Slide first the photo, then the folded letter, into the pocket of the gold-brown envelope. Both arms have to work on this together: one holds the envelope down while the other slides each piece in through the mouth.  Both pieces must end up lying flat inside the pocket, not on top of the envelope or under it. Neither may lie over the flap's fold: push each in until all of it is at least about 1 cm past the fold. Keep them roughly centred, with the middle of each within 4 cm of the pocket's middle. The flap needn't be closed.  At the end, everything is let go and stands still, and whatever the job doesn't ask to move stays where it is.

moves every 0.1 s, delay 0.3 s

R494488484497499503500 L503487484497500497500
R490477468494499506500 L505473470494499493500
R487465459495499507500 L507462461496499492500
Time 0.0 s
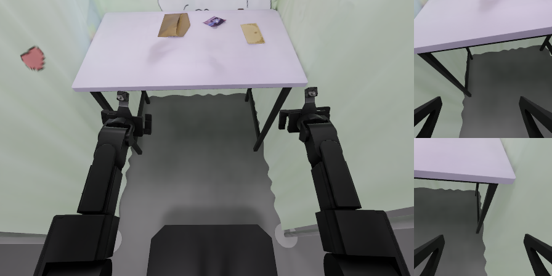C560 R577628351510553584599485498099e581606232 L435630348490554584599516501099e430607229

R490464458495500507500 L504460462497499493500
R489461460497500508500 L505459463497499493500
R488461460496499508500 L506459463496499493500
R493475475499500504500 L504472478499500495500
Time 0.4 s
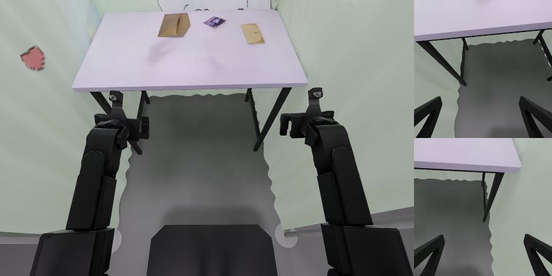C560 R572620337504564577600493501099e581607225 L438621334495564577600507501099e430607222

R498487493503501502500 L502486494503500498500
R499499498
R500502498 L500502498
R500502498 L500502498
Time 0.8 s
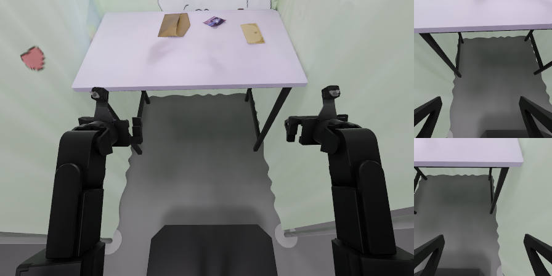C560 R568610327498566575600498504099e581607219 L439610325498566575600502501099e431607216

R500502498 L500502498
R500502498 L500502499
R500502498
hold
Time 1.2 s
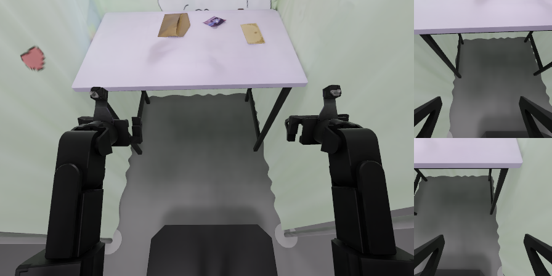C560 R569610327499566575600499503099e581607219 L439610325498567575600502501099e431607216

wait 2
B505501501
B510503501
B514504500
B518505500
B519506500
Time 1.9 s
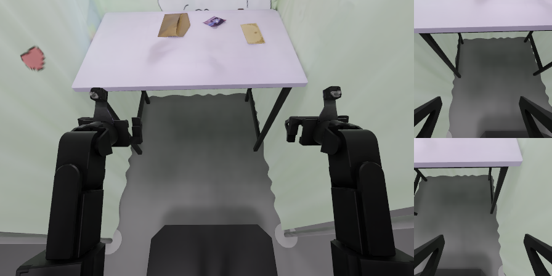C560 R569611327499567574600500502099e580607219 L439611325498567575600501501099e431607217

B520506500
B520506500
B520506500
B520506500
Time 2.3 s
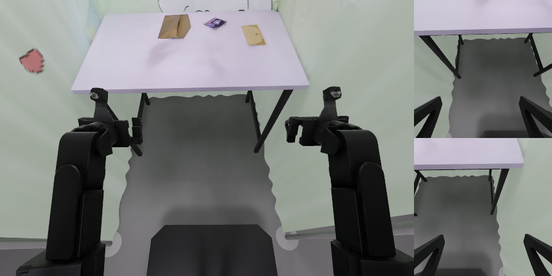C561 R569613326498567574600500503099e581608218 L439612324498567575600501502099e432608214

B520506500
B520506500
B519506500
B519506500
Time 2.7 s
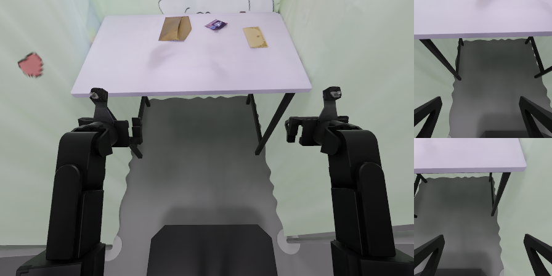C560 R571610329499567574600500502099e582606221 L441610327498567575600501501099e433606218

B519506500
B519506500
B520507500
B520507500
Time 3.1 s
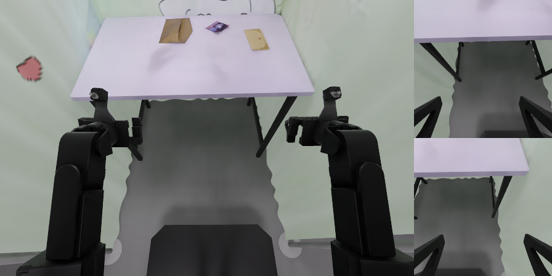C560 R567608326499567574600500501099e578604218 L438608325499567575600501501099e429604217

B520507500
B520506500
B520506500
B520506500
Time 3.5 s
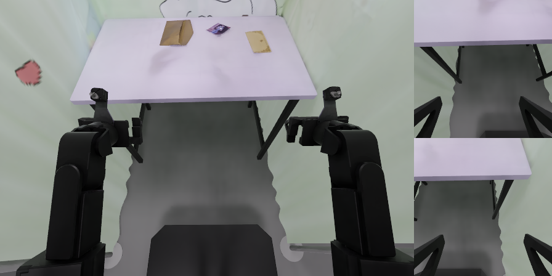C560 R572608331499567574600500501099e582604222 L442608330499567575600501500099e433604221

B520506500
B520506500
B519506500
B519506500
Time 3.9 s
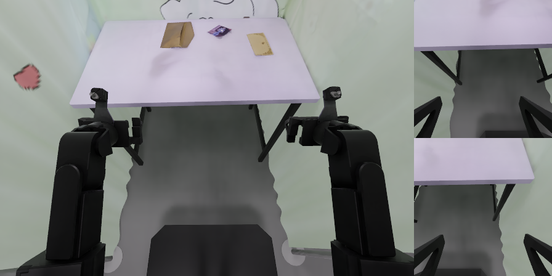C560 R570610324499567574600500501099e581606216 L441610323499567575600501501099e432606214

B519506500
B519506500
B520506500
B520506500
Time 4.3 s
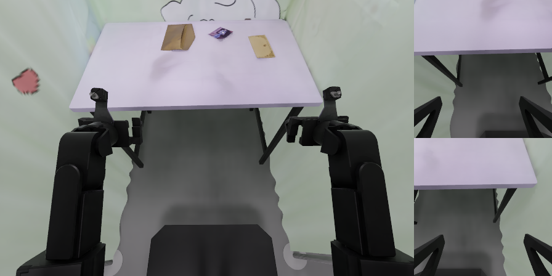C560 R570612327499567574600500502099e581608218 L440612325499567575600501501099e432607216

B520506500
B520507500
B520507500
B520507500
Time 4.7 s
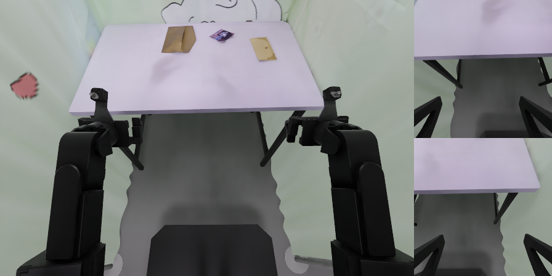C560 R570610326500567574600500500099e579606217 L440610326500567575600501500099e430605217

B520506500
B519506500
B519506500
B519506500
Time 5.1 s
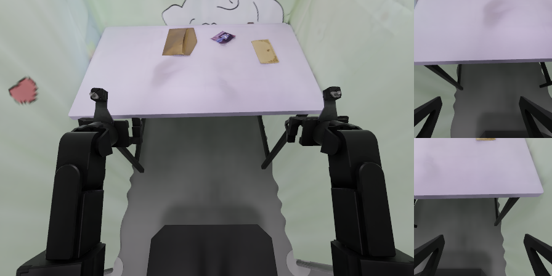C560 R567613332499567574600500502099e579609223 L438613330498567574600501501099e429609221

B519506500
B520506500
B520506500
B520506500
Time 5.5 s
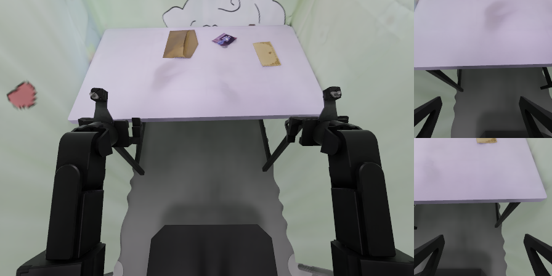C560 R570610327499567574600500501099e581606219 L441610326499567575600501500099e432606218

B520506500
B520506500
B520506500
B520506500
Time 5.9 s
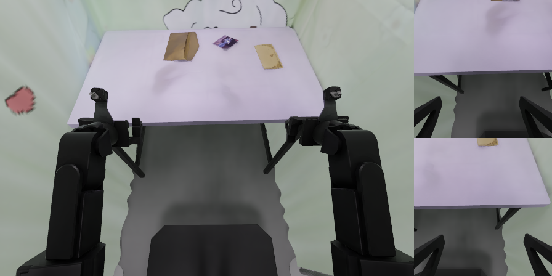C560 R572613328499567574600500502099e583609220 L442613327499567575600501501099e434609218

B519506500
B519507500
B519507500
B520507500
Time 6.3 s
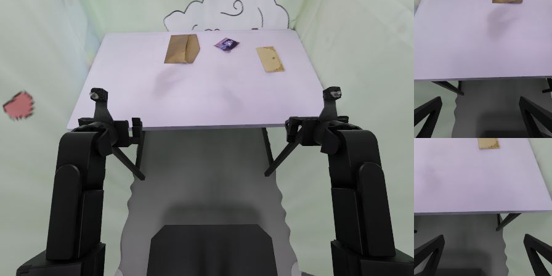C560 R567612323499567574600500501099e578608215 L437612323499567575600501501099e428607214

B520506500
B520506500
B520506500
B520506500
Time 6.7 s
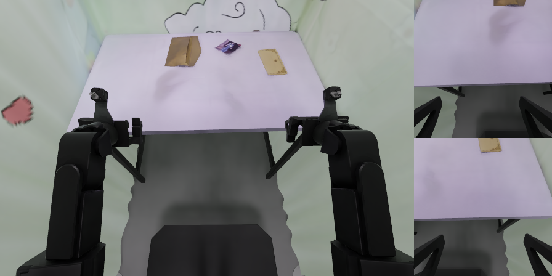C560 R570609324499567574600500501099e581605216 L440609323499567575600501501099e431605214

B520506500
B520506500
B519506500
B519506500
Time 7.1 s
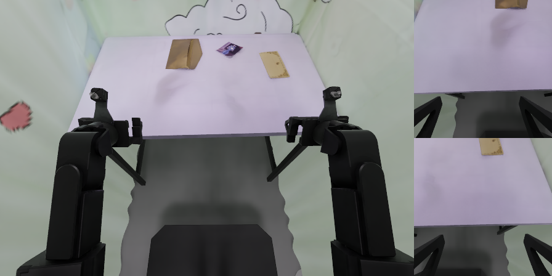C560 R568608328499567574600500502099e579604219 L439608327499567575600501501099e430604218

B519506500
B519506500
B520506500
B520506500
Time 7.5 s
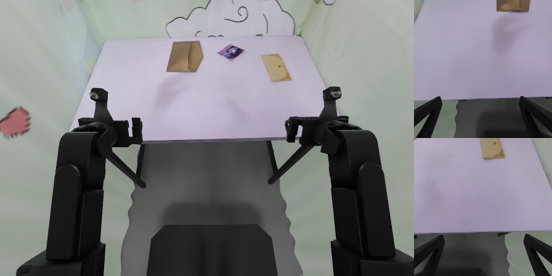C560 R570609327499567574600500501099e581605218 L441609326499567575600501501099e432605217

B520506500
B520507500
B520507500
B519507500
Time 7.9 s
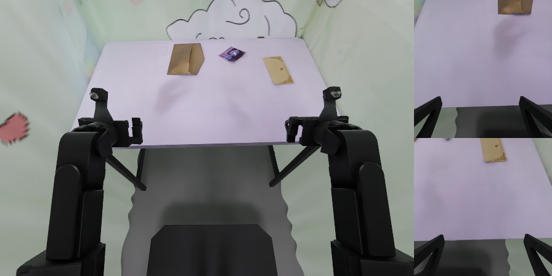C560 R566612327499567574600500501099e577608219 L437612326499567575600501501099e428608217

B520506500
B519506500
B520506500
B520506500
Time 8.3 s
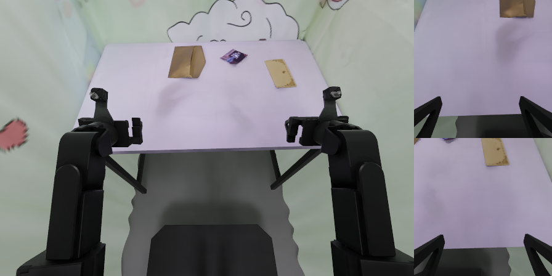C560 R569610328499567574600500501099e580605219 L440609327499567575600501500099e431605218

B520506500
B520506500
B519506500
B519506500
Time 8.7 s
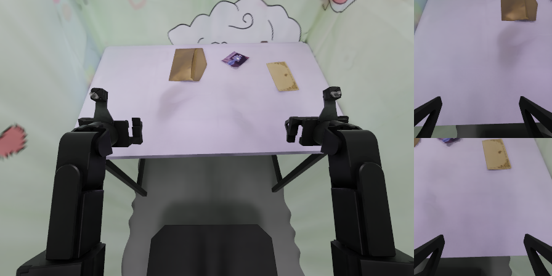C559 R570609328498567574600500503099e582605219 L440609325498567574600501502099e433605216

B519506500
B520506500
B520506500
B520506500
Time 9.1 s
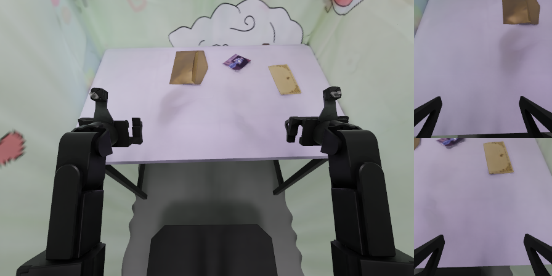C560 R569609327499567574600500501099e580605218 L439609326499567575600501500099e430605217

B520506500
B520506500
B519507500
B519507500
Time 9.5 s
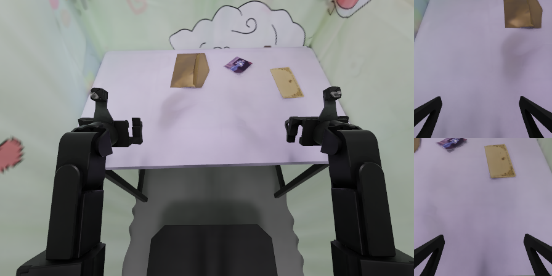C560 R567610328499567574600500502099e579606219 L438610326499567575600501501099e429606217

B519507500
B520506500
B520506500
B520506500
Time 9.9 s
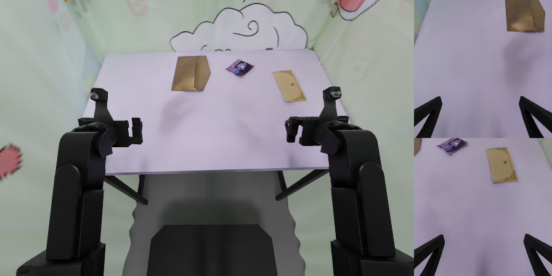C560 R568610326499567574600500502099e579606218 L439610325499567575600501501099e430606216

B520506500
B520506500
B519506500
B519506500
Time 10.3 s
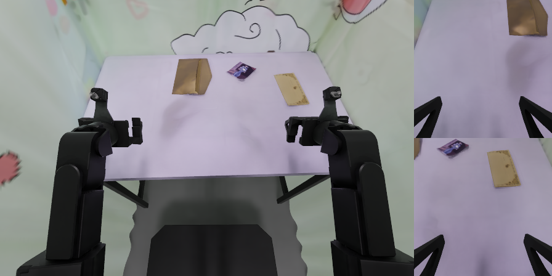C560 R571610327499567574600500502099e582606218 L441610325499567575600501501099e433606216

B519506500
B520506500
B520506500
B520506500
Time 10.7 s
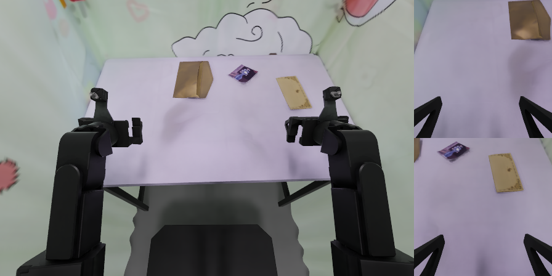C561 R569612326499567574600500502099e580608218 L440612325499567575600501501099e431608216

B520506500
B520506500
B519506500
B519507501
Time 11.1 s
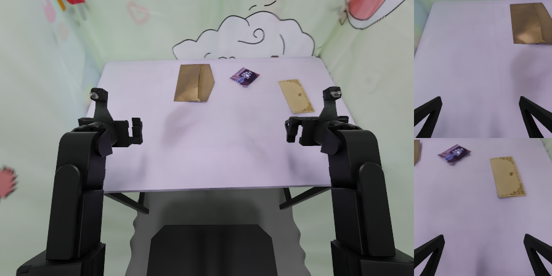C560 R569612327499567574600500502099e581607218 L440611325498567575600501501099e431607216

B519507500
B520507500
B520506500
B520506500
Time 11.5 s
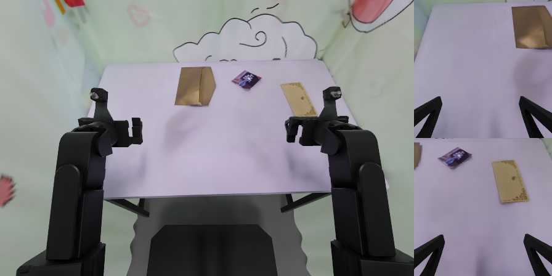C560 R568609326499567574600500501099e579605217 L438609325499567575600501501099e429605216

B520506500
B520506500
B520506500
B520506500
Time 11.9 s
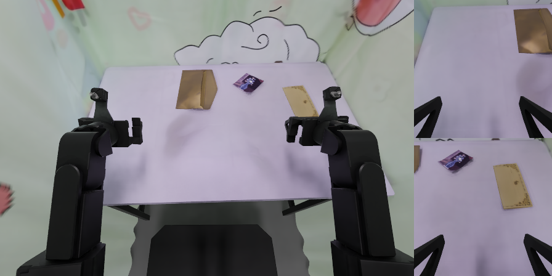C561 R571612329499567574600500501099e582608221 L442612329499567575600501500099e432607220

B519506500
B519506500
B519506500
B519506500
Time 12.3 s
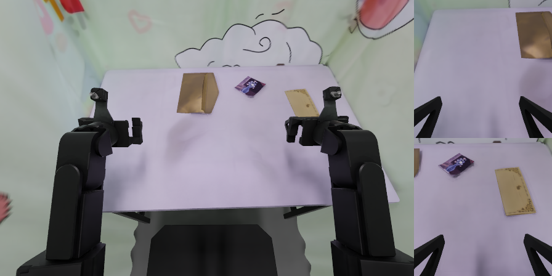C560 R572609330498567574600500503099e584605222 L443609327498567574600501502099e435604218

B520506500
B520506500
B520506500
B520507500
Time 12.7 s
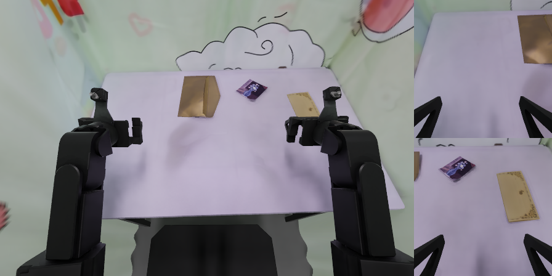C560 R568606325499567574600500502099e579602216 L438606323499567575600501501099e430601214

B520507500
B515505500
B510504500
B505502500
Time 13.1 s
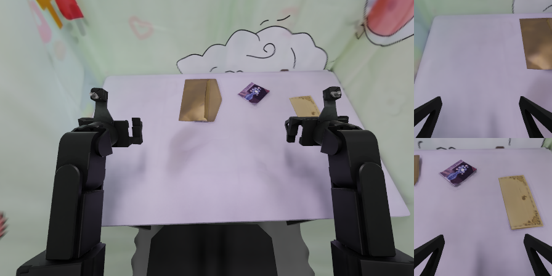C560 R566607326499567574600500502099e578603217 L436607324499567575600501501099e428603215

hold
hold
hold
R495504514497501500460 L509504508499501497460
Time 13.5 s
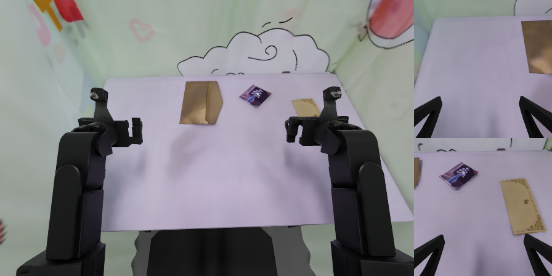C560 R571611325499567574600500501099e581607218 L441611324499567575600501500099e432607216

R490508527495503500460 L518508517498501495460
R486509539496504500463 L525510524497501493460
R486508528497501501483 L524506519498502494460
R488512524495501501500 L522508517498502494460
R489513528493503500500 L524510519497502493474
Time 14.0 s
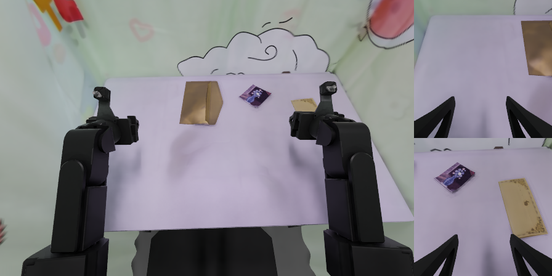C560 R569612333503569572600500496050e578608224 L445613329502568573600496500049e434608219

R483511538494503501500 L530510524497502492493
R486507529497501501500 L523506518499502494500
R489511525495502500500 L522508516498502495500
R490514528493503500500 L524511518497502494500
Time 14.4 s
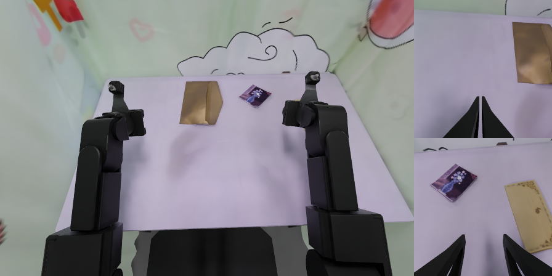C560 R565616344505574567600501492046e573608237 L452617336509570571599488499003e439609227

R482512537494502501500 L531509524497503492500
R487506528496501500500 L524505518498502494500
R488511524495502500500 L522507517498502495500
R489513528494503500500 L525509519498502493500
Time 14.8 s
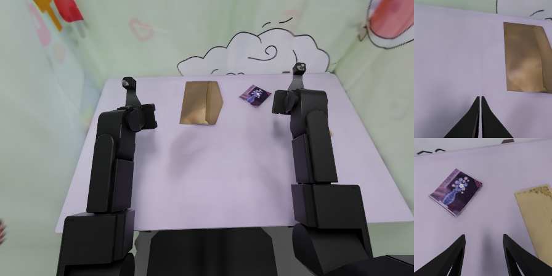C560 R562620354507578562599501487046e569606249 L460621342516571568598480498002e443609234

R483512534494502500500e495482541 L530509522497503493500
R487506528496501500500e500484533 L524506517498502495500e503496520
R491509520495500499500 L520506514498502495500e499495517
R496511516495502499500 L516507511498502497500
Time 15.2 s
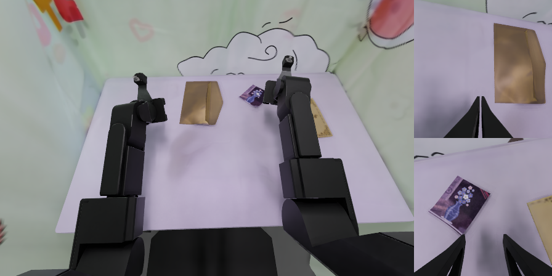C560 R558624365509582557598502482046e565602260 L466624349522572566596473497002e446608241

R493508518496501499500 L510505513499501498500
R490503516497500500500 L512502511499501498500
R493503512497501500500 L513501509499502497500
R496504510e503490514 L515500507500502497500e498496510
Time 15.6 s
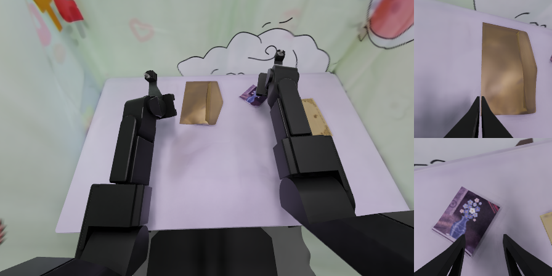C560 R555627372510584553598501480046e564597270 L472627354527572564595468497002e447607246

R496503509e505490513 L512500507e496496510
R498501509498499498500 L509501506499502500500
R505501509 L502500507
R504501509498501499500 L502499507500501499500
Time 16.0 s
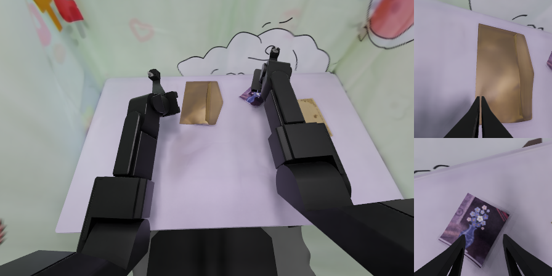C560 R551628376509586551598502480046e562594275 L477628356531571563593464495002e448606249

R503501506 L503500505
R503500504 L501500504
R503499502 L500498503
R503498502 L500496503
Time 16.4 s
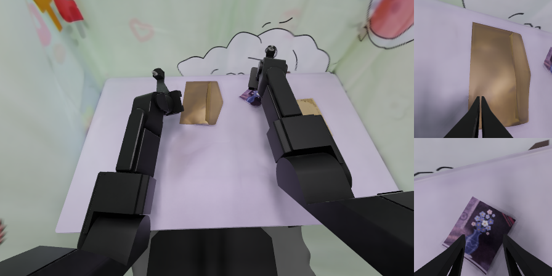C560 R552629378511587549598500479046e562592278 L478628357532571562593462495002e448606251

R504498502 L500496503
R503498502 L500496503
R502498502 L500497502
R502498501
hold
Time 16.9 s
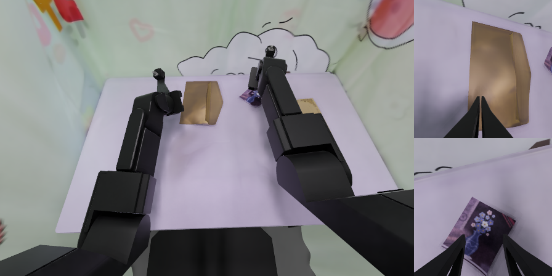C560 R552629378511587548598500479046e562591279 L478628358532571562593462495002e448606252

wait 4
R502509499 L499510500
R502518498 L500518500
R502523495 L501523498
R502518494 L501517497
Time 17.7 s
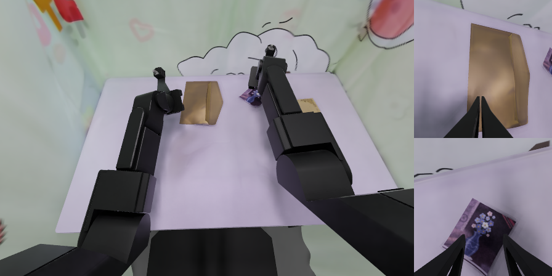C560 R552629379510586550598500479046e562591279 L478628359532570564593463494002e448605252

R501516495 L501514496
R500515496 L501512497
R500516495 L500513497e492499500
R499513495e505500500 L500511497e491498500
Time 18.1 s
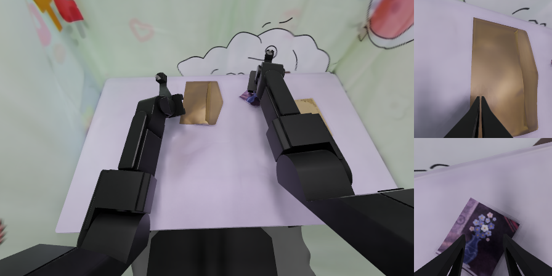C560 R552634379511586550598500479046e562591279 L478634359532571563593463494002e447605252

R499512495e505499500 L498511496
R504510497 L499509498
R503511497 L501511497
R501511497 L501511497
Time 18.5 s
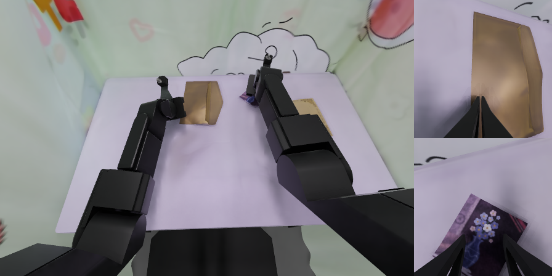C560 R551638379510586549598501479046e563591280 L478637359532571563593463494002e445605252

R501508498 L500510496
R500507497 L500509496
R500506496 L500509496
R500506496 L500509496
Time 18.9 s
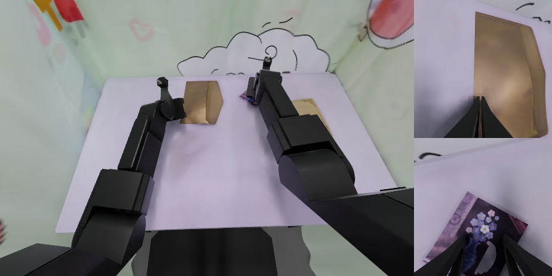C560 R552639379511586550598500479046e563591280 L478638359532569564593463494002e445605252

R500506496 L500509496
R500506496 L500509495
R500505496 L500508496
R500504497 L500507496
R500504497 L500507496498500501504
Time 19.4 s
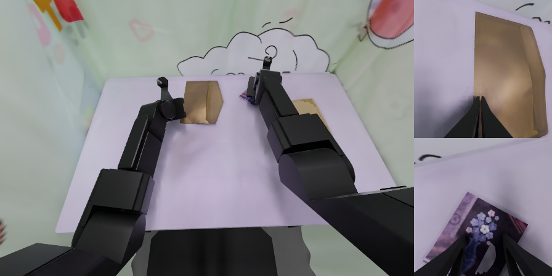C560 R552639379511586550598500479046e563590280 L478638360532569564593463493002e445605253

R499504497 L500507496498500501504
R489504493500493500500 L500508496
R479505488500486500500 L501509496498500500504
R475505485500483499500 L501509496498500500504
R476505484500483499500 L500509496498500500505
R476505485500483500500 L500509495497500500505
R475505485500483500500 L500509495
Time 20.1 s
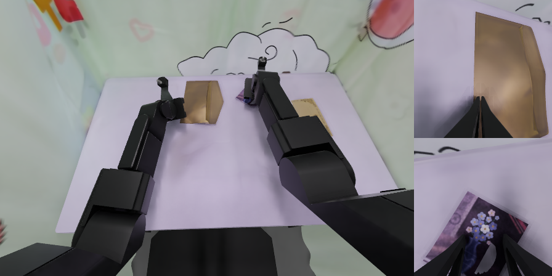C560 R545639378503586551600500495046e564592278 L478638360532569565593463493002e445605253

R475505486500483501500 L500509495
R474505487501483503500 L500509495
R475505489501483502500 L500509495
R475505490500483500500 L500509495e494499500
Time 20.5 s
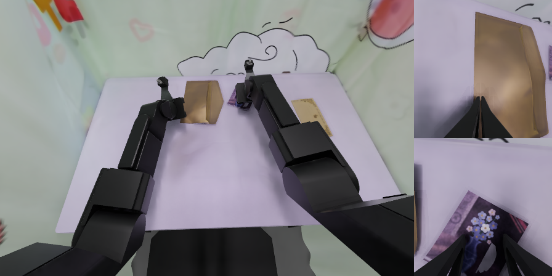C560 R535639374489585551598501519047e566593276 L479638360532569564593463493002e445605253

R472505491499487499500 L500509495e494499500
R471505494499491499500 L500509495
R479506495499495500500e497495507 L500509495
R474505494498497500500e492496506 L500509495
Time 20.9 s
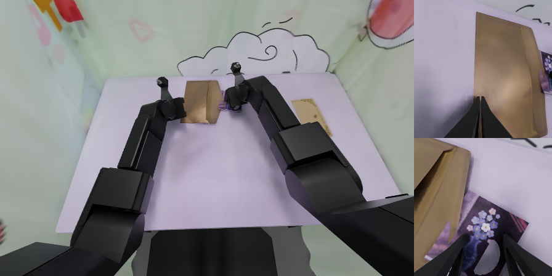C560 R525639372476584548592503540047e567592277 L479638360532569564593463494002e444605253

R476505495499497498500 L500509495
R474504495 L500509495
R473505493 L500509495
R478505493 L500509495
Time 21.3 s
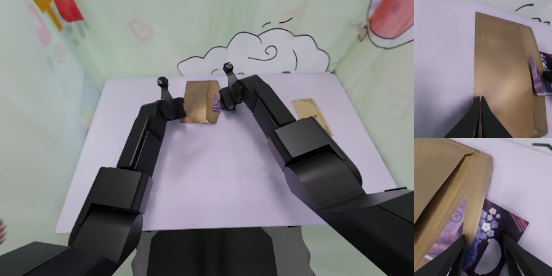C560 R520639372475584547591503542047e566591279 L479638360532569564593463493002e443604253

R483505493 L500509495
R484500493 L500509495
R484497493 L500509495
R484494493 L500509495
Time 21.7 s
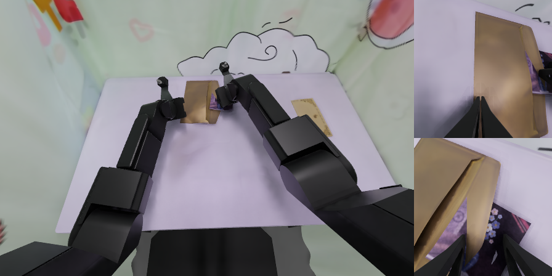C560 R517639373475584548591503542047e564590280 L478638360532569564593463494002e443604253

R484491494 L500509495
R485489496 L500509495
R486488497e501499501 L500509495
R487486499502498501500e502498502 L500509495
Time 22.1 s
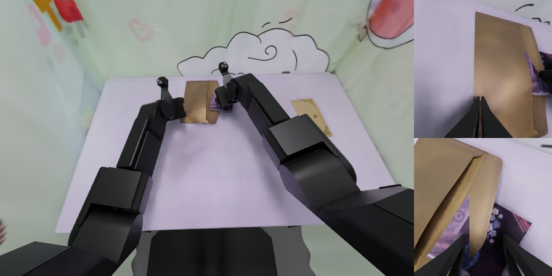C560 R517639371476586545590503543047e564590280 L478638360532569564593463494002e443604253

R491486501503498500500 L500509495
R498487505504500500500 L500509495
R498488505504499500500 L500509495
R497489504503499500500 L500509495
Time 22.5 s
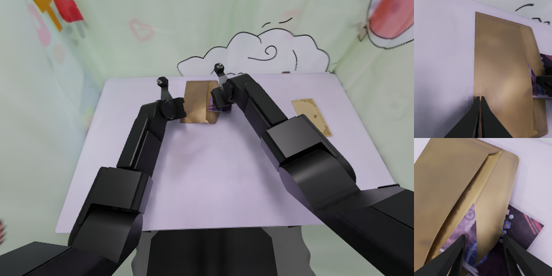C560 R513638369474587543590505544047e564590280 L478638360532569564593463494002e443604253

R498490504503499500500 L500509495
R497489504504499501500 L500509495
R499492504 L500509495
R500496502 L500509495
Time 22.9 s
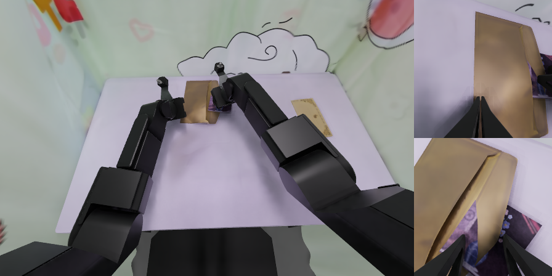C560 R513638370474586543590505544047e564590280 L479638360532569564593463494002e443604253

L500509495
L500509495
L500509495
L500509495
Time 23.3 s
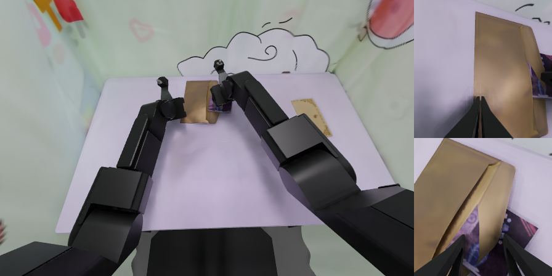C560 R513636370474585545590504544047e564590280 L479638360532569564593463494002e443604253

L500509495
R503498500497503506540 L500509495
R506495500494507513540 L500509495
R509493501493510517540 L500509495
R511495501492510516520 L500509495
R510497499492510516509 L500509495
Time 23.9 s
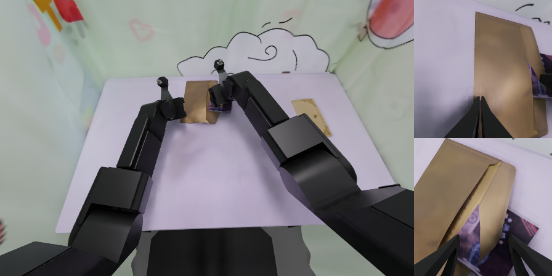C560 R512635370469585543590512542080e564590280 L479638360532569564593463493002e443604253

R509498499492510517500 L500509495
R509499498492510517500 L500509495
R509499499492510517500 L500509495
R508498499491510517500e505502496 L500509495
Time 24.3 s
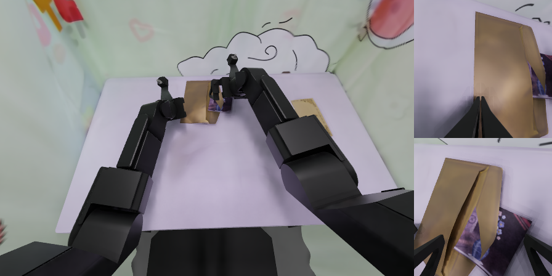C560 R515631371455580540589536528099e565591278 L479638360532569564593463493002e443604253

R508498499491509517500e504502497 L500509495
R511499499492508515500 L500509495
R511499500491510517500 L500509495
R508506498492509514500 L500509495
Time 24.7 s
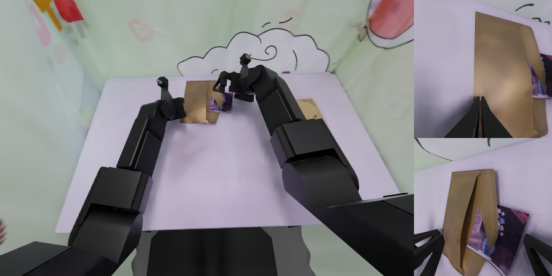C560 R518628371442572538581557513099e566593277 L478638360532569564593463493002e443604253

R505511497493507511500 L500509495
R500515495494503507500 L500509495
R497515495496501504500 L500509495
R496514496497501502500 L500509495
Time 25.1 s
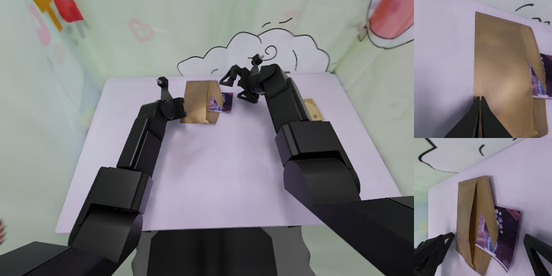C560 R522626372434564540570572501099e566593276 L478638360532569564593463493002e443604253

R497513497498501502500 L500509495
R497512497498500502500e504498501 L500509495
R497510496497500502500e504498501 L500509495
R501508497 L500509495
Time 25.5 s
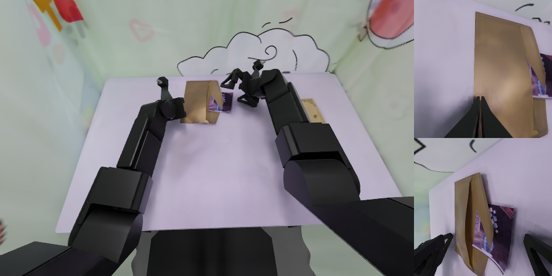C560 R522630372434563540569573499099e566594275 L478638360532569564593463493002e443604253

R500505499 L500509495
R500505499 L500509495
R500505498 L500509495
R500505498 L500509495
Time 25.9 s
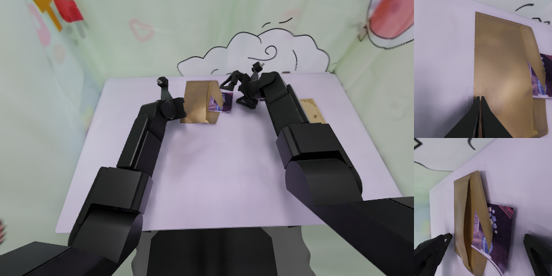C560 R522631371432562539567574499099e567593276 L478638360532569564593463493002e443604253

R500505498 L500509495
R500505498 L500509495
R500500499 L500509495
R500496499 L500509495
R500496499 L500509495
R499496500 L500509495
R499497500 L500509495
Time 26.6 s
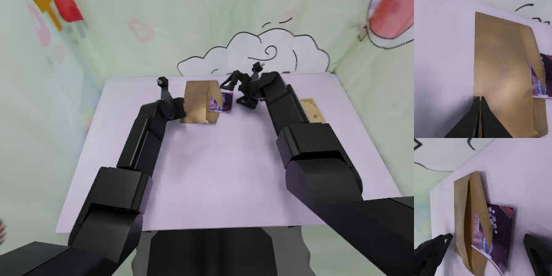C560 R522631371433563539567574497099e567593276 L479638360532569564593463493002e443604253

R499497500 L500509495
R499497500 L500509495
R499497500 L500509495
R499497500 L500509495
L500509495
L500509495
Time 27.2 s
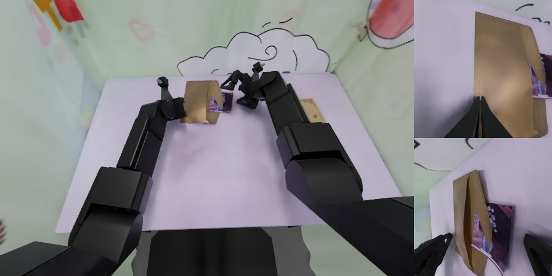C560 R522631371433563538567574497099e567593276 L479638360532569564593463493002e443604253

L500509495
L500509495
R498500499 L500509495
R496500500 L500509495
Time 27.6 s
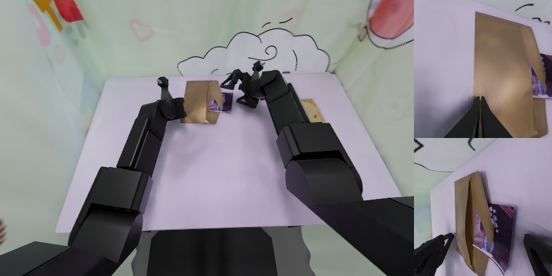C560 R522630371433563539567574497099e567593276 L479638360532569564593463493002e443604253

R493500499 L500509495
R491501498 L500509495
R486500498 L500509495
R481499498 L500509495
R474498499 L500509495
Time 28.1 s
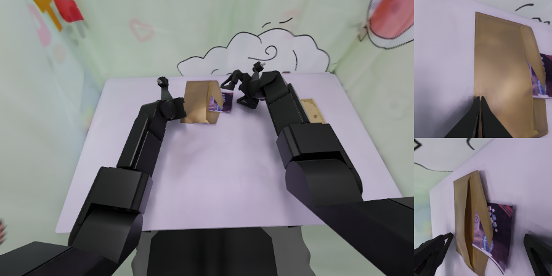C560 R522631371433563539567574496099e567594275 L479638360532569564593463493002e443604253

R472498499 L500509495
R472499500 L500509495
R473499500e493496507 L500509495
R474498501e494495508 L500509495
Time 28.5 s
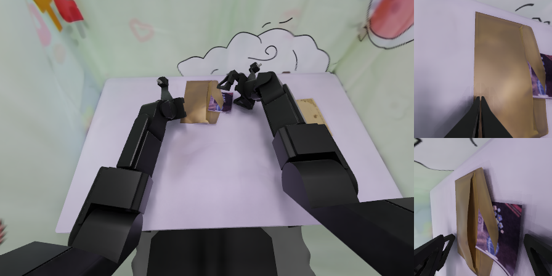C560 R517631371433563539567574496099e565594275 L479638360532569564593463493002e443604253

R476500501 L500509495
R477499504 L500509495
R471499502 L500509495
R467499500 L500509494
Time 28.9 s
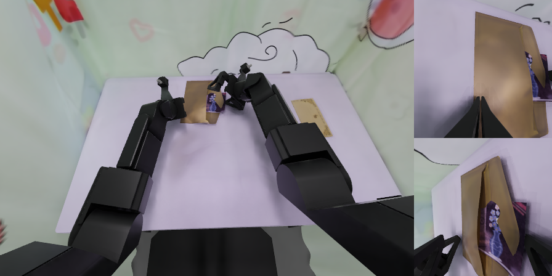C560 R510631371433563540567574496099e562593276 L479638360532569564593463493002e443604254

R463499498 L501509494
R462500497499497501500 L502509494
R473500499e493492510 L502509494
R482500500e499492510 L502509494
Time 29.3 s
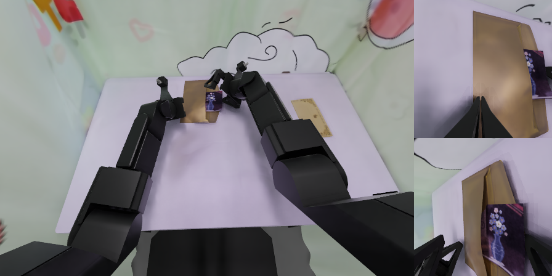C560 R504631372433562541567574496099e559592278 L478638360532569564593463494002e443604254

R490502500 L502509494
R495500504 L502509494
R493500503 L502509494
R491500503 L502509494
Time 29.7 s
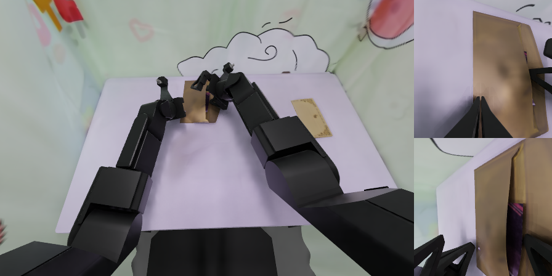C560 R495631371432562539566575497099e556591280 L478638360532569564593463494002e443604254

R489500502 L502509494
R487500501e498492510 L502509494
R488500500e499493509 L502509494
R494502500 L502509494
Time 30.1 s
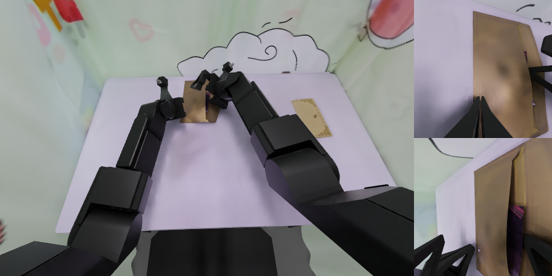C560 R495631372432562540566575497099e556590281 L478638360532569564593463494002e443604254

R500500504 L502509494
R500500503 L502509494
R500500503 L502509494
R500500503 L502509494
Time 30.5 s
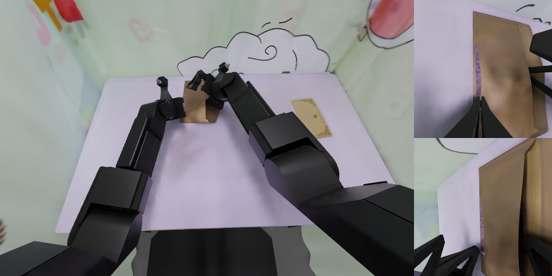C560 R492631371431561539566575497099e556589282 L478638360532569564593463494002e443604254

R500500502 L502509494
L502509494
L502509494
L502509494
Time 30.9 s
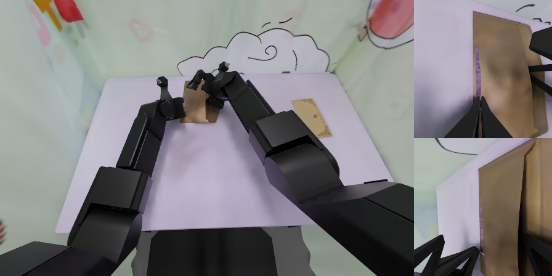C560 R492631372432562539566575497099e556589283 L478638360532569564593463494002e443604254

R514496501 L502509494
R529492501500498500500 L502509494
R541487501 L502509494
R546483502 L502509494
R537481498502501501500 L502509494
R535488494502501497500 L502509494
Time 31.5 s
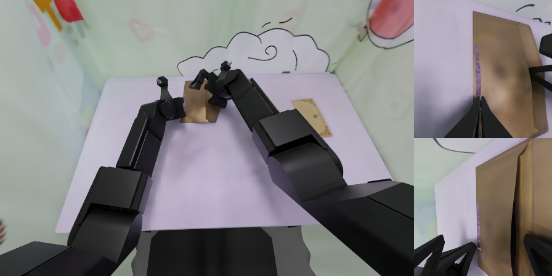C560 R500629372433565536569573498099e560589282 L478638360532569564593463494002e443604254

R538492493504500494500 L502509494
R540495491504499492500 L502509494
R541499489503500491500 L502509494
R538500488504499490500 L502509494
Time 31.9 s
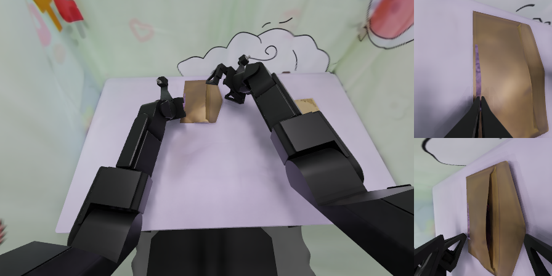C560 R513624371436567537572570499099e570590279 L478638360532569564593463494002e443604254

R536501486504498490500 L502509494
R523500490503498494500 L502509494
R524500490503499493500 L502509494
R528500488503498491500 L502509494
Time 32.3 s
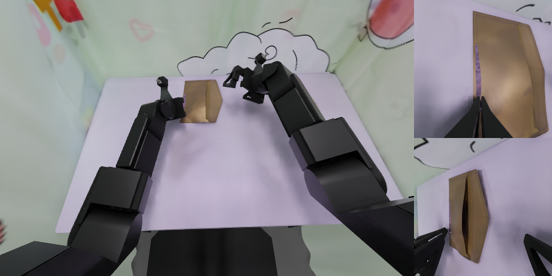C560 R529625368445574539581559501099e579591275 L478638360532569564593463494002e443604254

R537502485503498490500 L502509494
R527503489502499493500 L502509494
R523501489502498493500 L502509494
R526500488503497491500 L502509494
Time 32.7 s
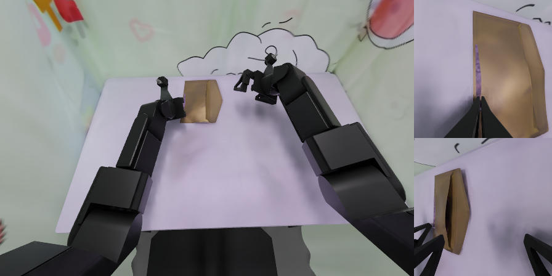C560 R540625365454579541587549503099e586591272 L478638360532569564593463494002e443604254

R537501486504498489500 L502509494
R528503488502500493500 L502509494
R522502488502498493500 L502509494
R524501487503497491500 L502509494
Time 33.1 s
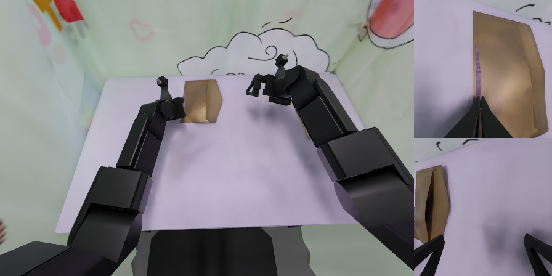C560 R552626363464582543592538506099e593590268 L478638360532569564593463493002e443604254

R536501485503498489500 L502509494
R527502488501499493500 L502509494
R522501489501498494500 L502509494
R524501488503497492500 L502509494
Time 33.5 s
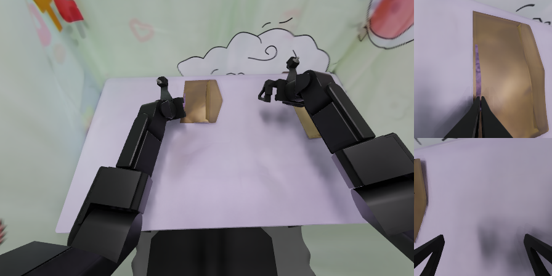C560 R563627360473585545596526508099e600588264 L478638360532569564593463493002e443604254

R534502485503498489500 L502509494
R527503486501499492500 L502509494
R515501490501498495500 L502509494
R511500491502497495500 L501509494
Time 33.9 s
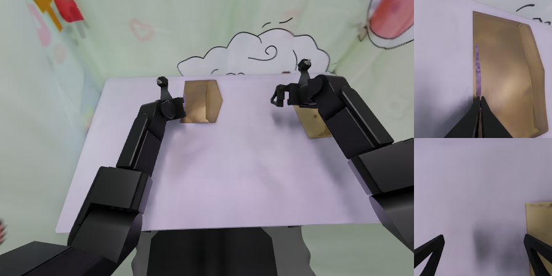C560 R575628357483586547599514509099e606586261 L478638360532569564593463493002e443604254

R516501490501498495500 L502509494
R515502489500499495500 L501509494
R510501492501499496500 L502509494
R505501492501498498500 L502509494
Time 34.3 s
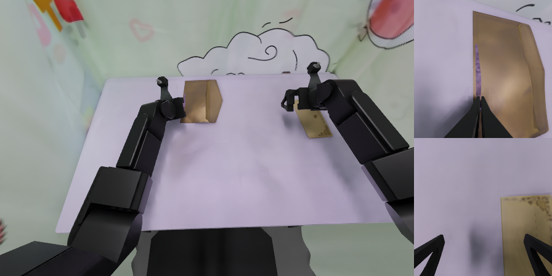C560 R581628355489587549599507510099e610585258 L478638360532569564593463493002e443604254

R506501492500498498500 L502508494
R507500492500498497500 L502509494
R507500493501498497500 L502509494
R506501493 L502509494
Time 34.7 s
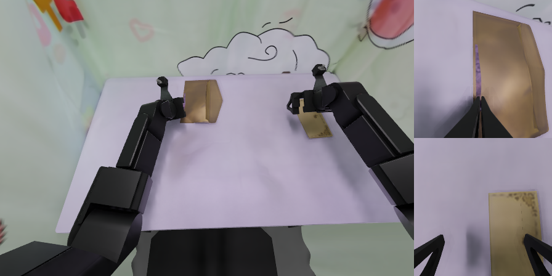C560 R585628354492587549599503510099e613583256 L478638360532569564593463493002e443604254

R503502492 L501509494
R501501494 L502509494
R499500495 L501509494
R499500495 L502509494
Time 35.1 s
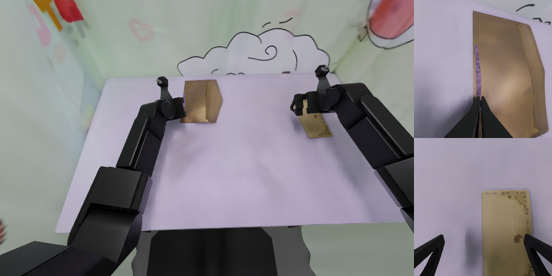C560 R588628354494586550599501511099e614583255 L478638360532569564593463493002e443604254

R499500495 L501509494
R499500495 L502509494
R500500496 L501509494
R500499498 L502509494
L502509494
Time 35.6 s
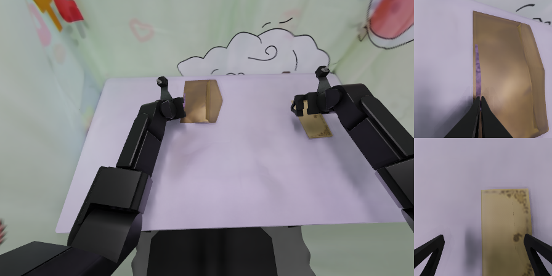C560 R588629353494586550599500512099e615583255 L478638360532569564593463493002e443604254

L502509494
L502509494
L502509494
L502508494
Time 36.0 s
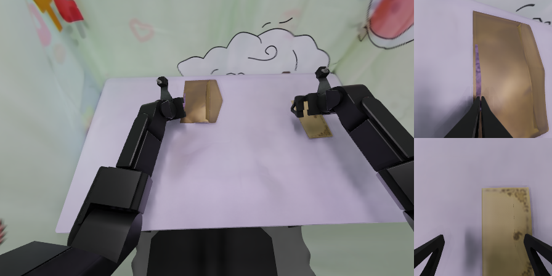C560 R588628352494586550599500512099e615583254 L478638360532569564593463493002e443604254

L502508494
R500510500500500499460 L501509494
R500518499500500499460 L502509494
R500524498498500500460 L501509494
R499521496497501500467 L502509494
R497518498497501500483 L501509494
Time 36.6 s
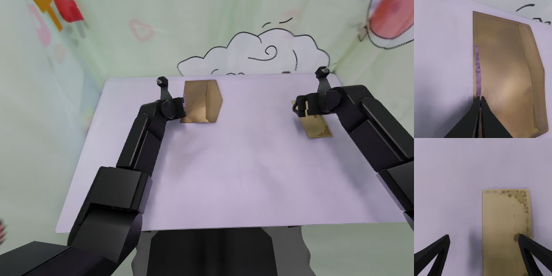C560 R588629353494585552599499513065e615583254 L478638360532569564593463493002e443604254

R493517499499500501495 L502509494
R493518499 L502509494
R493515498 L502509494
R494515498 L501509494
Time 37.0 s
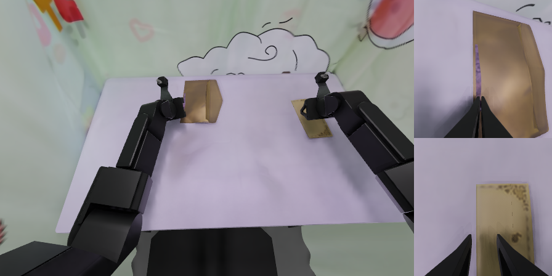C560 R590634353495586552599499512031e615583253 L478638360532569564593463493002e443604254

R493515499 L502509494
R493516499 L501509494
R492516499 L502509494
R492512499 L502508494
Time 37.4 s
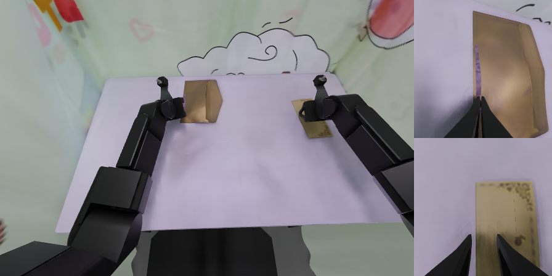C560 R590637353495585552599499512031e614584254 L478638360532569564593463493002e443604254

R492509499 L501509494
R493507499 L502509494
R493507499 L501509494
R493507499 L502509494
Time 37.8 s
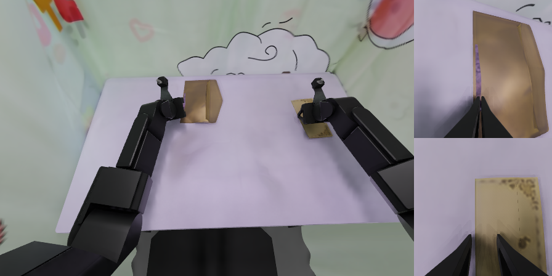C560 R590639352495586551599499511031e613584254 L478638360532569564593463493002e443604254

R494505499 L502509494
R496503500 L502509494
R497503500 L502509494
R497503500 L502509494
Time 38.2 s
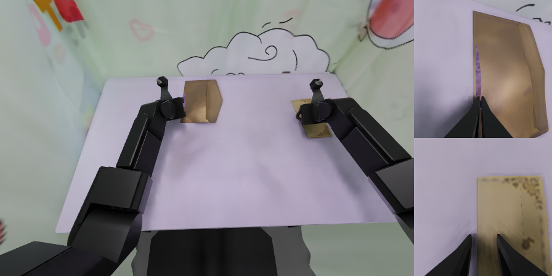C560 R589640352494586551599500512031e613585254 L478638360532569564593463493002e443604254

R498502500 L502509494
R498502499 L502509494
R498502500499499500469 L501509494
R498502500499499500469 L502509494
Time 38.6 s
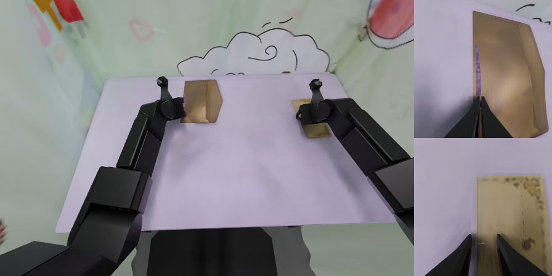C560 R588640352494586551599500512031e612585254 L478638360532569564593463493002e443604254

R499503499499500500483 L501509495
R502502499499501500493 L501509494
R502502499499501500493 L501509494
R502502499499500499493 L501509494
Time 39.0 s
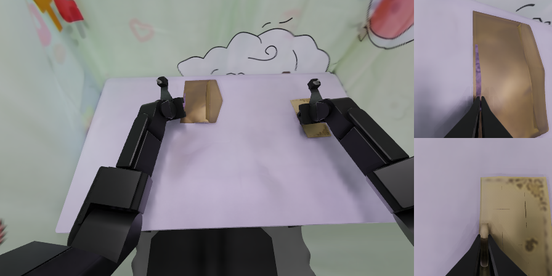C560 R587640353493586551599500513008e612585254 L478638360532569564593463493002e443604254

R502502499 L502509494
R502502499 L502509494
R502502499 L501509494
R502502499 L501508494
R502502499 L501509494
R502502499 L502509495
R502502499 L501509494
R502502499 L501509494
R498493500499501501493 L502507494
R494484501 L501505494
R480479506500501506493 L501504495
R467475513502500509493 L502502495
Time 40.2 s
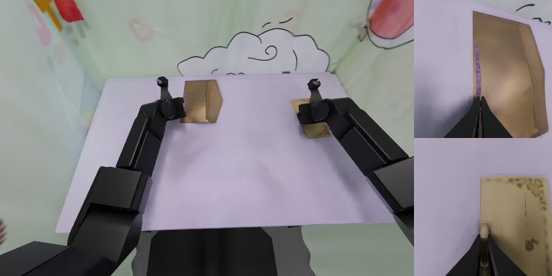C560 R587640352494586550599500512008e612585255 L478638360532569564593463493002e443604254

R467476515503500509493 L502502495
R466478519504500510493 L502502496
R468480522504502510493 L502502496
R473482520504502509493 L502502496
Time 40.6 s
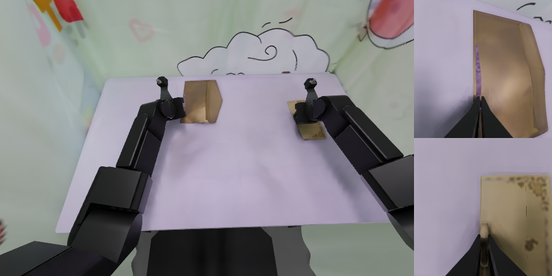C560 R579639351489589545599507510008e608587256 L478638360532570563593463494002e443604254

R471485520503502510493 L502502496
R474488519502503510493 L502502496
R477487519502503508493 L502502496
R474486520503503509493 L502502497
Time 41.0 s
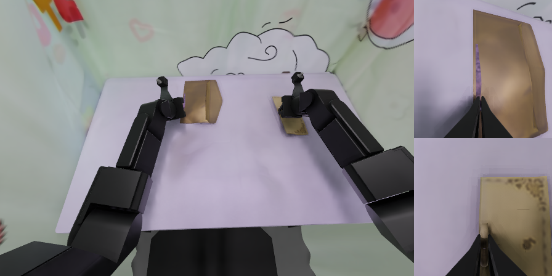C560 R566637355479586546598519509008e602590260 L478638360532571563593463494002e443604254

R472487521503503510493 L501502497
R477488519502502509493 L501502498
R474487519502502506493 L501502498
R475488520503504504493 L501502499
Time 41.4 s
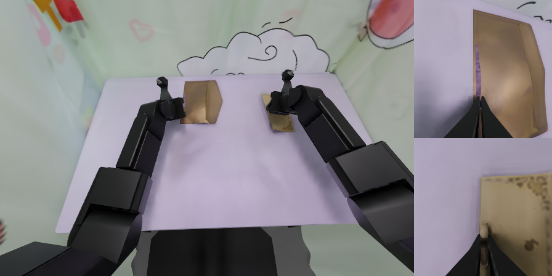C560 R555637360471584546595530506008e595592264 L478638359532571563593463494002e443604253

R474487518503502503493 L501502499e495499500
R471488516502501502493 L501502499e495499500
R473488518503503500493 L501502498
R474488516503501500493 L498502499
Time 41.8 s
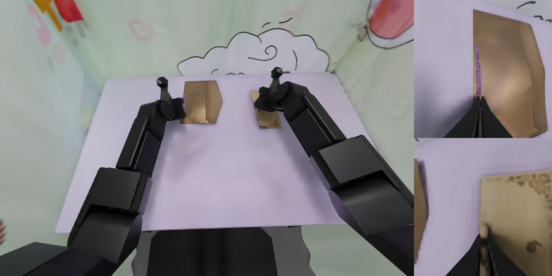C560 R543636364466581547593537503008e587593268 L478638359532570563593462495002e443604253

R468488514502500501493 L499502499
R471490515502502500493e473498513 L498502499
R473489514e475499511 L498502499
R468488512502502503493 L498502499
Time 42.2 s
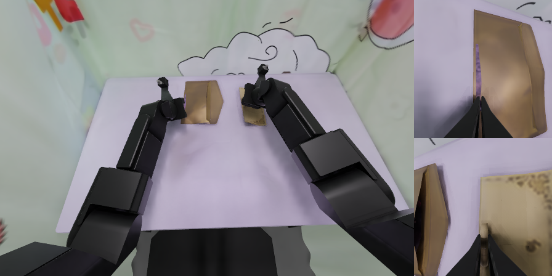C560 R534636367468582548593537500008e578593272 L479638359532570563592462495002e443604253

R475488514503504501493 L498502499
R477488514503502501493 L498502499
R477489512502501501493 L498502499
R484491511 L498502499
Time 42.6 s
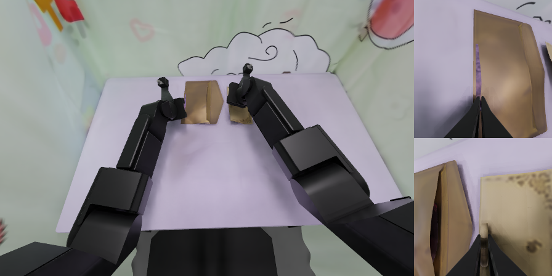C560 R521636369469582549593536498008e568593275 L479638359532570563592462495002e443604253

R485491510 L498502499
R486491509503501500493 L498502499
R491490509 L498502499
R494492508e501492509 L498502499
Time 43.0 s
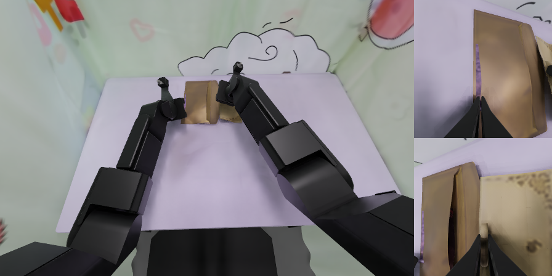C560 R513637370469581549593538496008e562592278 L479638359532570563592462495002e443604253

R498494509e504492510 L498502499
R501496509 L498502499
R506498510 L498502499
R504498509 L498502499
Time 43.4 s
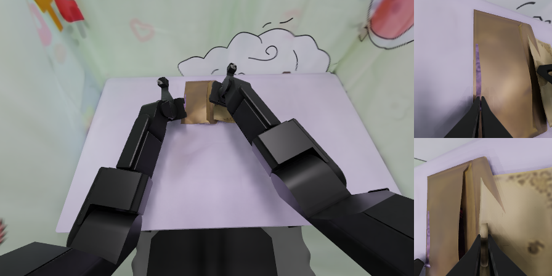C560 R507637370468581550592538497008e559592279 L479638359532570563592462495002e443604253

R503496509 L498502499
R503495507 L498502499
R502495505 L498502499
R502495505 L498502499
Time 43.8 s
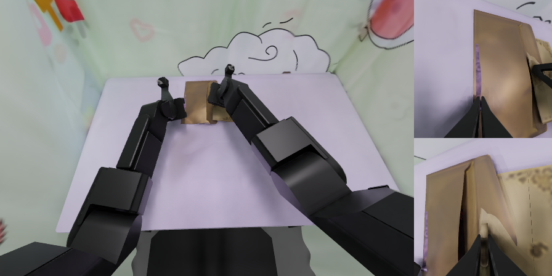C560 R508639371470581551593537497008e559591280 L479638359532570563592462495002e443604253

R502495505 L498502499
R502495505 L498502499
R502495505 L498502499
R502495504 L498502499
R501495503 L498502499
R501496503 L498502499
R501496502 L498502499
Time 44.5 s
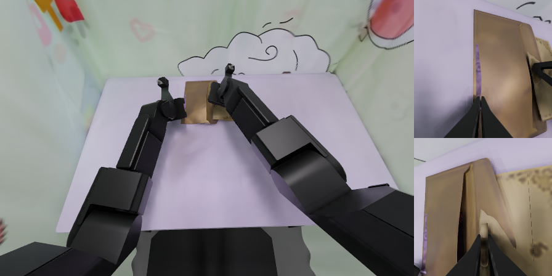C560 R508639372470581551593537497008e559590281 L479638359532570563592462495002e443604253

R501497502 L498502499
R501498501 L498502499
L498502499
L498502499
R501488501500500500540 L498502499
R501477501500500501540 L498502499
R510475503500498508540 L498502499
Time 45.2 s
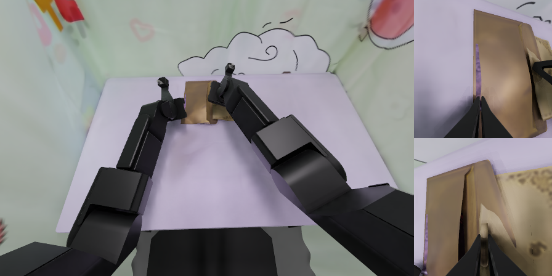C560 R508638372470580551593537497008e559590281 L479638359532570563592462495002e443604253

R523483503498497514540 L498502499
R541493504497499515540 L498502499
R543497502496499515536 L498502499
R536499499495498515520 L498502499
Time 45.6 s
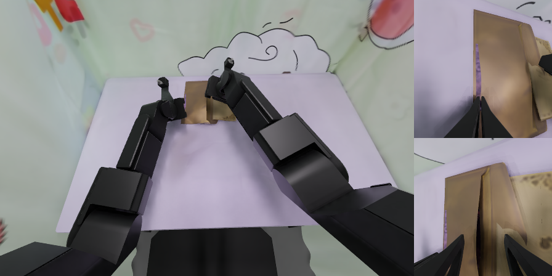C560 R508631372458578547588548500064e563590280 L479638359532570563592462495002e443604253

R530501499495499513507 L498502499
R527507498495500508500 L498502499
R524509499496500506500 L498502499
R519509500497500506500 L498502499
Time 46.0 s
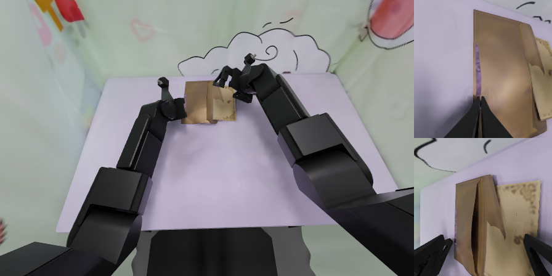C560 R519627372438568540574567501099e572590279 L479638359532570563592462495002e443604253

R519509501497501505500 L498502499
R515511500497501502500 L498502499
R512512500 L498502499
R508512500 L498502499
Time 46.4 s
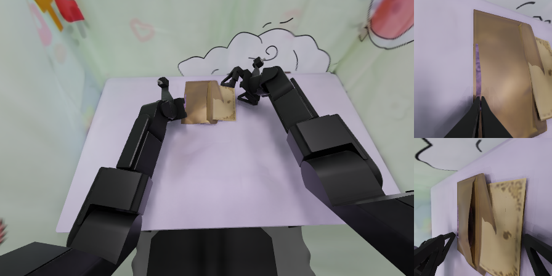C560 R523628372431562537567574501099e575589279 L479638359532570563592462495002e443604253

R507512500 L498502499
R506511499 L498502499
R505507499 L498502499
R505507498 L498502499
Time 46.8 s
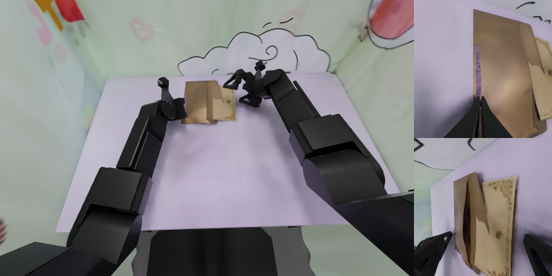C560 R525631372431562536567574500099e576589279 L479638359532570563592462495002e443604253

R505507498 L498502499
R505507498 L498502499
R505507498 L498502499
R505507498 L498502499
R504507498 L498502499
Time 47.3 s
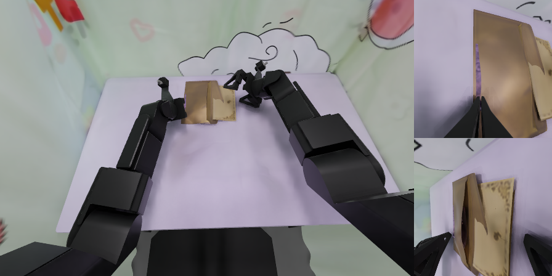C560 R525631372431562536567574500099e576589279 L479638359532570563592462495002e443604253

R505507498 L498502499
R504503497 L498502499
R504500497 L498502499
R504500498 L498502499
R503500499 L498502499
R503500499 L498502499
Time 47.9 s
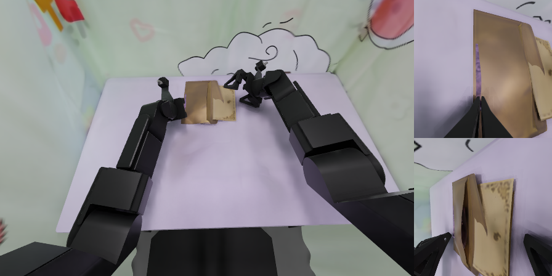C560 R525631372431563536567574499099e576588280 L479638359532570563592462495002e443604253

R504500499 L498502499
R503500499 L498502499
R504500499 L498502499
R503500499 L498502499
R502500499 L498502499
L498502499
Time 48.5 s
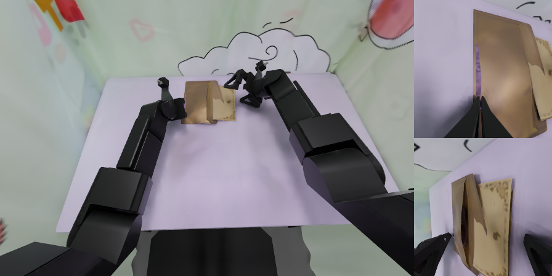C560 R526631372431563536567574499099e576588280 L479638359532570563592462495002e443604253

R500501498 L498502499
R500502498 L498502499
L498502499
L498502499
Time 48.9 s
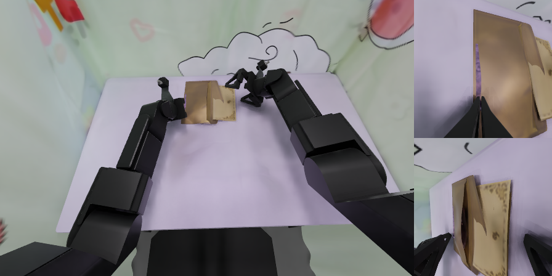C560 R526630372431563537567574499099e577588279 L479638359532570563592462495002e443604253

L498502499
R498500500 L498502499
R497500500 L498502499
R494500500 L498502499
R490500500 L498502499
R485500500 L498502499
R482500500 L498502499
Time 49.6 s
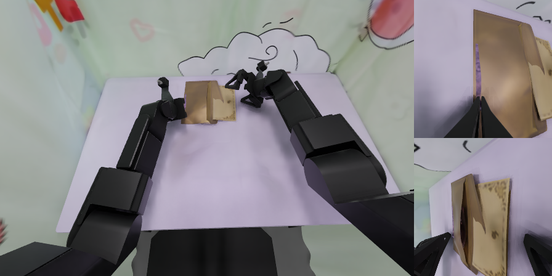C560 R526631372432563537567574498099e576589279 L479638359533570563592462495002e443604253

R475499500 L498502499
R469499500 L498502499
R465498500 L498502499
R469499500 L498502499
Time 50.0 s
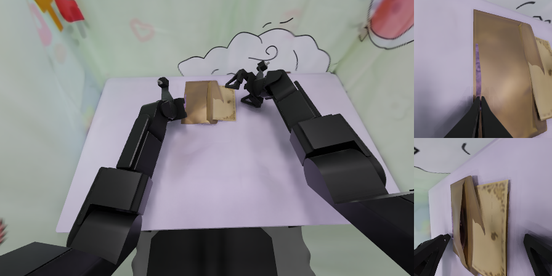C560 R526631373433563538568574497099e575589279 L479638359533570563592462495002e443604253

R472500500 L498502499
R472499500 L498502499
R468499499 L498502499
R466499499 L498502499
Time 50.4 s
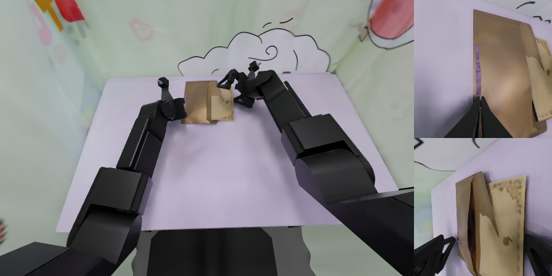C560 R518631373432562538567574497099e571589280 L479638359532570563592462495002e443604253

R468499500 L498502499
R470499500 L498502499
R470499500 L498502499
R468500499 L498502499
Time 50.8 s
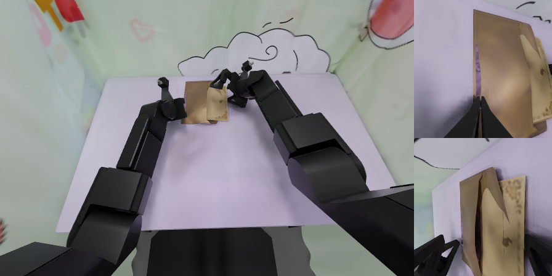C560 R511631373432562538567575498099e567589281 L479638359532570563592462495002e443604253

R464500497499497500500 L498502499
R464501496499497500500 L498502499
R471501498 L498502499
R476501499e491491510 L499502499
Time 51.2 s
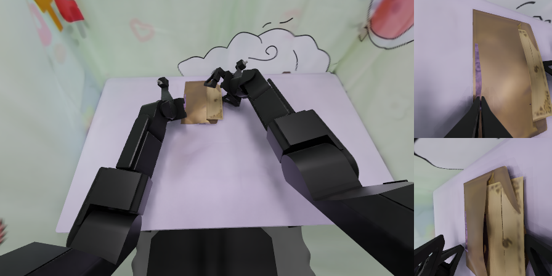C560 R504631374432562539566575498099e564588283 L479638359532570563592462495002e443604253

R477501498e492491510 L498502499
R482502496499497499500 L499502499
R485501498 L499502499
R482500498 L499502499
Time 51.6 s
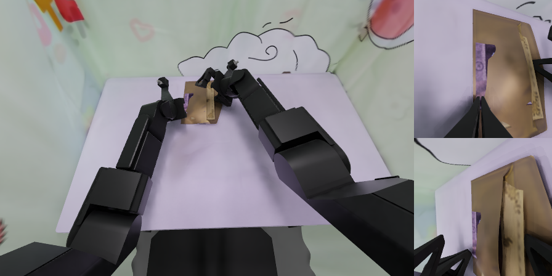C560 R498631374432562539566575498099e561587284 L479638359532570563592462495002e443604253

R479500498 L499502499
R477501497 L499502499
R479501496 L499502499
R483501496 L498502499
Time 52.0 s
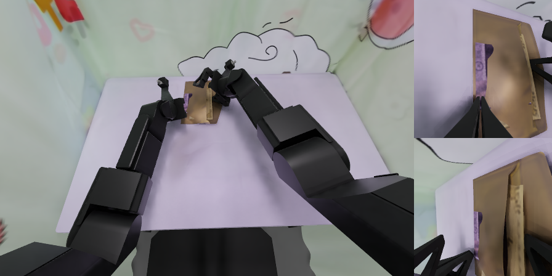C560 R497631374432562539566575498099e560586285 L479638359532570563592462495002e443604253

R487500497e496494506 L499502499
R488501497e497494506 L498502499
R491502497499498498500 L499502500
R495501500 L499502499
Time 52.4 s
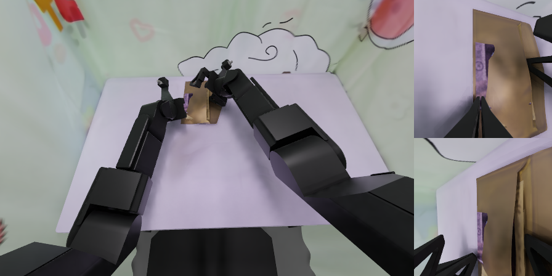C560 R494630374432561539566575498099e558585286 L479638359532570563592462495002e443604253

R496500500 L499502499
R496500499 L499502499
R496500499 L498502499
R496500499 L499502499
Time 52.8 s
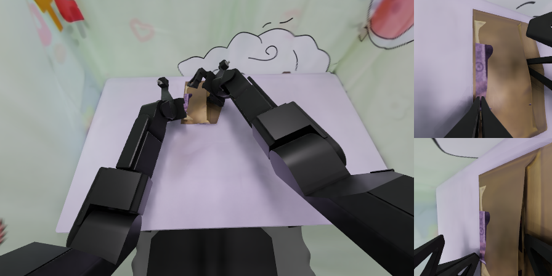C560 R492631374432563537567574498099e558585287 L479638359532570563592462495002e443604253

R497500499 L499502499
R497500499 L499502499
R497500499 L499502499
R497500499 L499502499
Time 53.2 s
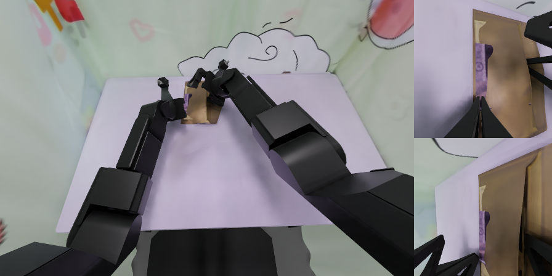C560 R492631374432563537567574498099e559585287 L479638359532570563592462494002e443604253

R510497497 L499502499
R523494496500499501500 L499502499
R532488498 L499500500
R539488501 L499498500
R531485501 L499497500
R520484502 L499497501
R513489502 L499492501
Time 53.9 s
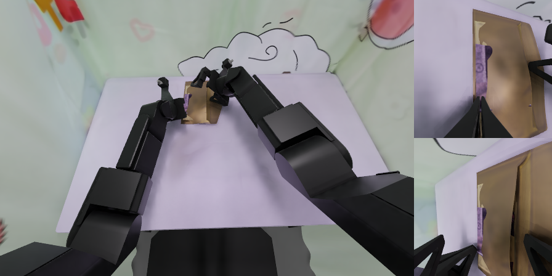C560 R499629372432565535568573498099e562586285 L479638359533571563592462495002e443604253

R511495501 L499488502
R510498500 L499485503
R510498501 L499482506503500500500
R511499501e510499499 L499480507504500500500
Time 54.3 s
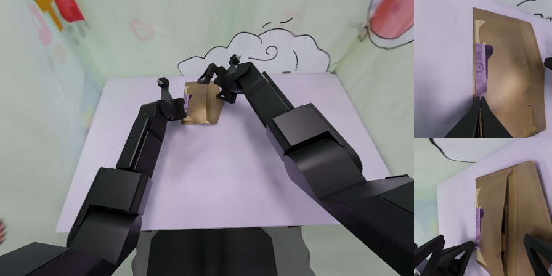C560 R502625372431564536568573500099e566586284 L479638357533572561592462495002e443604253

R511498501 L499477509505500500500
R510501501 L499476509505500500500
L498478509504500500500
R497500498 L498482509504500501500
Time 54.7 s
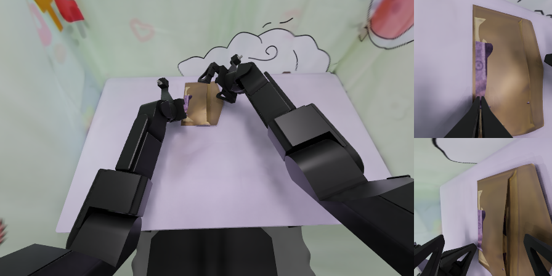C560 R505625373431562537567575498099e567586284 L479636356533573560592462496002e443605252

R497499498 L498484510504500501500
R497499499 L498484510505500500500
L498484510505500500500
L497485510504500500500
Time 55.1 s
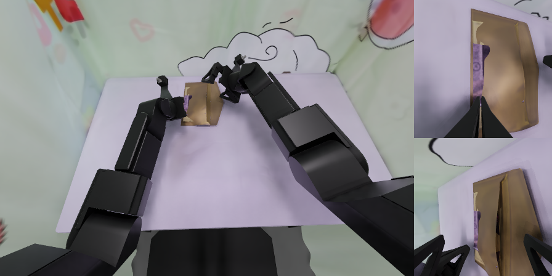C560 R505625373431563537567574498099e568587284 L479635356533573560593462496002e443605252

L497487509503500500500
L497490507
L500491506
L500495503
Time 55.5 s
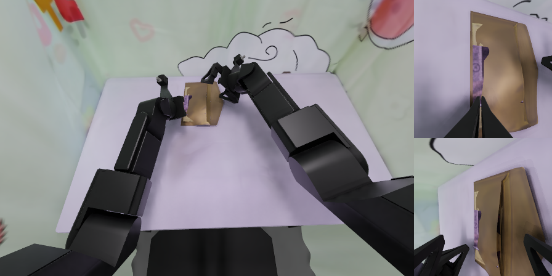C560 R505625372431563537567574499099e568587284 L479634357532573561593463495002e442604253

L500498501
hold
hold
R509492494501501496500 L493487500502498503540
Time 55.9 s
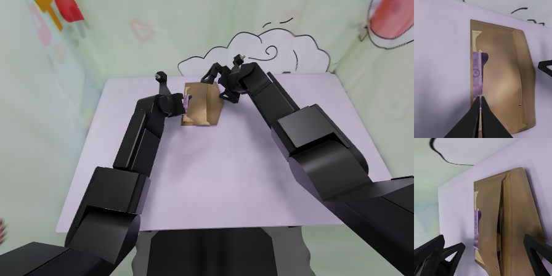C560 R505625372431563537567574499099e569587283 L478632358532572562593463495002e442604253

R519484487502503492500 L487475500504496506540
R524476483506502490500 L485466500507496507540
R526476483506502490500 L486468497506497507540
R514482490505500495500 L493482496503499504540
R503489497504499499500 L499495497501500501538
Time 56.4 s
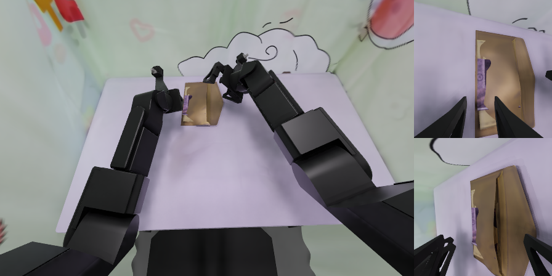C560 R510621369439569540573568496099e572589281 L474623359525570567595469497047e441604253

R501499499 L501505496499500500522
R502501498 L501506496499500499509
R502501498 L500506496
R502501498 L500507496
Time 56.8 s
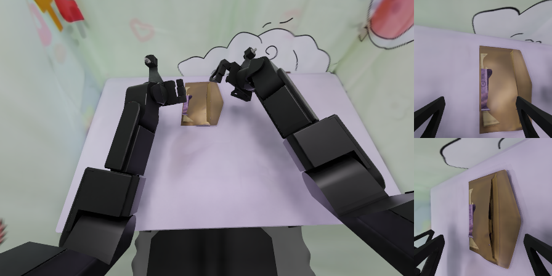C560 R513616366442569543576565498099e576590278 L472617359521568570596473497098e440604253

R502502499 L499507496
R503502499 L500505497
R503501500 L500503498
R502500500
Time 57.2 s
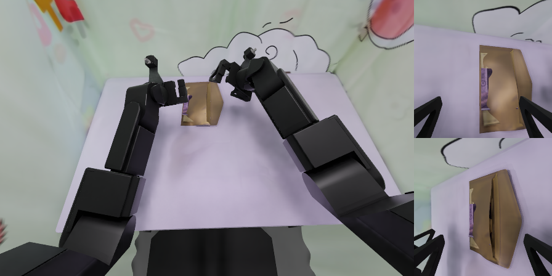C560 R513617366442569542576565499099e576590277 L472618359521569569596473497099e440604253

hold
hold
hold
hold
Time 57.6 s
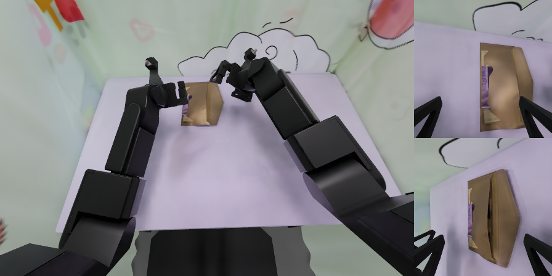C560 R514617366442569543576565499099e576590277 L472619358521569569596473497099e440604252

hold
hold
hold
hold
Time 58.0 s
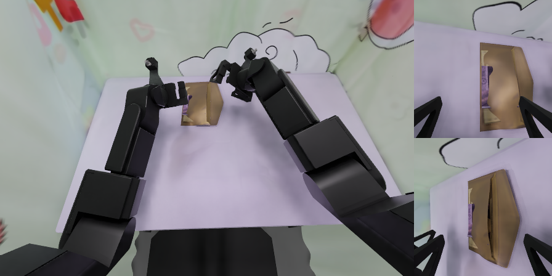C560 R514617366442570543576564499099e576590277 L472619358521569569596473497099e440604252

hold
hold
hold
hold
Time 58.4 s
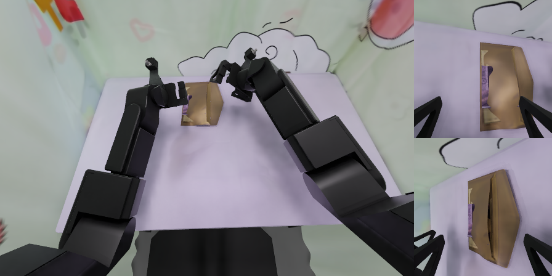C560 R514617366442570543576564498099e576590277 L472619358521569569596473497099e440604252

hold
hold
hold
hold
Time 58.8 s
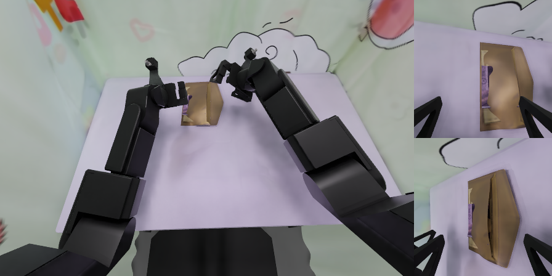C560 R514617366442570543576564498099e576590277 L472619358521569569596473497099e440604252

done
